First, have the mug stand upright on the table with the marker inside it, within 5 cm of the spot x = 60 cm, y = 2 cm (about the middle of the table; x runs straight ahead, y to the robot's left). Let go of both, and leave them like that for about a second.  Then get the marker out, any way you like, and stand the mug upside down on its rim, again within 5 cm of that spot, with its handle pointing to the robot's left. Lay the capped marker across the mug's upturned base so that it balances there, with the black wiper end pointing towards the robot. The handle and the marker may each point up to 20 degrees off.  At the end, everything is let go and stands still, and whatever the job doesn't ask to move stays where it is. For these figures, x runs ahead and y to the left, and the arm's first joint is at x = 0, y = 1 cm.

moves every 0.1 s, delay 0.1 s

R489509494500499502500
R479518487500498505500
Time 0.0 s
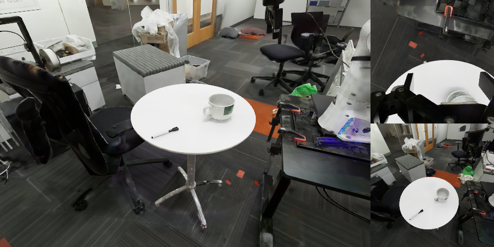C537 R590552462523597500491502400088e675459402

R469526481500497507500
R472525481499497506500
R470526480499498506500
R468527479499498507500
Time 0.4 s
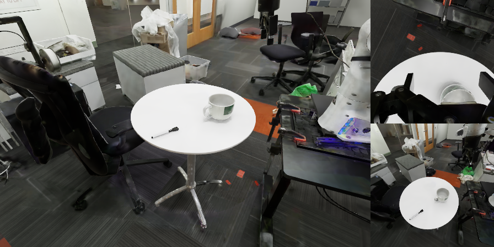C537 R583559458518598501496502400088e673458403

R464529477499498509500
R471525480499499507500
R471525480499499507500
R469526479499499508500
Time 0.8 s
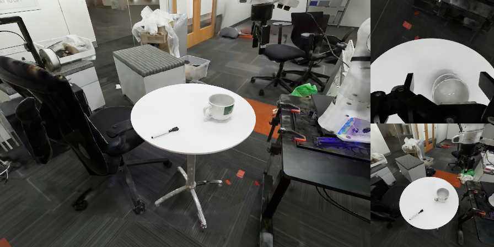C537 R574566452512599501500501400088e669457405

R465528477499499509500
R471524480499499507500
R470525480499499507500
R468526479499499507500
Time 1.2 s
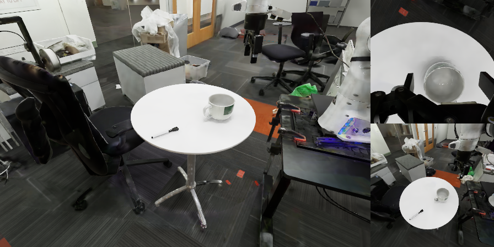C537 R565573447505600501503501400088e664457407

R465529477499498508500
R471525480499499506500
R471526480499499507500
R469527480499499507500
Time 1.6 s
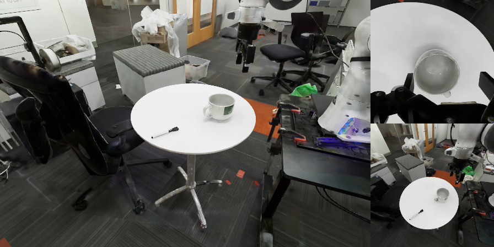C537 R557580442499600501506501400088e656456408

R467528479498498508500
R472524481498498507500
R474523483499498506500
R477519486499498505500
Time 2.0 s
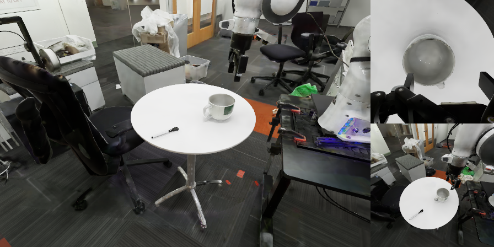C537 R549587436492600500508500400088e648456409

R479516488499498505500
R481514489499498505500
R482511491499498504500
R484509493499498504500
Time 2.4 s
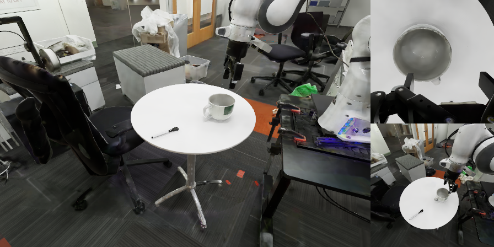C537 R544592433489599499510500400088e643457410

R486507494499499503500
R486506495499499503500
R486505495499499503500
R486505494499499503500
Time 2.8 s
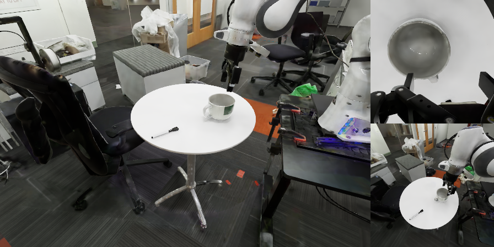C537 R542594432487599499510500401088e639457410

R488504495500499503500
R490503496
R492501497
R493500498
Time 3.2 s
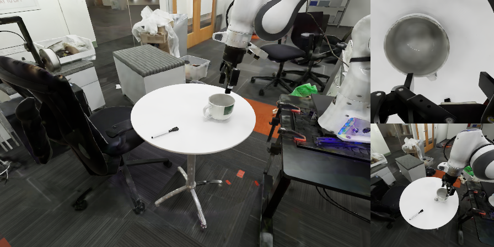C537 R541595431486599499511500401088e638458410

R493499499
R493499499
R495500499
R496500499
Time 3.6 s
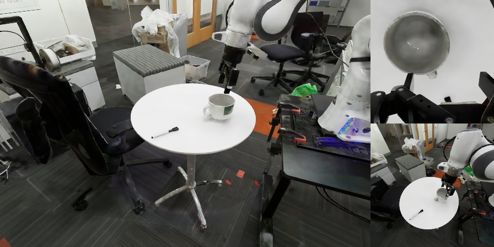C537 R539595431485599499511500401088e637458410

R498501499
hold
hold
hold
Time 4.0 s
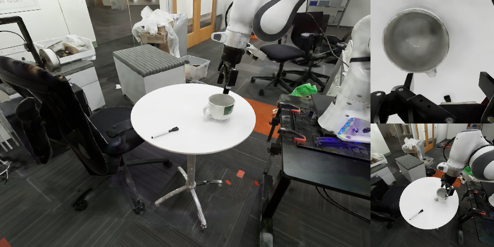C537 R539595430485599498511500401088e637458410

hold
hold
R506513497500500496460
R512527494500500493460
R516537491501500490460
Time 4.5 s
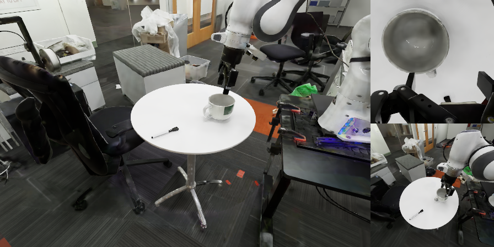C537 R540597430486599498512500401076e635459410

R515534492501500491460
R510532495501501492466
R505527499502501494475
R502524501502501495484
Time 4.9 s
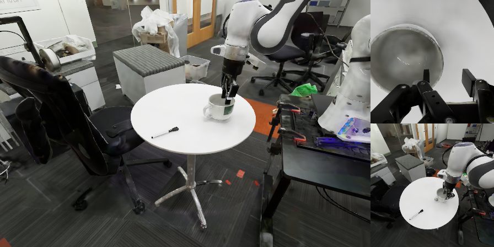C537 R544607427495600498513498401039e628461410

R500521502502501496493
R500518502502501497500
R500515502502501497500
R500512502502501498500
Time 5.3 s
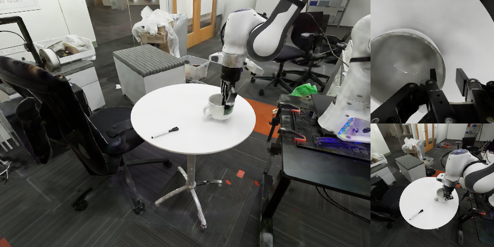C537 R544613427498600498513498401032e622463410

R500511501502501498500
R500510501502501498500
R501510501502501498500
R500508501
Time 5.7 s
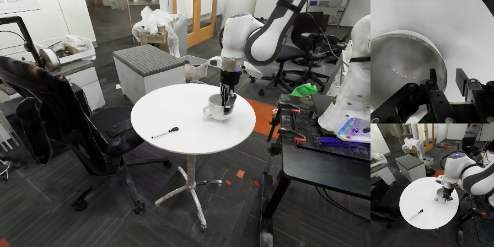C537 R544616427499600498513498401032e619464410

R500505502
R500502502
hold
hold
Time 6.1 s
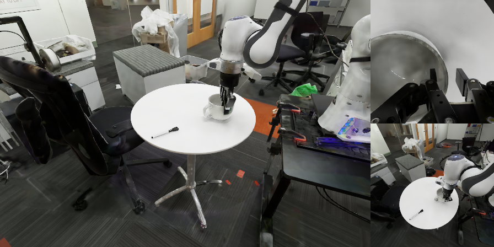C537 R544617427500600498513498401032e618465411

hold
hold
hold
hold
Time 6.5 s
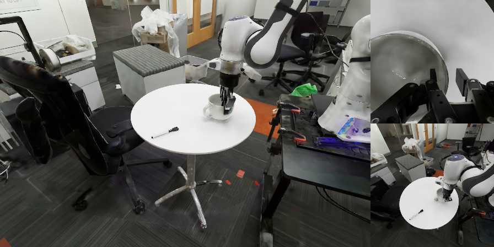C537 R544617427500600500512500401032e618465411

hold
hold
R501500500500500500468
R501500500500500500468
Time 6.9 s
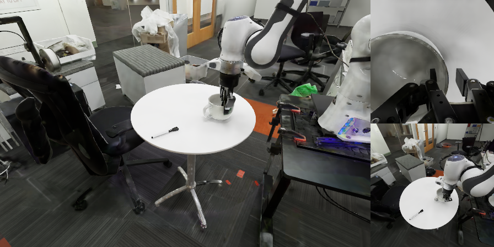C537 R544617427500600500512500401029e618465411

R501500500500500500472
R501500500500500500481
R501500500500500500490
R501500500500500500495
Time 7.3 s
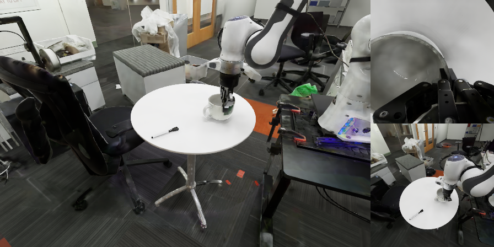C537 R544617427500600500512500401006e618465411

R501500500500500500495
R501500500500500500495
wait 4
R497487504500505500495
R493474507500509500495
R488470511500517500495
R485470512500522499495
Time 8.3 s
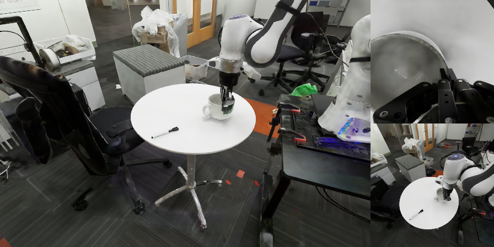C537 R543615429500600500504500400006e619464411

R481474513500525500495
R480479512500526500495
R480485512500526500495
R480488511499527499495
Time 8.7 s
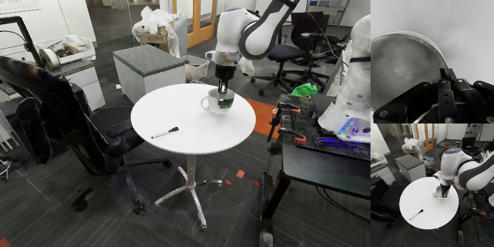C537 R539611433499600501478500402005e620464411

R479492512499527499495
R477494512499527499495
R476496511499527499495
R476496510499528499495
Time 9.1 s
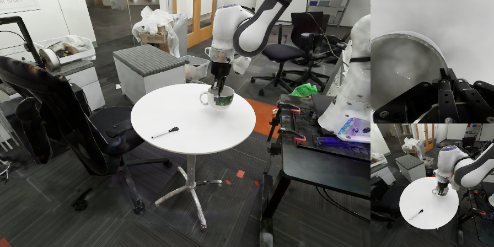C537 R535609437499600502453501412005e618465411

R475496510498528499495
R475496509498528500495
R475495510498528500495
R476495510498528500495
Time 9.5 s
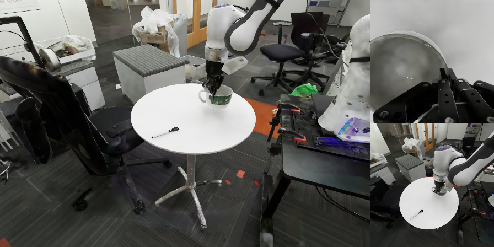C537 R530610441499600502431501428005e614467412

R476495509498528499495
R476496509497528499495
R475496509497528499495
R475496509497528499495
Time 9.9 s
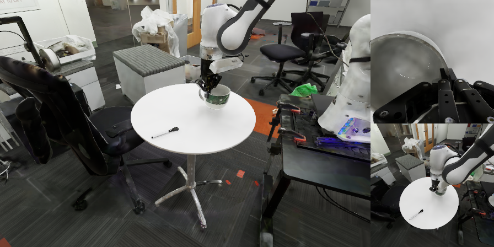C537 R525609445499600502413500450005e610469412

R476496509498528499495
R476496509498528500495
R476496508498528500495
R476496508497528500495
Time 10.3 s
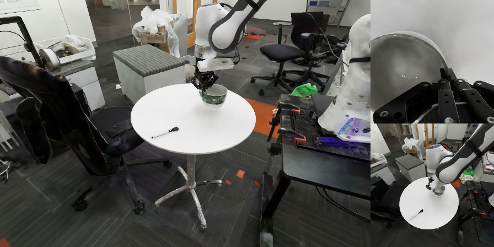C537 R520610449499600502403500476005e606472411

R476496508497528499495
R476496508497528499495
R475496508497528499495
R475496508497528500495
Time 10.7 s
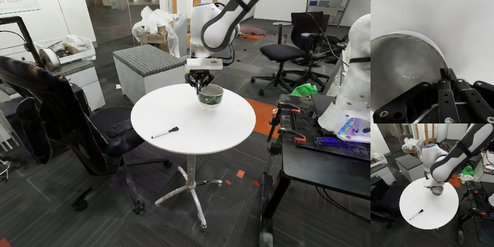C537 R515610453499600502400499504005e603474411

R475496508498528500495
R476496507498528500495
R476497507497528499495
R475498507497528499495
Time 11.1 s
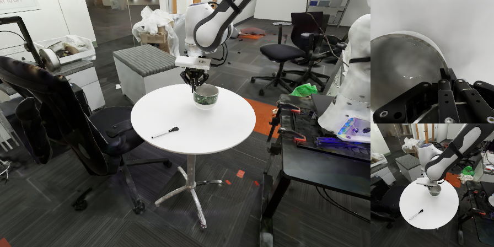C537 R511610457499600503405498532005e599478411

R475502507497527500495
R475506507497525500495
R479507504497520500495
R482508501497514499495
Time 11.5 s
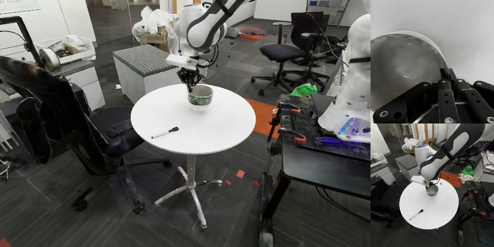C537 R506612460499600503416498555005e595482411

R485508498497509499495
R487507496497506499495
R489506496497504500495
R490504496496504500495
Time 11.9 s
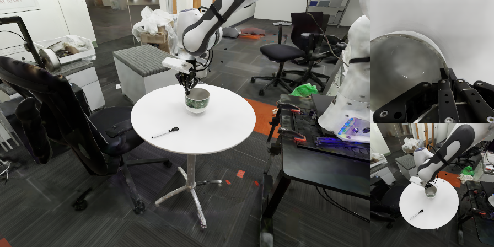C537 R504616461500600503420498560005e591486411

R490504496496504500495
R490504496496504501495
R491504496497503500495
R491504495497502500495
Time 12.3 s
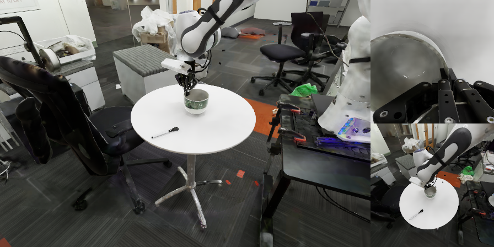C537 R503616462500600503422498562005e591487411

R492504495497501500495
R492504495497501500495
R493504495497501500495
R493504495497501500495
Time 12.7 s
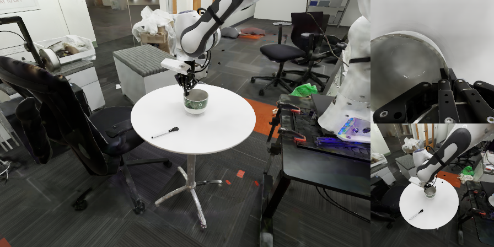C537 R503616462500600503422499563005e590487411

R494504495497501500495
R495504496
R498503497
R499503498
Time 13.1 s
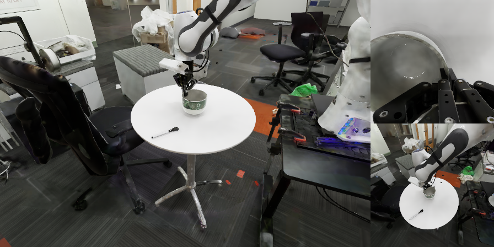C537 R501617461500600500423500564006e589488411

R501503499
R501503499
R502502500
R502502500
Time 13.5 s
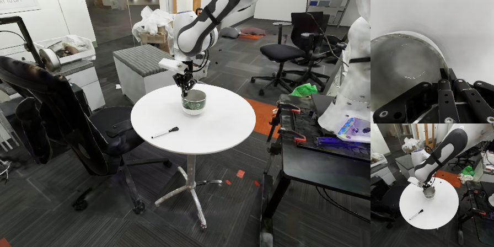C537 R501617461500600500423500564006e589489411

R502502500
R502502500
R502502500
R502502500
R502502500
R502502500500500500540
R502502500500500500540
R501501500500500500538
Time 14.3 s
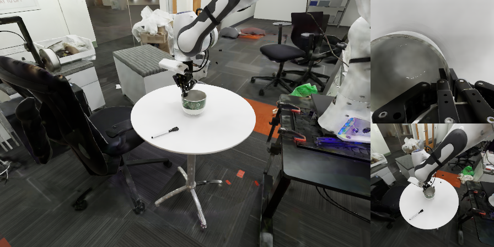C537 R502618461501600500423501564017e589489411

R499495500500500501529
R497482501500491502521
R497472501500483502512
R498464500499477502500
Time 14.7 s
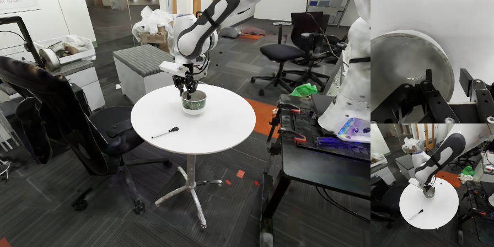C537 R501618461501600500419500559047e589489411

R501460499499474501500
R503460497499473500500
R506462494498472499500
R505467489498472498500
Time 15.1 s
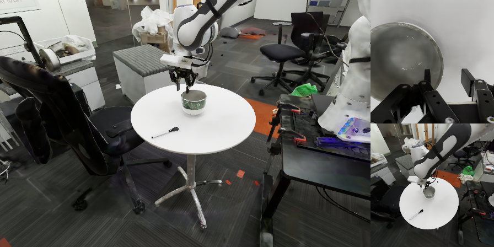C537 R498609460497600499407498536046e592485412

R504471487499472497500
R502475483499472497500
R499477481499471497500
R497479481500471497500
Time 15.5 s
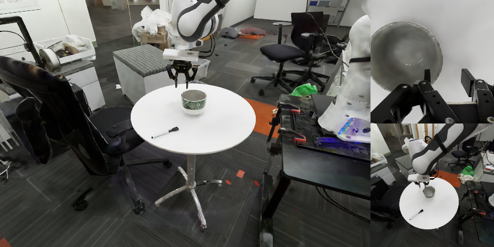C537 R497604455498600496400498509046e594483413

R496481482500472497500
R496483482500472497500
R496484482500472497500
R496485483500472497500
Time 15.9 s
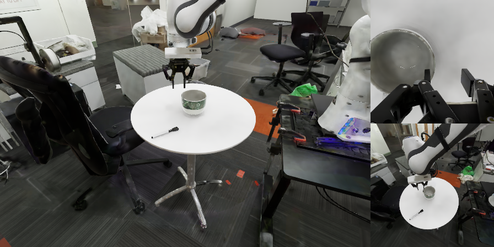C537 R494601448499600495402498480046e595482413

R496486484501472497500
R496488484501472497500
R495490485501472496500
R494491485501472496500
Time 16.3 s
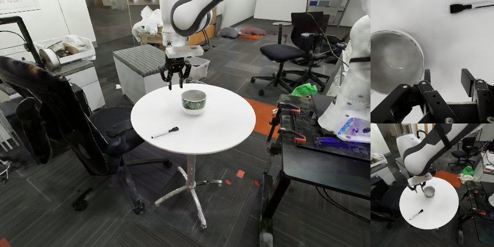C537 R491598441501600493411498454046e594482413

R493493486502472496500
R492495487502471496500
R491497487502471496500
R491499488502472496500
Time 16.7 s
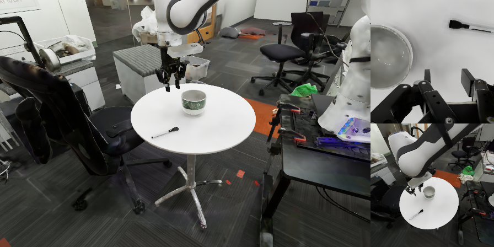C537 R488597434503600493428498430046e593484412

R490499488502472496500
R490499489503472496500
R490499489503472497500
R489500489503472497500
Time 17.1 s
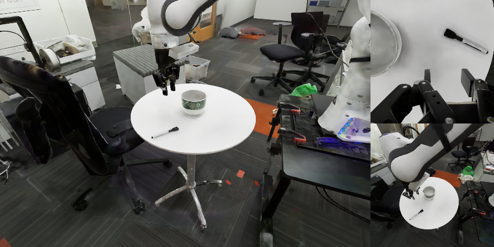C537 R485597428506600494451498413046e591486411

R490501488503472497500
R489503489503472496500
R489504489503472496500
R488506489503472496500
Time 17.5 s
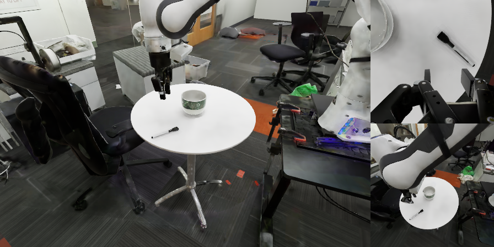C537 R482598421508600496477498403046e588489411

R488507489503472497500
R488510489504472497500
R488511489504472497500
R488514489504473497500
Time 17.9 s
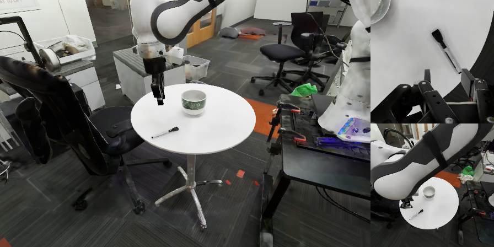C537 R478601415510599498505497400046e585494410

R487517489504473497500
R487520490505473497500
R488521491505476497500
R490518493505480498500
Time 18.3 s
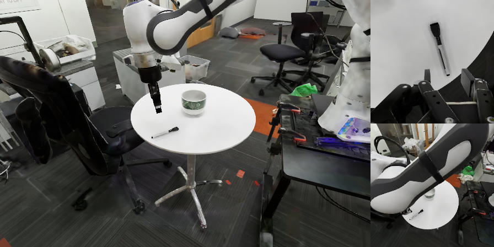C537 R475607409511599500531496405046e582500409

R491515496505483498500
R493512499506486498500
R493509501506489499500
R495507502506491499500
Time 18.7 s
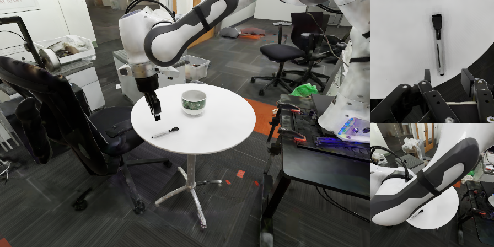C537 R473612406511599502545497411046e579505407

R495506502505492499500
R495506502505492499500
R495506502505492499500
R496505503505494499500
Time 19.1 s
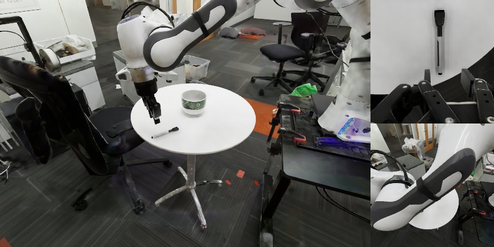C537 R473614404511599503551496414046e578507407

R497503504505496499500
R497500505506497499500
R498499506506498499500
R499498506506498499500
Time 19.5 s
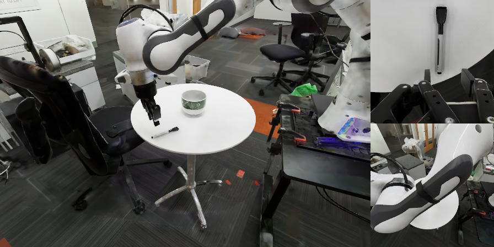C537 R472615404511599504554497416046e578509407

R499498505504499499500
R500499504503500499500
R500500504
R500500503
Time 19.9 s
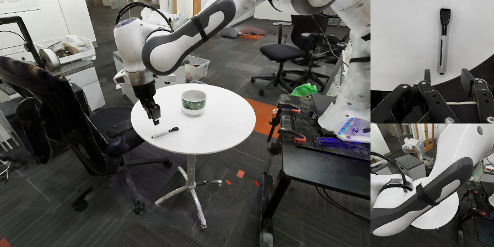C537 R472615405512599507555499417046e578509406

hold
hold
hold
hold
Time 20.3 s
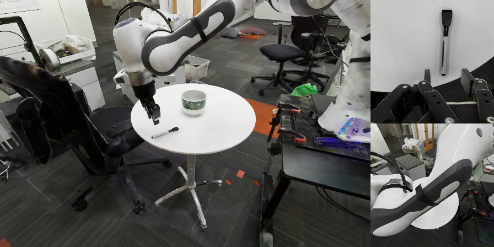C537 R472615405512599508555500416046e577510406

hold
hold
R504514500500501500490
R507526500500502500490
R508534500500502500494
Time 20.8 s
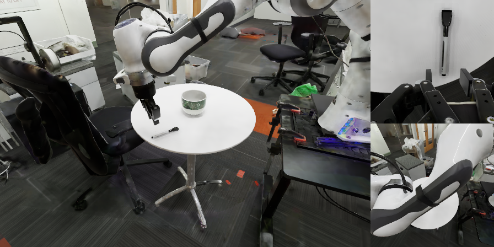C537 R472617405513599508554500416036e577511406

R506529499
R505526499
R504521499500501502500
R504518499
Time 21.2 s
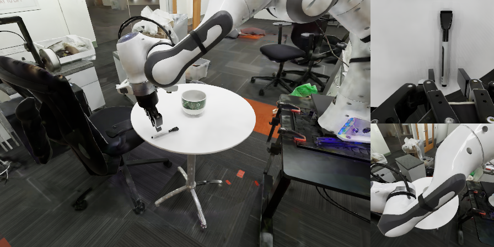C537 R474625405514599508553499415036e576514406

R504517499500501503500
R504515500
R504513500
R504512500499501502500
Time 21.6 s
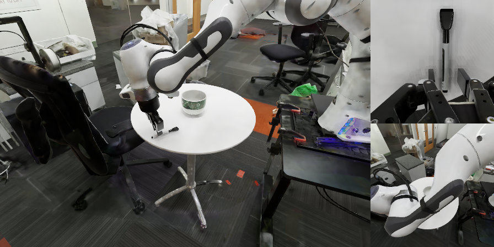C537 R475630405513599508552500414036e576515406

R504511500
R504511499
R503509499
R502507499
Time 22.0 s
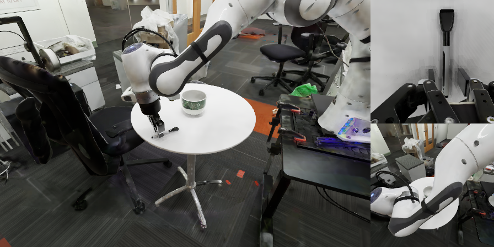C537 R475632405514599508551500414036e576516406

R502504499
R501503499
R501502499
R501502499
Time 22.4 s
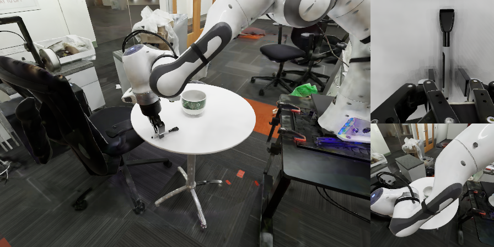C537 R475633405513599508551500414036e575516406

R502501500
R503500500
R503499500
R503499500
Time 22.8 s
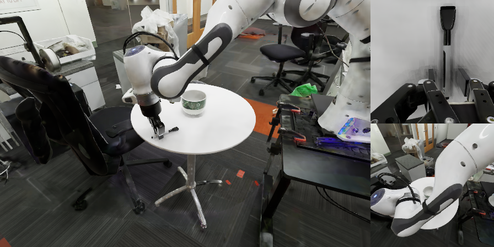C537 R475634405512599508551501414036e576516406

R503499500
R503499500
R502499500
R501499499
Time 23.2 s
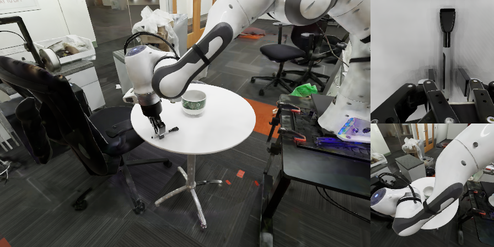C537 R476634406512599508551500414036e576515406

R500498499
R499499498
R499499498
R499499498500500500464
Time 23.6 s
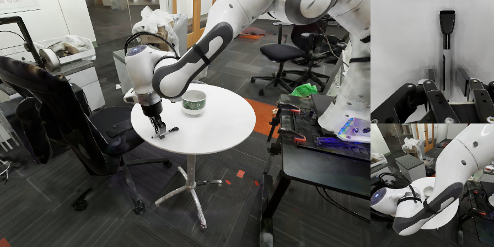C537 R476634406512599508551500414036e576515406

R499499498500500500464
R499499498500500500467
R500500498500500500477
R500500498500500500486
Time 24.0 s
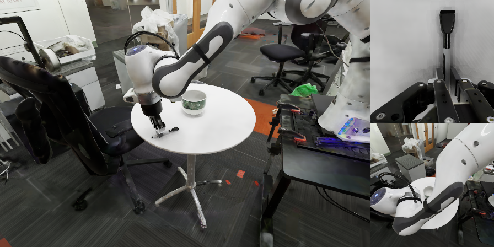C537 R476633406512599508551500414009e576514406

R500500499500500500491
R500500499500500500491
R500500500500500500491
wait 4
R500478501499503501491
R501455501499506502491
R502435502498508502491
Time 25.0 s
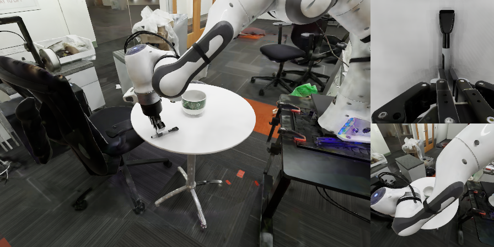C537 R475630405511599507550501413009e577511406

R506422503498509502491
R512419508498510502491
R517421511498511502491
R527432523498514503491
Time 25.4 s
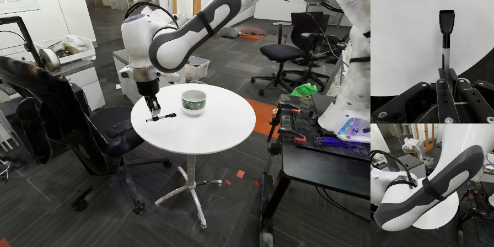C537 R473607406506600504541502409009e583499407

R534442534498517505491
R539462541498517505491
R540478545498516506491
R539489543499515506491
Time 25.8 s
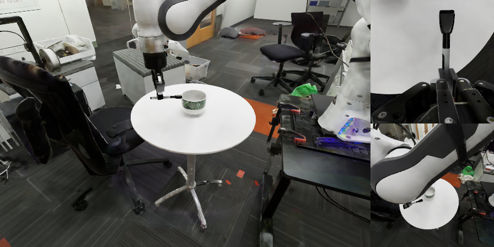C537 R481592417502600502525501403009e592485410

R537495541499514506491
R534496540499514506491
R533495539499513507491
R531494540500513507491
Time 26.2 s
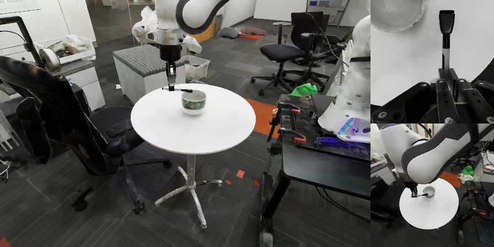C537 R490592429497600501511501401009e600477414

R531493540500513507491
R529493537500513507491
R521493527500510506491
R517493523500508505491
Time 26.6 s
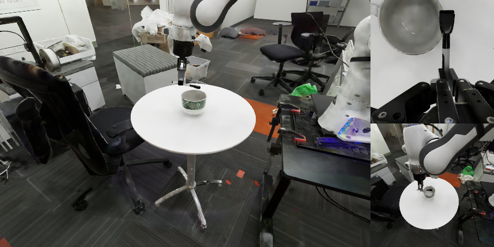C537 R499591441491600501498501400009e607472415

R513494519500507505491
R510494518500506504491
R509495517500505504491
R506495515500504504491
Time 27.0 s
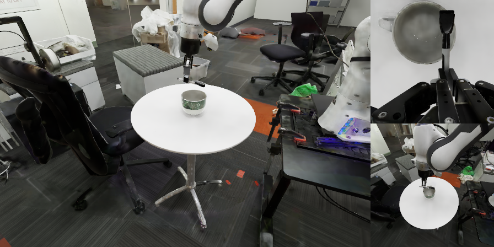C537 R503591446489599502491501400009e611469416

R504495513500503503491
R503494512500503503491
R502494511500502503491
R501494512500502503491
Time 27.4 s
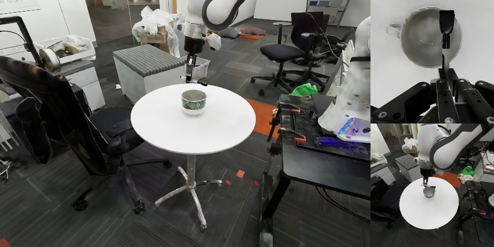C537 R506591449487599502487500401009e613468417

R501495511500502503491
R500495509
R498495507
R496495505
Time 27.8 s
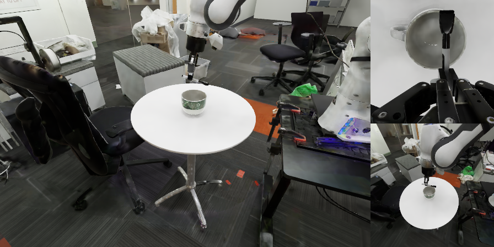C537 R507591451486599502485499401009e614468417

R495495504
R495495504
R495495504
R496496504
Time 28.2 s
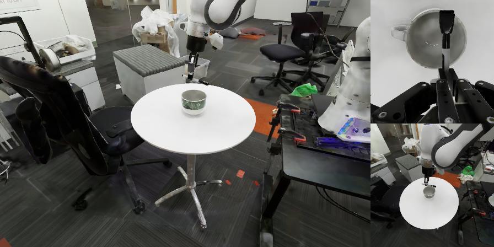C537 R507590451485599502484500401009e614467417

R497497503
R498498502
R498499501
hold
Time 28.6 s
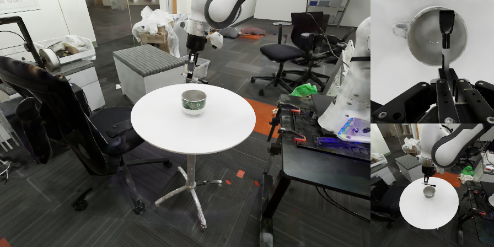C537 R506589452484599502485500401009e614467417

hold
hold
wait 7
R498508501502500508491
R497515501503500516491
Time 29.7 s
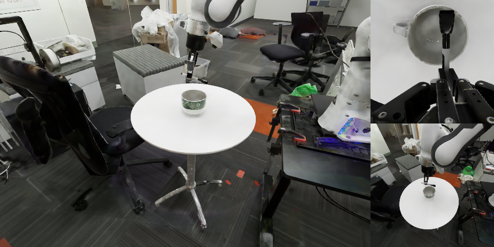C537 R505589452483598502485500401009e614467417

R499523501504500522491
R504530499504500524491
R506535498504500523491
R508529499504500517491
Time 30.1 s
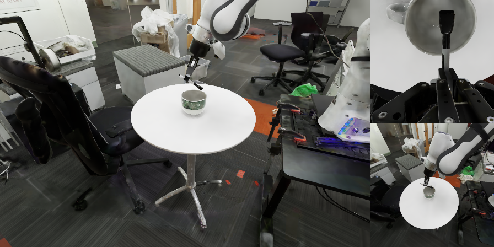C537 R503595453459591505485499401009e613469421

R506532500504500516491
R503523500503500512491
R501525499502499510491
R500526498501499508491
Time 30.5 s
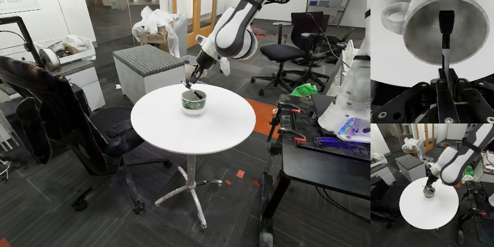C537 R504603454447585508484500401009e611473431

R499525496501499506491
R497522493501499505491
R497518492500498504491
R496513492500498504491
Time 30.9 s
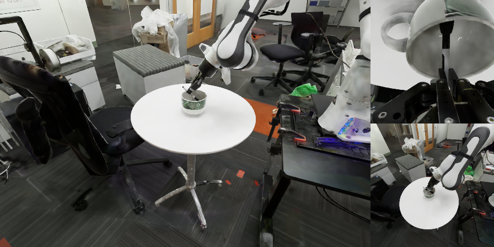C537 R505611455444583509484500401009e608479440

R495509493500498504491
R495508495500498504491
R495508494500498504491
R494508494500498504491
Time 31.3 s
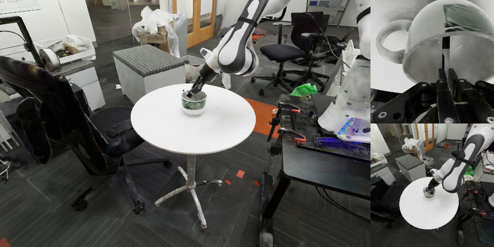C537 R505614454443582510484500401009e606483443

R494506494500498504491
R494502494500499503491
R494500494500499503491
R495499494
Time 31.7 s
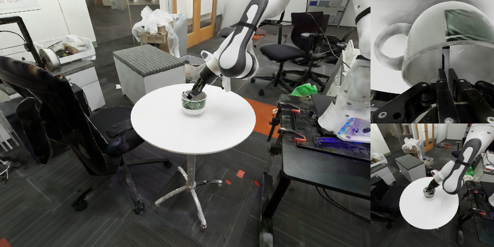C537 R505616454442581510484501401009e606485445

R495499494
R495499494
R496499495
R497499497
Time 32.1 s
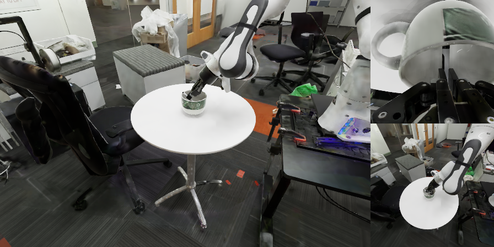C537 R504616453441580510485501401009e605485446

R498499499
hold
hold
hold
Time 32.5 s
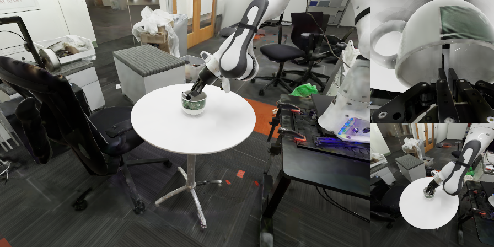C537 R504616453440580509485500401009e605486446

hold
R500499499500500500523
R500499500500500500523
R500499500500500500522
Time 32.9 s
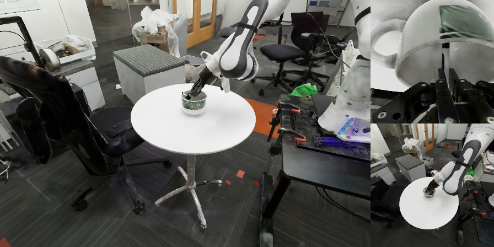C537 R504616453440579509485500401019e605486446

R501499500500500500513
R502490500499500493505
R503481500498500487500
R504472500497500481500
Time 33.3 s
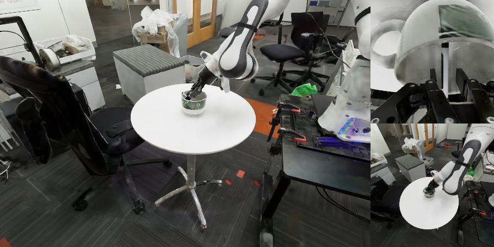C537 R504617453443582508485499401032e605483441

R502461499498499480500
R500458495499499486500
R501456492498501487500
R506463493497502484500
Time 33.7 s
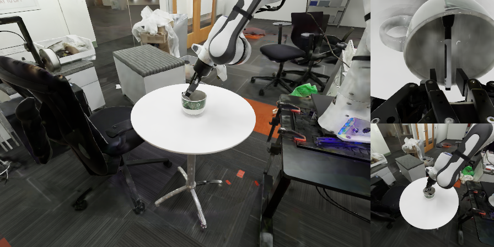C537 R503608453458591506487501401032e606475424

R509467497496501480500
R508465499496501479500
R506473499497501485500
R504481499498501491500
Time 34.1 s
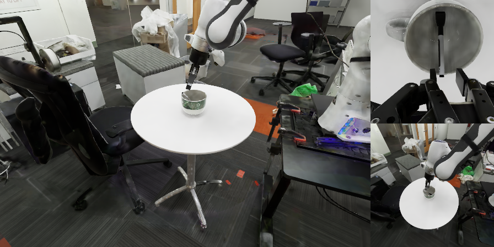C537 R505600453476597504486500401032e608471415

R503491497499501496500
R504496496
R503497495
R503497495
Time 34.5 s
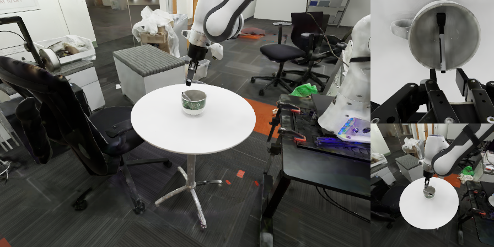C537 R506598454478598503485500401032e609470414

R502496496
R501496497
R501496499
R501496500
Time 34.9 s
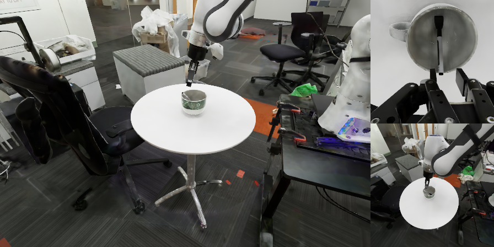C537 R506598453479598503485500401032e609470414

R501497500
hold
hold
hold
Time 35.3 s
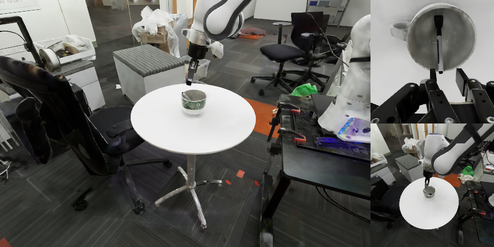C537 R506597453479598503485500401032e610470413

hold
hold
hold
hold
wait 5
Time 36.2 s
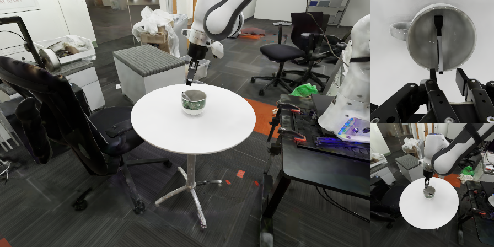C537 R506597453479598503485500401032e610470413

hold
hold
hold
hold
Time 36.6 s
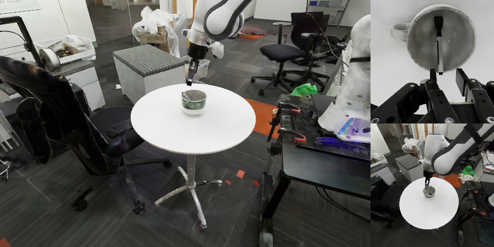C537 R506597453480598503485500401032e610470413

hold
hold
hold
R499515500
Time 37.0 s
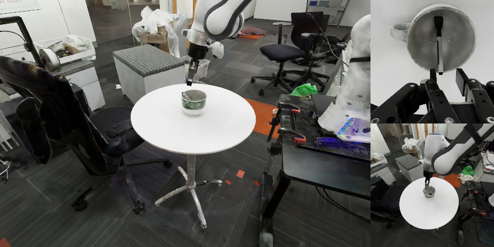C537 R506597453480598503485500401032e609470414

R498528500501500502500
R497538501501500503500
R496535502500501503500
R495533504500501503500
R494528505500501504500
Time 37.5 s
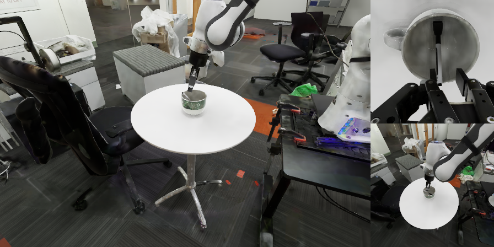C537 R507606451479598504485501401032e606472414

R494524505500500504500
R495522504499500504500
R495520504499500503500
R495517505
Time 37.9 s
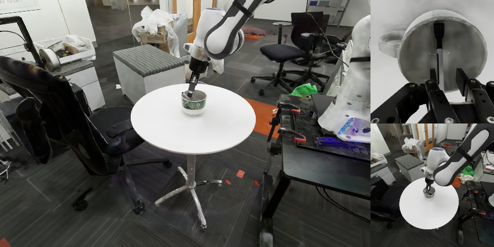C537 R507611451477597504485501401032e603475415

R495516505
R495515505
R494515505500501503500
R494514505500501503500
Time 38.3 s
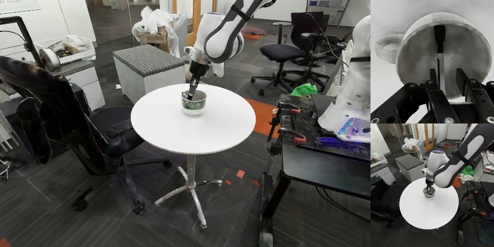C537 R507614452476597504485501401032e601476416

R494512505
R495509504
R495507505
R495506505
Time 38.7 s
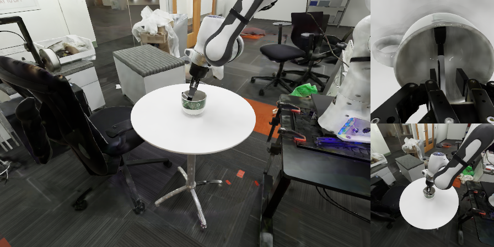C537 R507616451475597505484501401032e600477416

R495505505
R496505504
R496504503
R496502502
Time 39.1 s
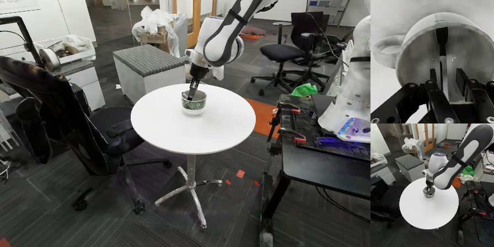C537 R507617452474597504484500401032e600478417

R496501501
R497500500
hold
hold
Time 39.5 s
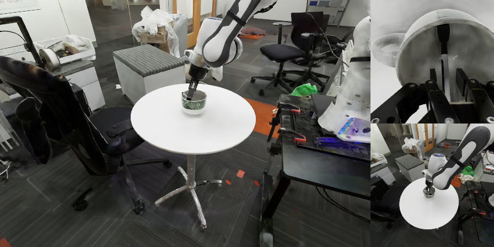C537 R505617453474596504484500401032e599478417

hold
hold
R501500500500500500468
R501500500500500500468
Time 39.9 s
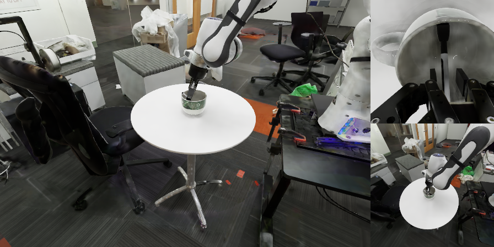C537 R505617453474596504484500401029e599478417

R501500500500500500472
R501500500500500500481
R501500500500500500490
R501500500500500500491
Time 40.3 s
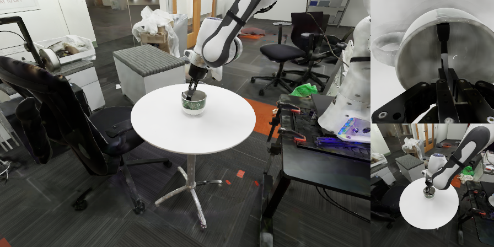C537 R505617453474596504484500401009e599478417

R501500500500500500491
R501500500500500500491
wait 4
R501477499499503496491
R502455499498507492491
R504434499497510488491
R506418498497512486491
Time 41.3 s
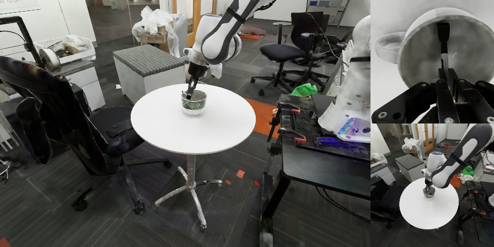C537 R505611453479598503480499402009e602476415

R522430499496514484491
R537448502495516483491
R538471504496513486491
R544488507497513486491
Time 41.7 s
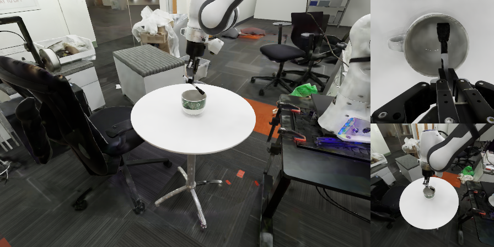C537 R510594452492600498468496405009e609470413

R548497506497513485491
R549501505497512485491
R553500505496513485491
R557499505496513486491
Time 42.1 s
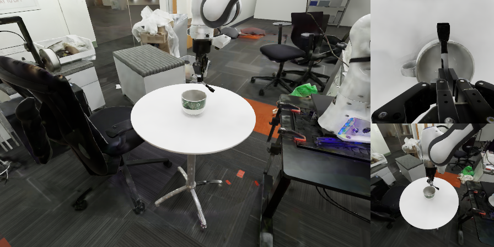C537 R521595453504600493458495409009e612468414

R555497505496513487491
R557496505496513486491
R559496504495514486491
R555496503495513486491
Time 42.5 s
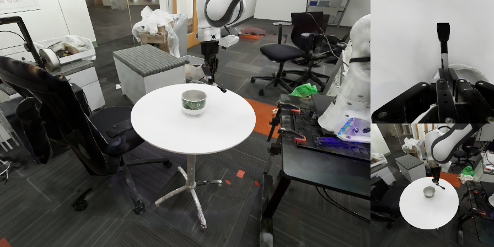C537 R535597455514598485448495415009e613467415

R555500503495514486491
R554504503495515485491
R548506502495514487491
R539517501495513488491
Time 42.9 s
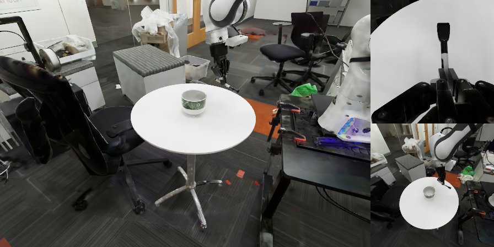C537 R549600456524594477438497421009e614467417

R530527501494513488491
R524535501494513488491
R517542502495511489491
R509546503496509490491
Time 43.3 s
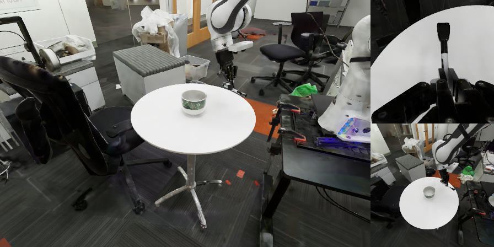C537 R557609455529590468430497429009e610471420

R502544503496507491491
R498533504498505494491
R496529505499503495491
R496523506500502497491
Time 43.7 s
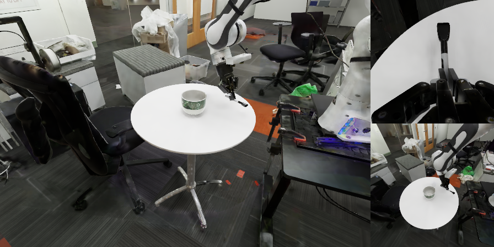C537 R559621455533587463426499432009e601478422

R495520506
R496518506
R497516506
R497513506
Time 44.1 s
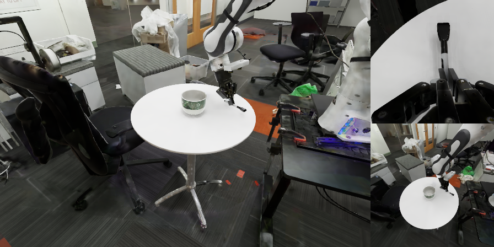C537 R558627455533587463426499432009e597482423

R497511506
R497510506
R497510506
R497509506
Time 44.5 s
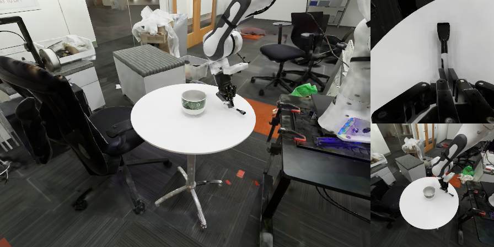C537 R558630455533587463426499433009e596484424

R497507505
R497504505
R497501505
R498500505
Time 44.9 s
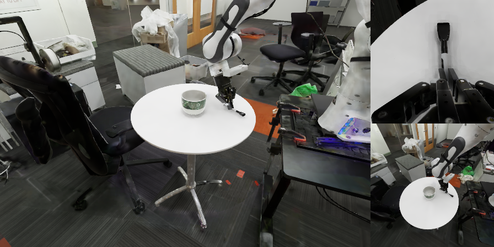C537 R558632455533586463426499432009e595485425

R498499505
R499500505
R499500504
R500500502
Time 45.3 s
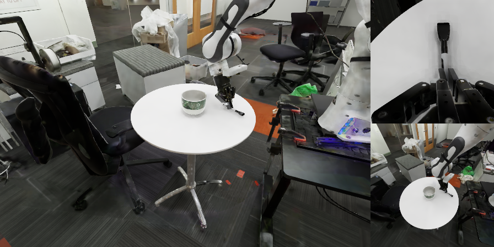C537 R557632456533587463426499433009e595485425

hold
hold
hold
R502499500
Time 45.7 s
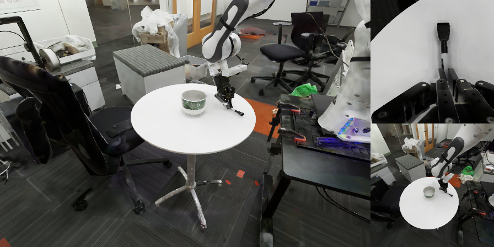C537 R557632456533587463425500434009e594485425

R502499500
R502499500
R502499500
R502499500
R502499500
R502498500500500499537
R501498500500500499537
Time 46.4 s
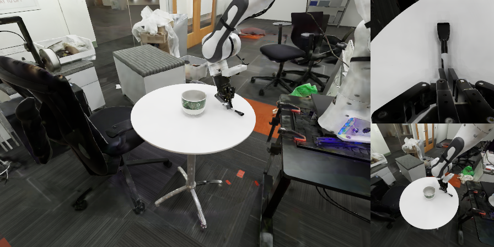C537 R557632456533587463425500434011e594485425

R501498500500500499535
R500498500500500500527
R498475501498507498518
R496451502495514497510
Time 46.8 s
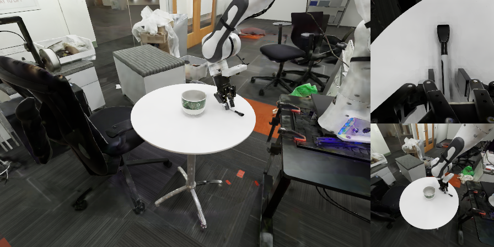C537 R558631456534586462424501434045e595485425

R486432509493520496500
R477422515492524497500
R469431519490526499500
R465445520489528500500
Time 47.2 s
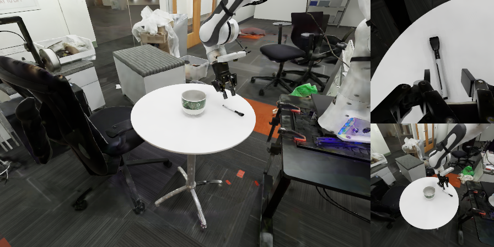C537 R554612460531581451413503450047e599482428

R463465520488528500500
R462479520488528500500
R459493521488527500500
R457501522488527500500
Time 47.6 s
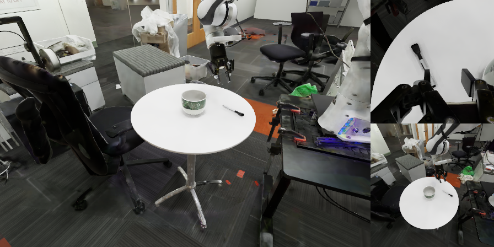C537 R545600466516576437403501476047e601483434

R456507522487526500500
R455510523487526501500
R456513523487526502500
R459514522488524502500
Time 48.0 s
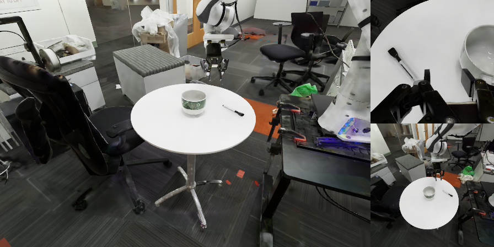C537 R535602472500569427400501502047e598490442

R465512518490520502500
R470512515492516503500
R473511512493513503500
R476510509494511503500
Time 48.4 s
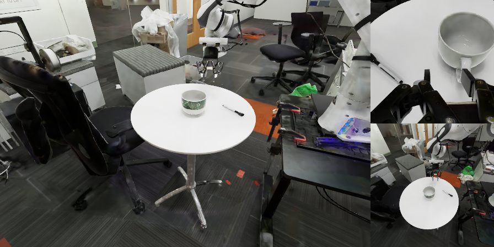C537 R529606477488563424402502518047e597497448

R478509508495510503500
R481508508495509504500
R482507508496509504500
R482507508496509504500
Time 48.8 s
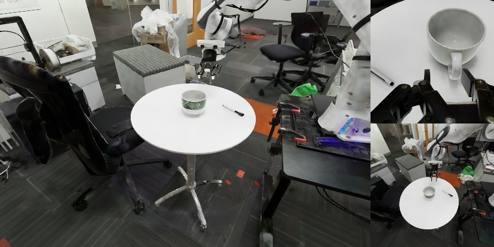C537 R526608478483561423403503524047e596500450

R483507508496509504500
R483506508497508504500
R485505507498506503500
R487503506498505503500
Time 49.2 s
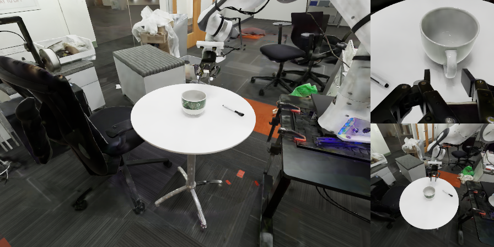C537 R525610479479559422404503528047e596502451

R487502505499505503500
R488501504499504504500
R489501504499504504500
R491502505499504503500
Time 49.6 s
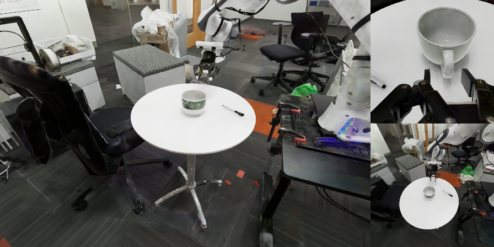C537 R523609479477558422404502529047e596503452

R494503504500503502500
R497503502
R499502500
R499500499
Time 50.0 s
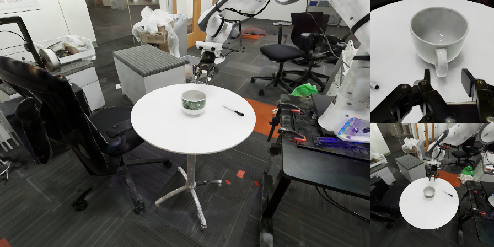C537 R521610480474557422405501532047e596504453

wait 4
R498511491497499501500
R495523483495499502500
R493531477493499502500
R495529481494499502500
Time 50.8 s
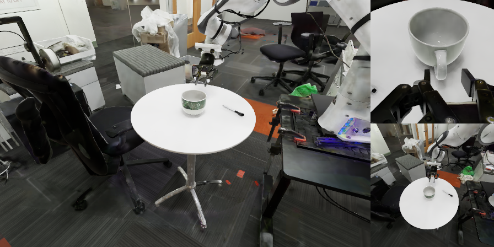C537 R520614476474555420405501532047e595506453

R495527485495500503500
R495522490496500503500
R495517492496500503500
R496515493496499503500
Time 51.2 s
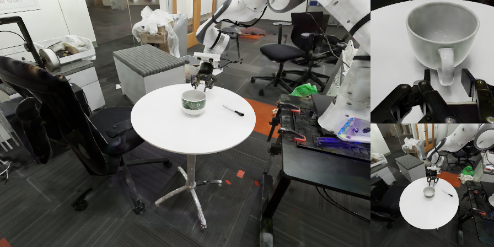C537 R519621471473550418405502532047e594511454

R496513494497499503500
R497511495497499503500
R498510496498500502500
R498509496498500502500
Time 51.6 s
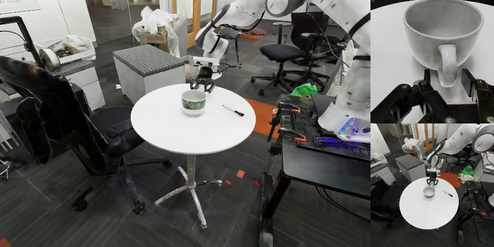C537 R518625469473548416405502532047e593514455

R498508496498500502500
R498508497498499502500
R498506499
R499505500
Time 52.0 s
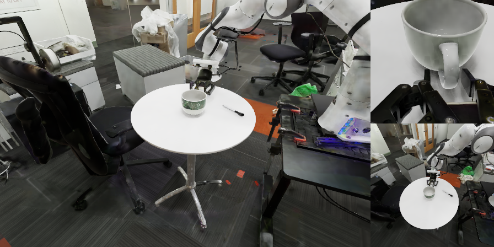C537 R517627467473547416405502532047e593515455

R500503501
hold
hold
hold
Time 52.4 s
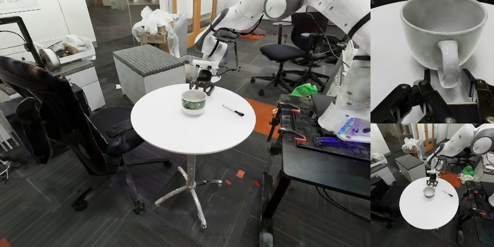C537 R517627467473547416405502531047e592516455

hold
hold
hold
hold
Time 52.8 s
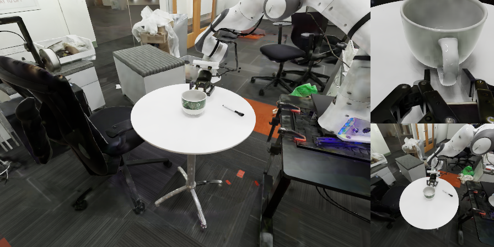C537 R517628468472546416405501531047e593517456

R500498499
R500498499
hold
R501499500500500500460
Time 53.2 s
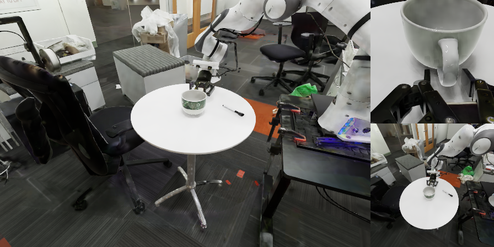C537 R517627468473546415405501531047e593517456

R501500500500500500460
R501500500500500500460
R501500500500500500467
R501500500500500500476
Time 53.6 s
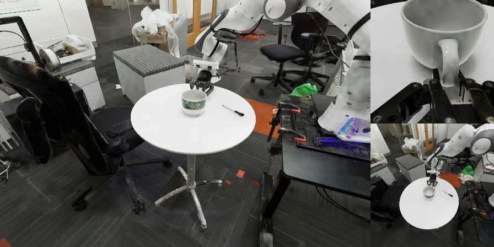C537 R517627468473546415405501531018e593517456

R501500500500500500483
R501500500500500500483
R501500500500500500483
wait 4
R500484497507500497490
R499468493515500495490
R498452490522500492490
R499438485527500490490
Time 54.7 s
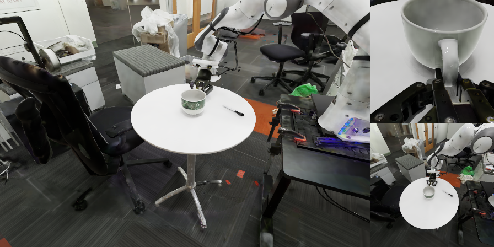C537 R515625469473552419405499531018e593511451

R503434481528500489490
R507437480528501489490
R512447482528502489490
R515456485527502490490
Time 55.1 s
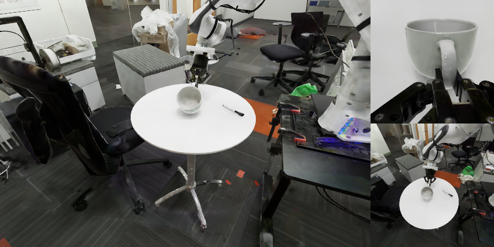C537 R512609466480575437404500530018e594492437

R516462488527502490490
R514464490526502491490
R512466492527502491490
R510468493527502492490
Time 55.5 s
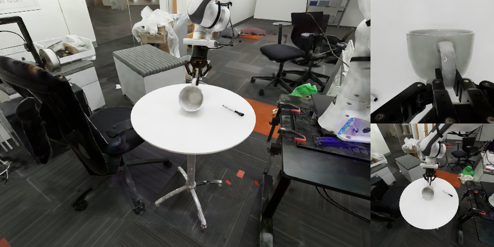C537 R514602464489590459405502530018e599480424

R508471493527502493490
R507475494527502493490
R506479495527501494490
R505481496527501494490
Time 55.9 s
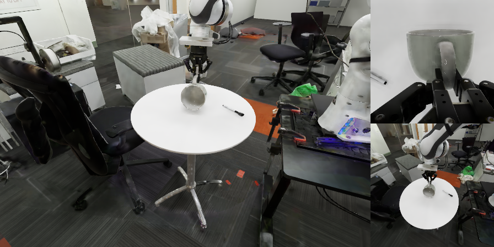C537 R515598463498599484405503531018e603475414

R504483497527500495490
R502483498527500495490
R501484498527500495490
R499484498527500496490
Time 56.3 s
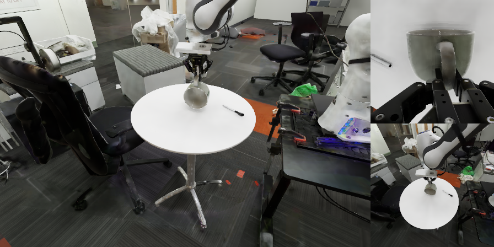C537 R517597462508599510405504532018e604474406

R498486499527499496490
R496488501528499496490
R494490502528498495490
R493491503528498495490
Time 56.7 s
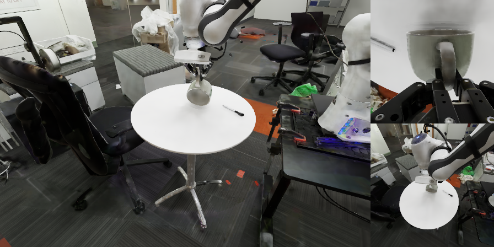C537 R518596461515593534406503533018e603475397

R493491503529498494490
R492490504529498494490
R490488504530498493490
R488486504530498493490
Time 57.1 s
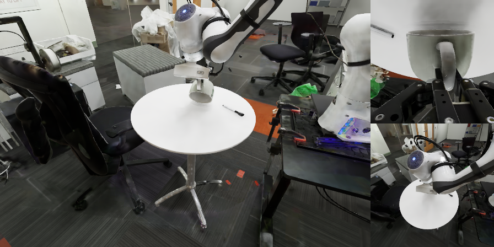C537 R520597461522580555406503533018e599481387

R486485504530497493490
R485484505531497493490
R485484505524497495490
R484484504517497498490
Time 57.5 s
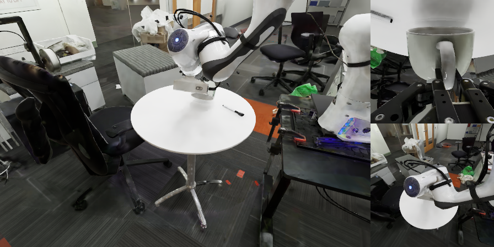C537 R520597461528562573406503534016e596489378

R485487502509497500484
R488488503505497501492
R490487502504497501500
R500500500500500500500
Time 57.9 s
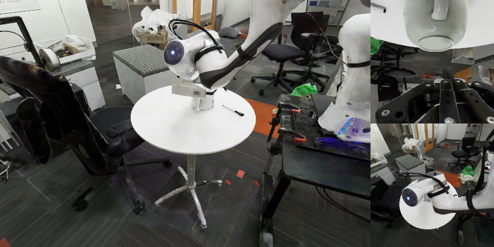C537 R518596463528557577406502533000e594493374

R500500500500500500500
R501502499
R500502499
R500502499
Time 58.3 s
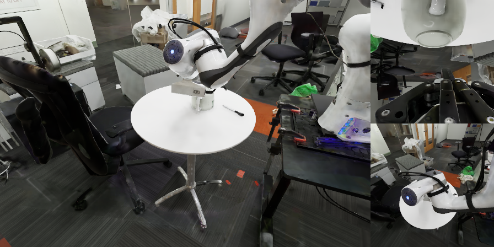C537 R518595463528556578406502533000e594493374

R499506494492500503540
R499509490486500506540
R498512485479500508540
R499515480473500510534
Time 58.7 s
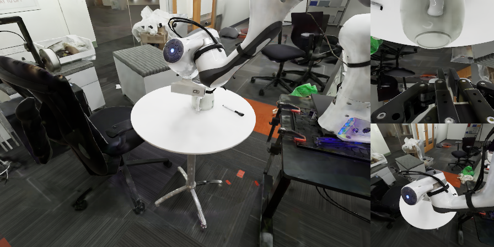C537 R518596463527560575406500534021e594491376

R500515477470500510525
R501514475468500511517
R501514473468499511508
R501513472469499512500
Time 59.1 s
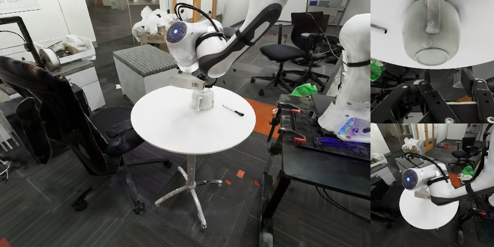C537 R517600460522578558406501535046e596485384

R501514471469499512500
R501515471470499512500
R501517472471498512500
R500518474471498512500
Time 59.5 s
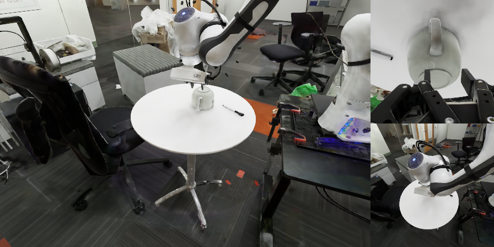C537 R516605455515592536407501536046e598479394

R500524476472499512500
R500528478474499512500
R501521484481499510500
R501520488486499508500
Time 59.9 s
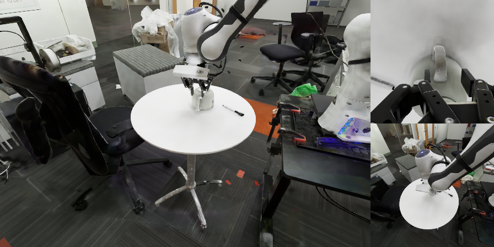C537 R516613450507599512407503536046e598478402

R500518490491499507500
R499519491493499506500
R499519493494499505500
R499518495495499504500
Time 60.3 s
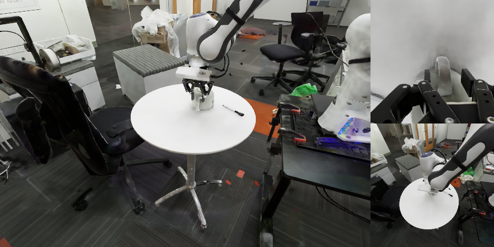C537 R517618448504600504406502535046e597479406

R499516497496500504500
R498514498497500504500
R498513498497500504500
R498513498497500504500
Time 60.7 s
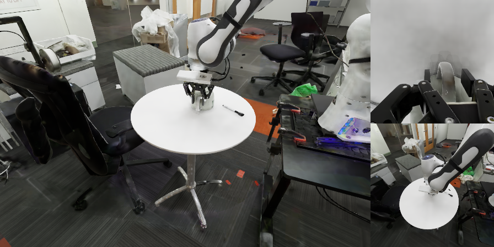C537 R517622448503600502406502535046e596481407

R498512498497500504500
R498509499498500503500
R497506499498499503500
R496504499499499503500
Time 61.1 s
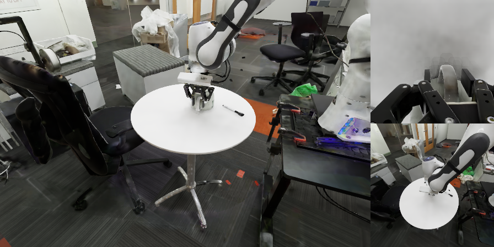C537 R518624448503600500406502535046e595481408

R496503498499500503500
R496503498499500503500
R496503498499500503500
R497503499
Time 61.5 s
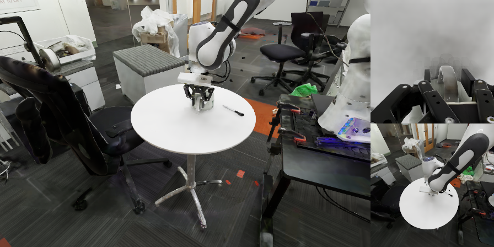C537 R517624448501600500406501535046e595482408

R499502500
hold
hold
hold
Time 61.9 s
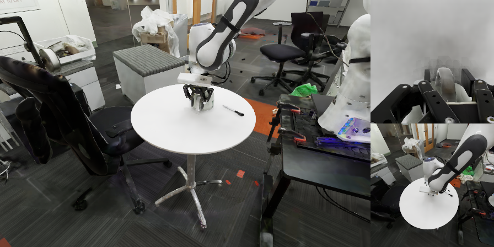C537 R516625448500600499406500535046e594482409

hold
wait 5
R501499499500500500460
R501499499500500500460
R501499499500500500460
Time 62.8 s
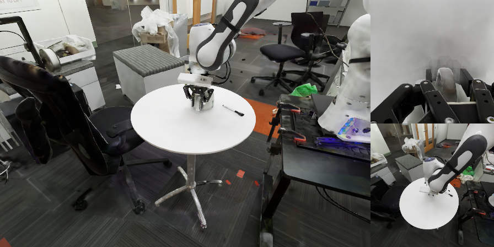C537 R516625448500600499406500535033e594482409

R500498499500500500467
R500498499500500500476
R500498499500500500483
R500498499500500500483
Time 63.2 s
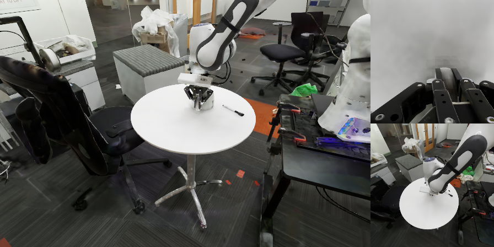C537 R516625448500600499406500535018e595482408

R500498499500500500483
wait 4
R495495491
R490491482500499500490
R485491474500498500490
R482493469
R486495477
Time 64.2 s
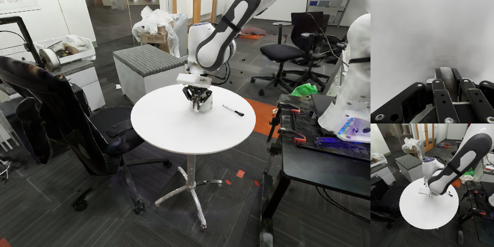C537 R514624441499600499405499532018e595481406

R486497482500499499490
R487498486
R486499488
R487499490
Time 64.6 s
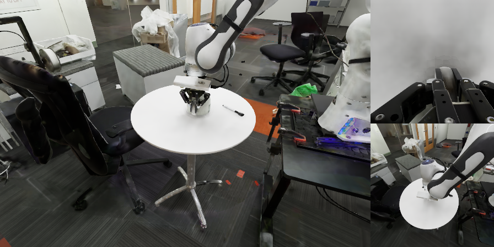C537 R511623435498600499405499530018e595481404

R488501492501500498490
R489503494
R490505495
R490507496501500497490
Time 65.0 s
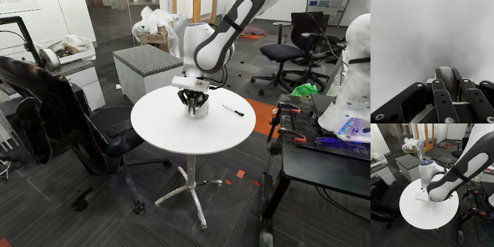C537 R509622431497600498405498530018e595481403

R490508496502500497490
R490509497502500497490
R491509499502500497490
R492508502502501497490
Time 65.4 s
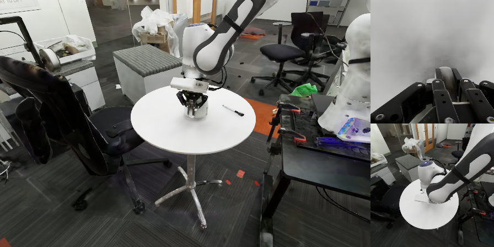C537 R508623429498600498404498529018e595482402

R492508504502501497490
R493507504502501497490
R493507505502501497490
R494507505502500497490
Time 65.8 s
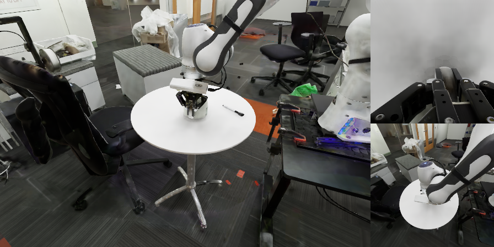C537 R508623429498600498404499529018e594482402

R494507505
R495506505
R497504504
R499501504
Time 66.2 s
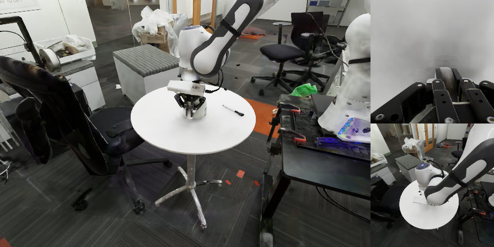C537 R506625429500600500404500529018e593484401

R501499503
R502498503
R502498502
R502498501
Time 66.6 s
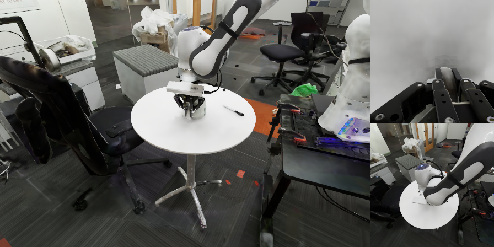C537 R506625430500600500404500529018e592485401

R502498500
R502498499
R502498499
R502498499
R502498499
R502498499
R502498499499500500529
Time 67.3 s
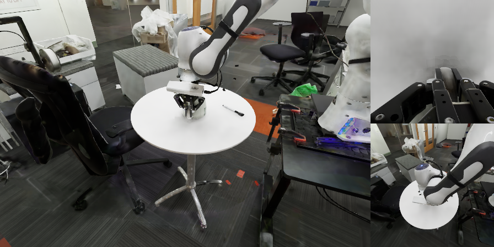C537 R506625430500600500404500530018e592485402

R502498499499500500529
R502497499499500500528
R501498498500500501519
R502478498499497501510
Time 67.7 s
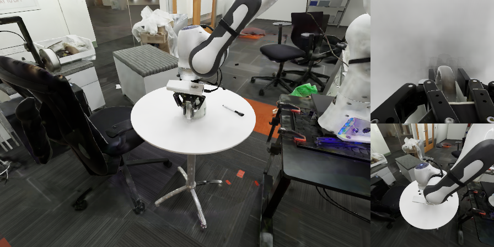C537 R506624430500600500405500530044e593483402

R503458498499495500500
R513442503499489500500
R523433509498485501500
R538440514497481501500
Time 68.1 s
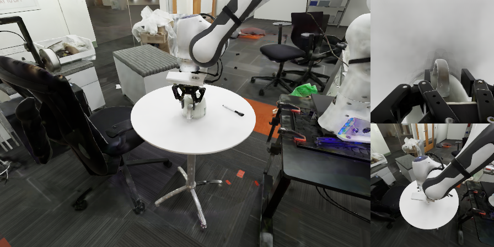C537 R506611432500600499402500521046e600478404

R549451518496478501500
R554467519496477500500
R553478519497477500500
R541488513498482500500
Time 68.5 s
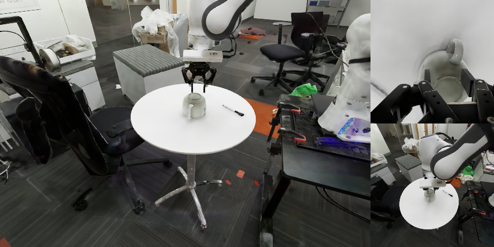C537 R519598438501600495400501499046e612468408

R539493512498482500500
R539496514498481500500
R531498512498485500500
R533499515498484500500
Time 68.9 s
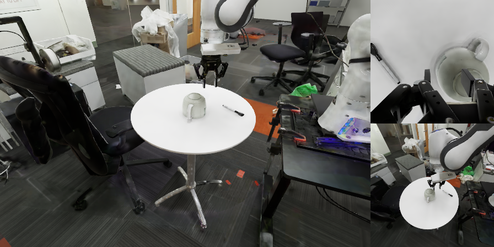C537 R531596443503600493402501480046e620464411

R536500517498482501500
R529501514499485501500
R532505516499484501500
R533509517499482501500
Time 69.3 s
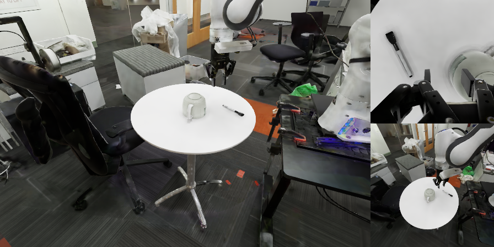C537 R540597447505599491407501464046e625462413

R528509516499485501500
R528516517499485501500
R526520518499485501500
R525524518500485502500
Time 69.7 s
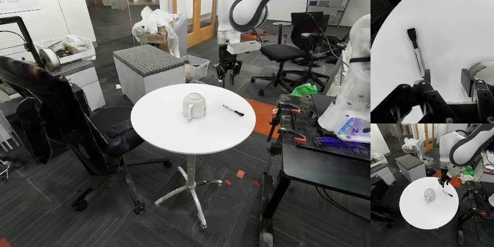C537 R551600451508599488414501449046e627461414

R515519515501490502500
R510521514501492502500
R505521512501494502500
R503523513502495502500
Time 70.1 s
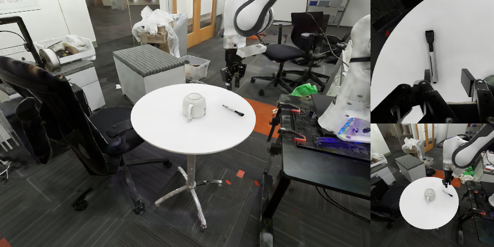C537 R557605453510599488421500439046e627461416

R502523512502496502500
R500521511501497502500
R498519510501498502500
R497517510501499503500
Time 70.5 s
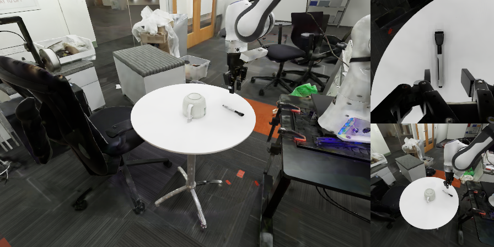C537 R560609455511599488424501435046e625462416

R496516510501500503500
R497515509501500503500
R496515509501500503500
R495512508502500503500
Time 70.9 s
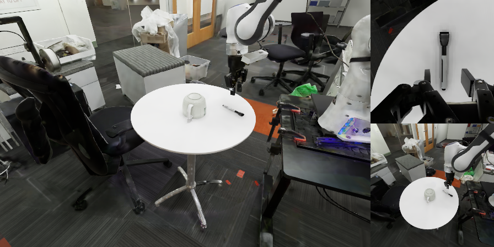C537 R562612456511599488426500433046e623463417

R493510507502501502500
R492509505502501502500
R491508505502502502500
R491507505502502503500
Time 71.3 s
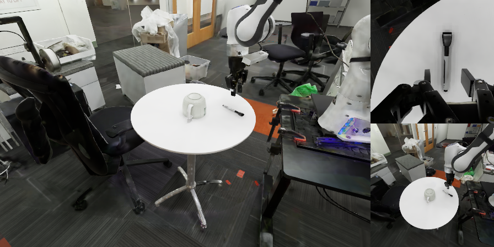C537 R562612456512599488426500432046e622463417

R491507506502502503500
R493507504
R495505503
R497503502
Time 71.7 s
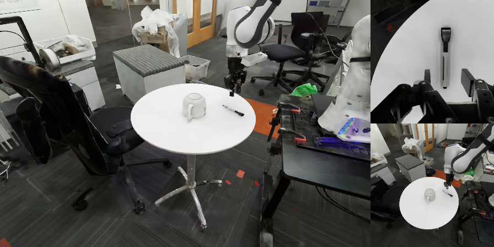C537 R561614457509599489425500434046e621464417

R498500502
R498499502
R498498501
R498498501
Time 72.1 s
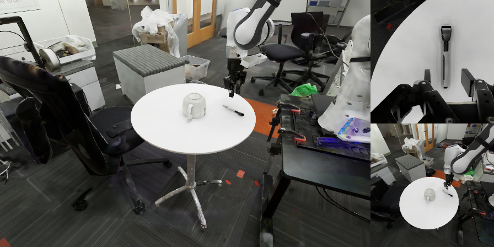C537 R560615458509599490425500434046e620464417

R498498500
hold
hold
hold
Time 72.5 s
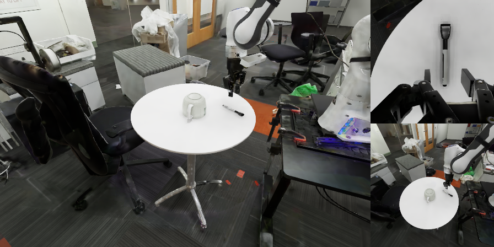C537 R560614458508599490425499434046e620464417

hold
hold
hold
hold
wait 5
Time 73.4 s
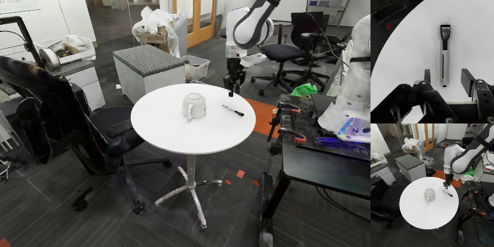C537 R560614458509599489425499434046e620464417

R500514497500500500490
R500526494500500499490
R500536493500500499494
R499532497
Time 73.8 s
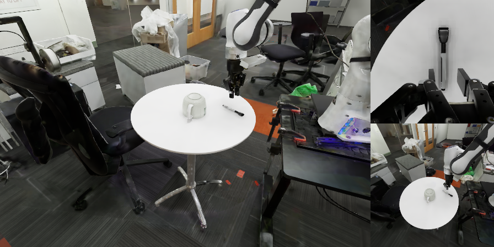C537 R560618455509599487425499434036e618465417

R498531500
R497527502
R496523503
R497521503
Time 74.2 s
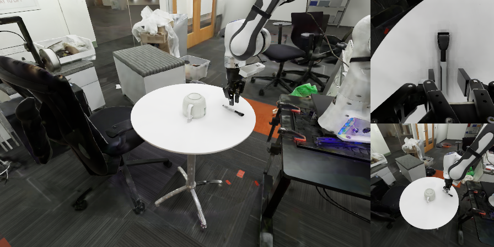C537 R560625453511599487425500434036e612469418

R497518503
R497516503
R497515503
R497514503
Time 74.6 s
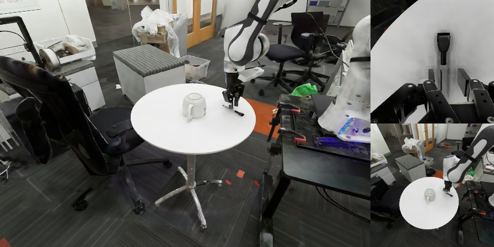C537 R560629453511599487425500434036e608471418

R497514504
R498512504
R498509505
R498506505
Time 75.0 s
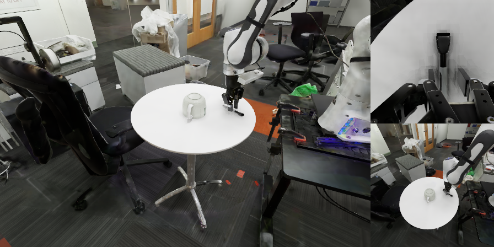C537 R560632452511599487425500434036e607472419

R498505505
R498504504
R498504504
R499504503
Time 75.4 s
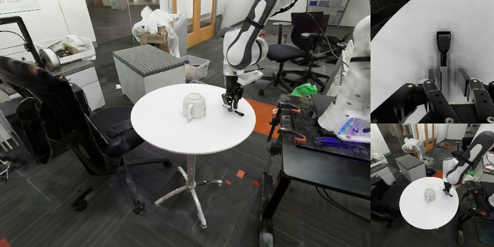C537 R560632453510599488425500434036e606473419

R500503502
hold
hold
hold
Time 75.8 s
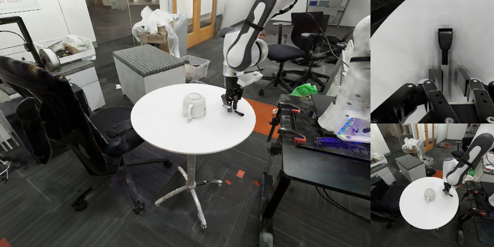C537 R559633454510599489425500434036e605474419

hold
hold
R500499500500500500464
R500499500500500500464
R500499500500500500467
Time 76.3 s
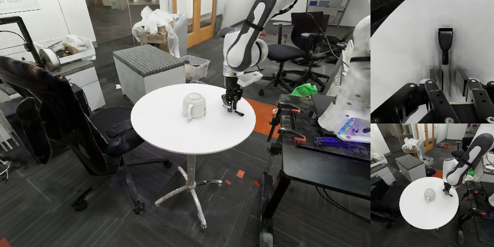C537 R559633454510599489425500434024e605474419

R500499500500500500477
R500499500500500500486
R500499500500500500491
R500499499500500500491
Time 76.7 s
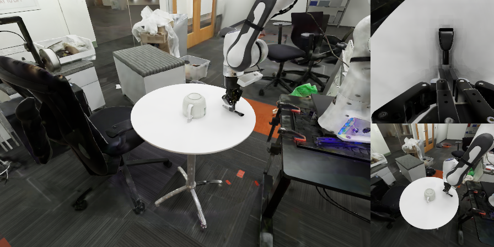C537 R559633454510599489425500434009e606473419

R500499500500500500491
R500499500
R500499500
R500499500
R500499499
R498477499500496500491
R496455499500493500491
R495435499500489500491
R496422497499489500491
R491419495499488499491
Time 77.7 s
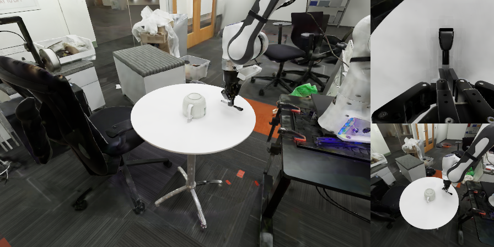C537 R556621455509599490432499427009e614468417

R488421494500487499491
R478439494500488498491
R470457496501488497491
R466473498501489496491
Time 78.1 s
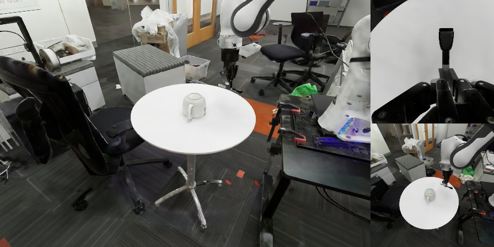C537 R549600453508599490442496419009e625462415

R461488500502488496491
R457498501502488496491
R454505502502488495491
R452509502502489495491
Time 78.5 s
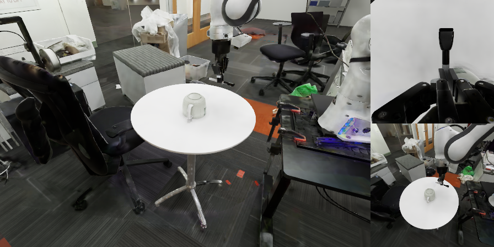C537 R537595452508599492451497413009e622463414

R450510501502489495491
R452510501501490496491
R463509501501492496491
R468508501500493496491
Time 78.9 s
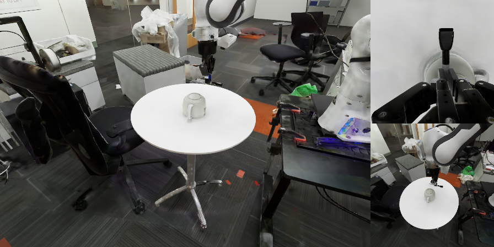C537 R524596451509599494460499409009e613468414

R472507500500494496491
R475506500500495496491
R477506499499496497491
R481507499499497497491
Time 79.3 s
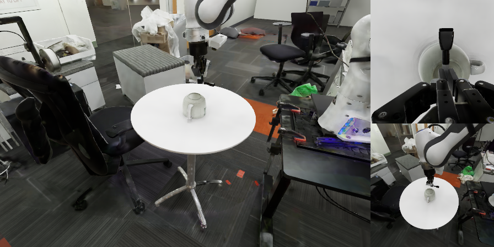C537 R517596452511599495464499407009e607471414

R484507499499497497491
R486506499499497497491
R487506499499497497491
R488506498499498497491
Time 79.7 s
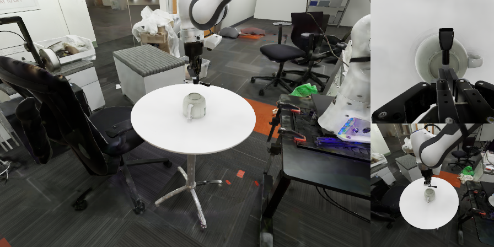C537 R513596452511599496467499406009e604474415

R489506498499498497491
R492506499499499497491
R495506499
R497506499
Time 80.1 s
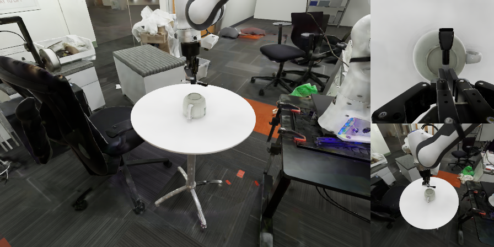C537 R511596451511599496468500405009e603475415

R498505499
R499505499
R499505499
R499505499
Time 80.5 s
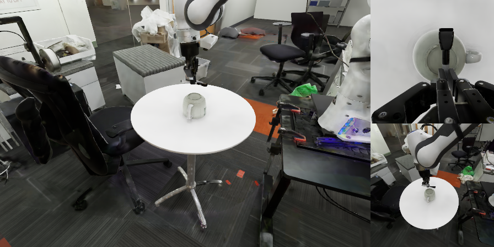C537 R511597451512599495468500405009e602476415

R499504499
R499502500
hold
hold
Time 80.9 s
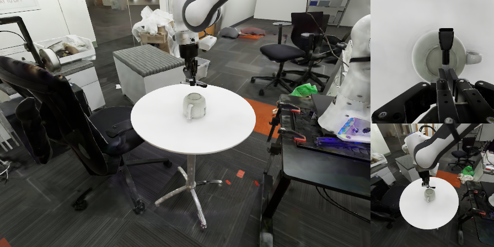C537 R510598451514599495468500405009e600477415

hold
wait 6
R501509499
R501517498
R501524498
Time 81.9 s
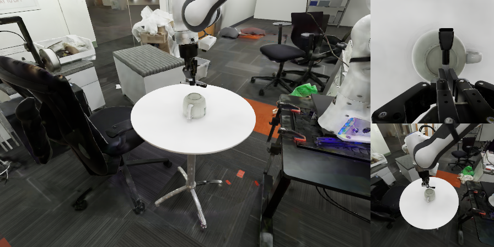C537 R510598451514599495468499405009e600477415

R501522500
R499522501
R498520502
R498518502
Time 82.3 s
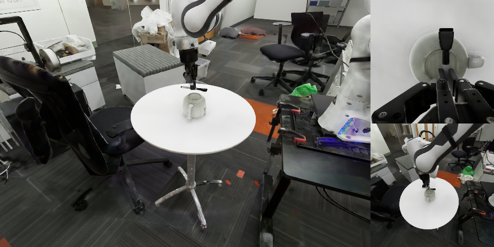C537 R511604450515599494468499405009e598479415

R498517502
R498516502
R498515501502500502491
R498515501502500502491
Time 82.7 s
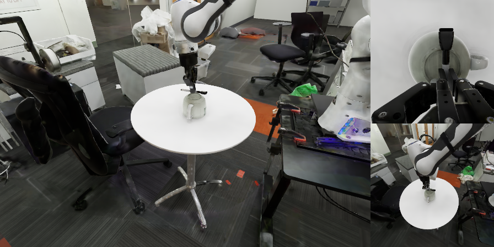C537 R511607450515599494468499405009e597480415

R498513501
R499511502
R499508502
R499506502
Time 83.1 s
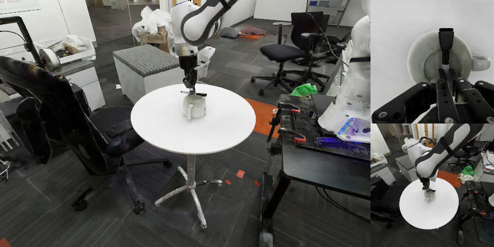C537 R511609450515599494469500405009e596481415

R499505502
R499505502
R500505501
R500504500
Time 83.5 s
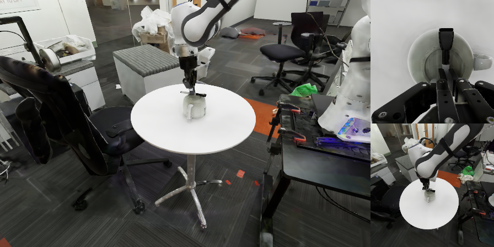C537 R510610451514599495469500405009e596481415

hold
hold
hold
hold
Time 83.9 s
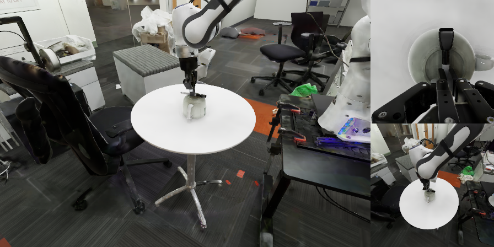C537 R510610451514599495469500405009e596481415

R500499499500500500540
R500499499500500500540
R500499499500500500540
R500499500500500500540
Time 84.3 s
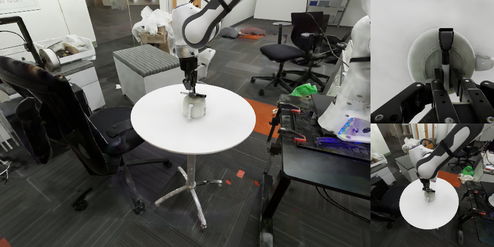C537 R510610451514599495469500405028e596481415

R500480500500500500540
R500461500500500500540
R503442499500500500540
R507429499500500499535
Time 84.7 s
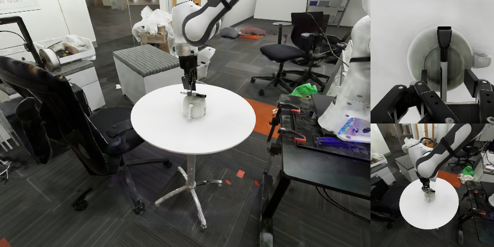C537 R509605450512599495469499405062e598479415

R512424500501500498526
R516424501501500498517
R515446503502500497509
R513468504502500497500
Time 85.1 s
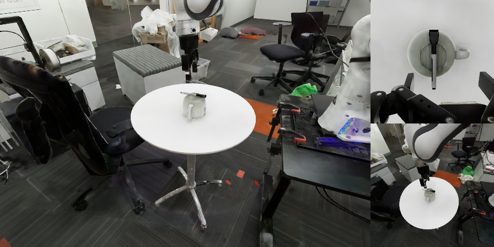C537 R510585448510599493469496405088e606473414

R511487505503500496500
R510497506503500496500
R510499506503500496500
R509499507503500496500
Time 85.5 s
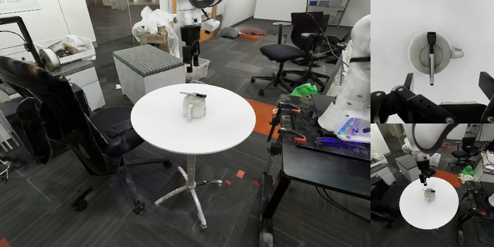C537 R511582448510599493469497405088e609470414

R507498506503500497500
R504498504
R502498501
R500498500
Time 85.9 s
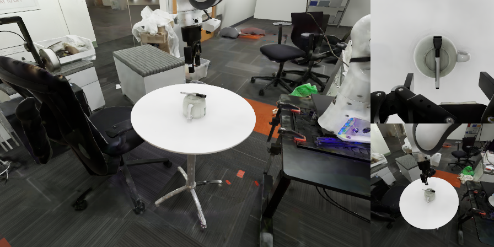C537 R513582450513599496469500405088e609470414

R500498500
R500498500
R500498500
R500498500
R500498500
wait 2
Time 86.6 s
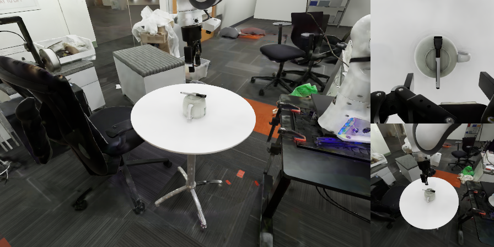C537 R513581450513599496469500405088e609470414

hold
hold
hold
hold
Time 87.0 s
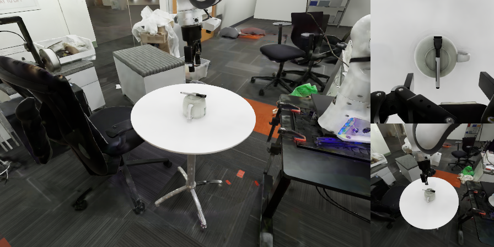C537 R513581450513599496469500405088e609470414

hold
hold
hold
hold
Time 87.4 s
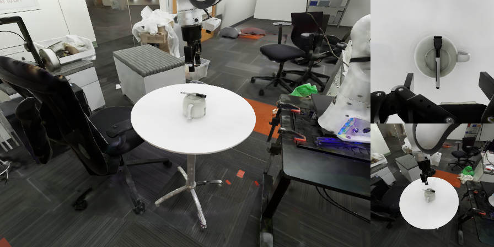C537 R513581450513599496469500405088e609470414

hold
hold
hold
hold
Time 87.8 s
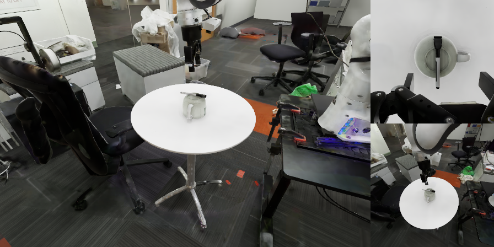C537 R513581450513599496469500405088e609470414

done
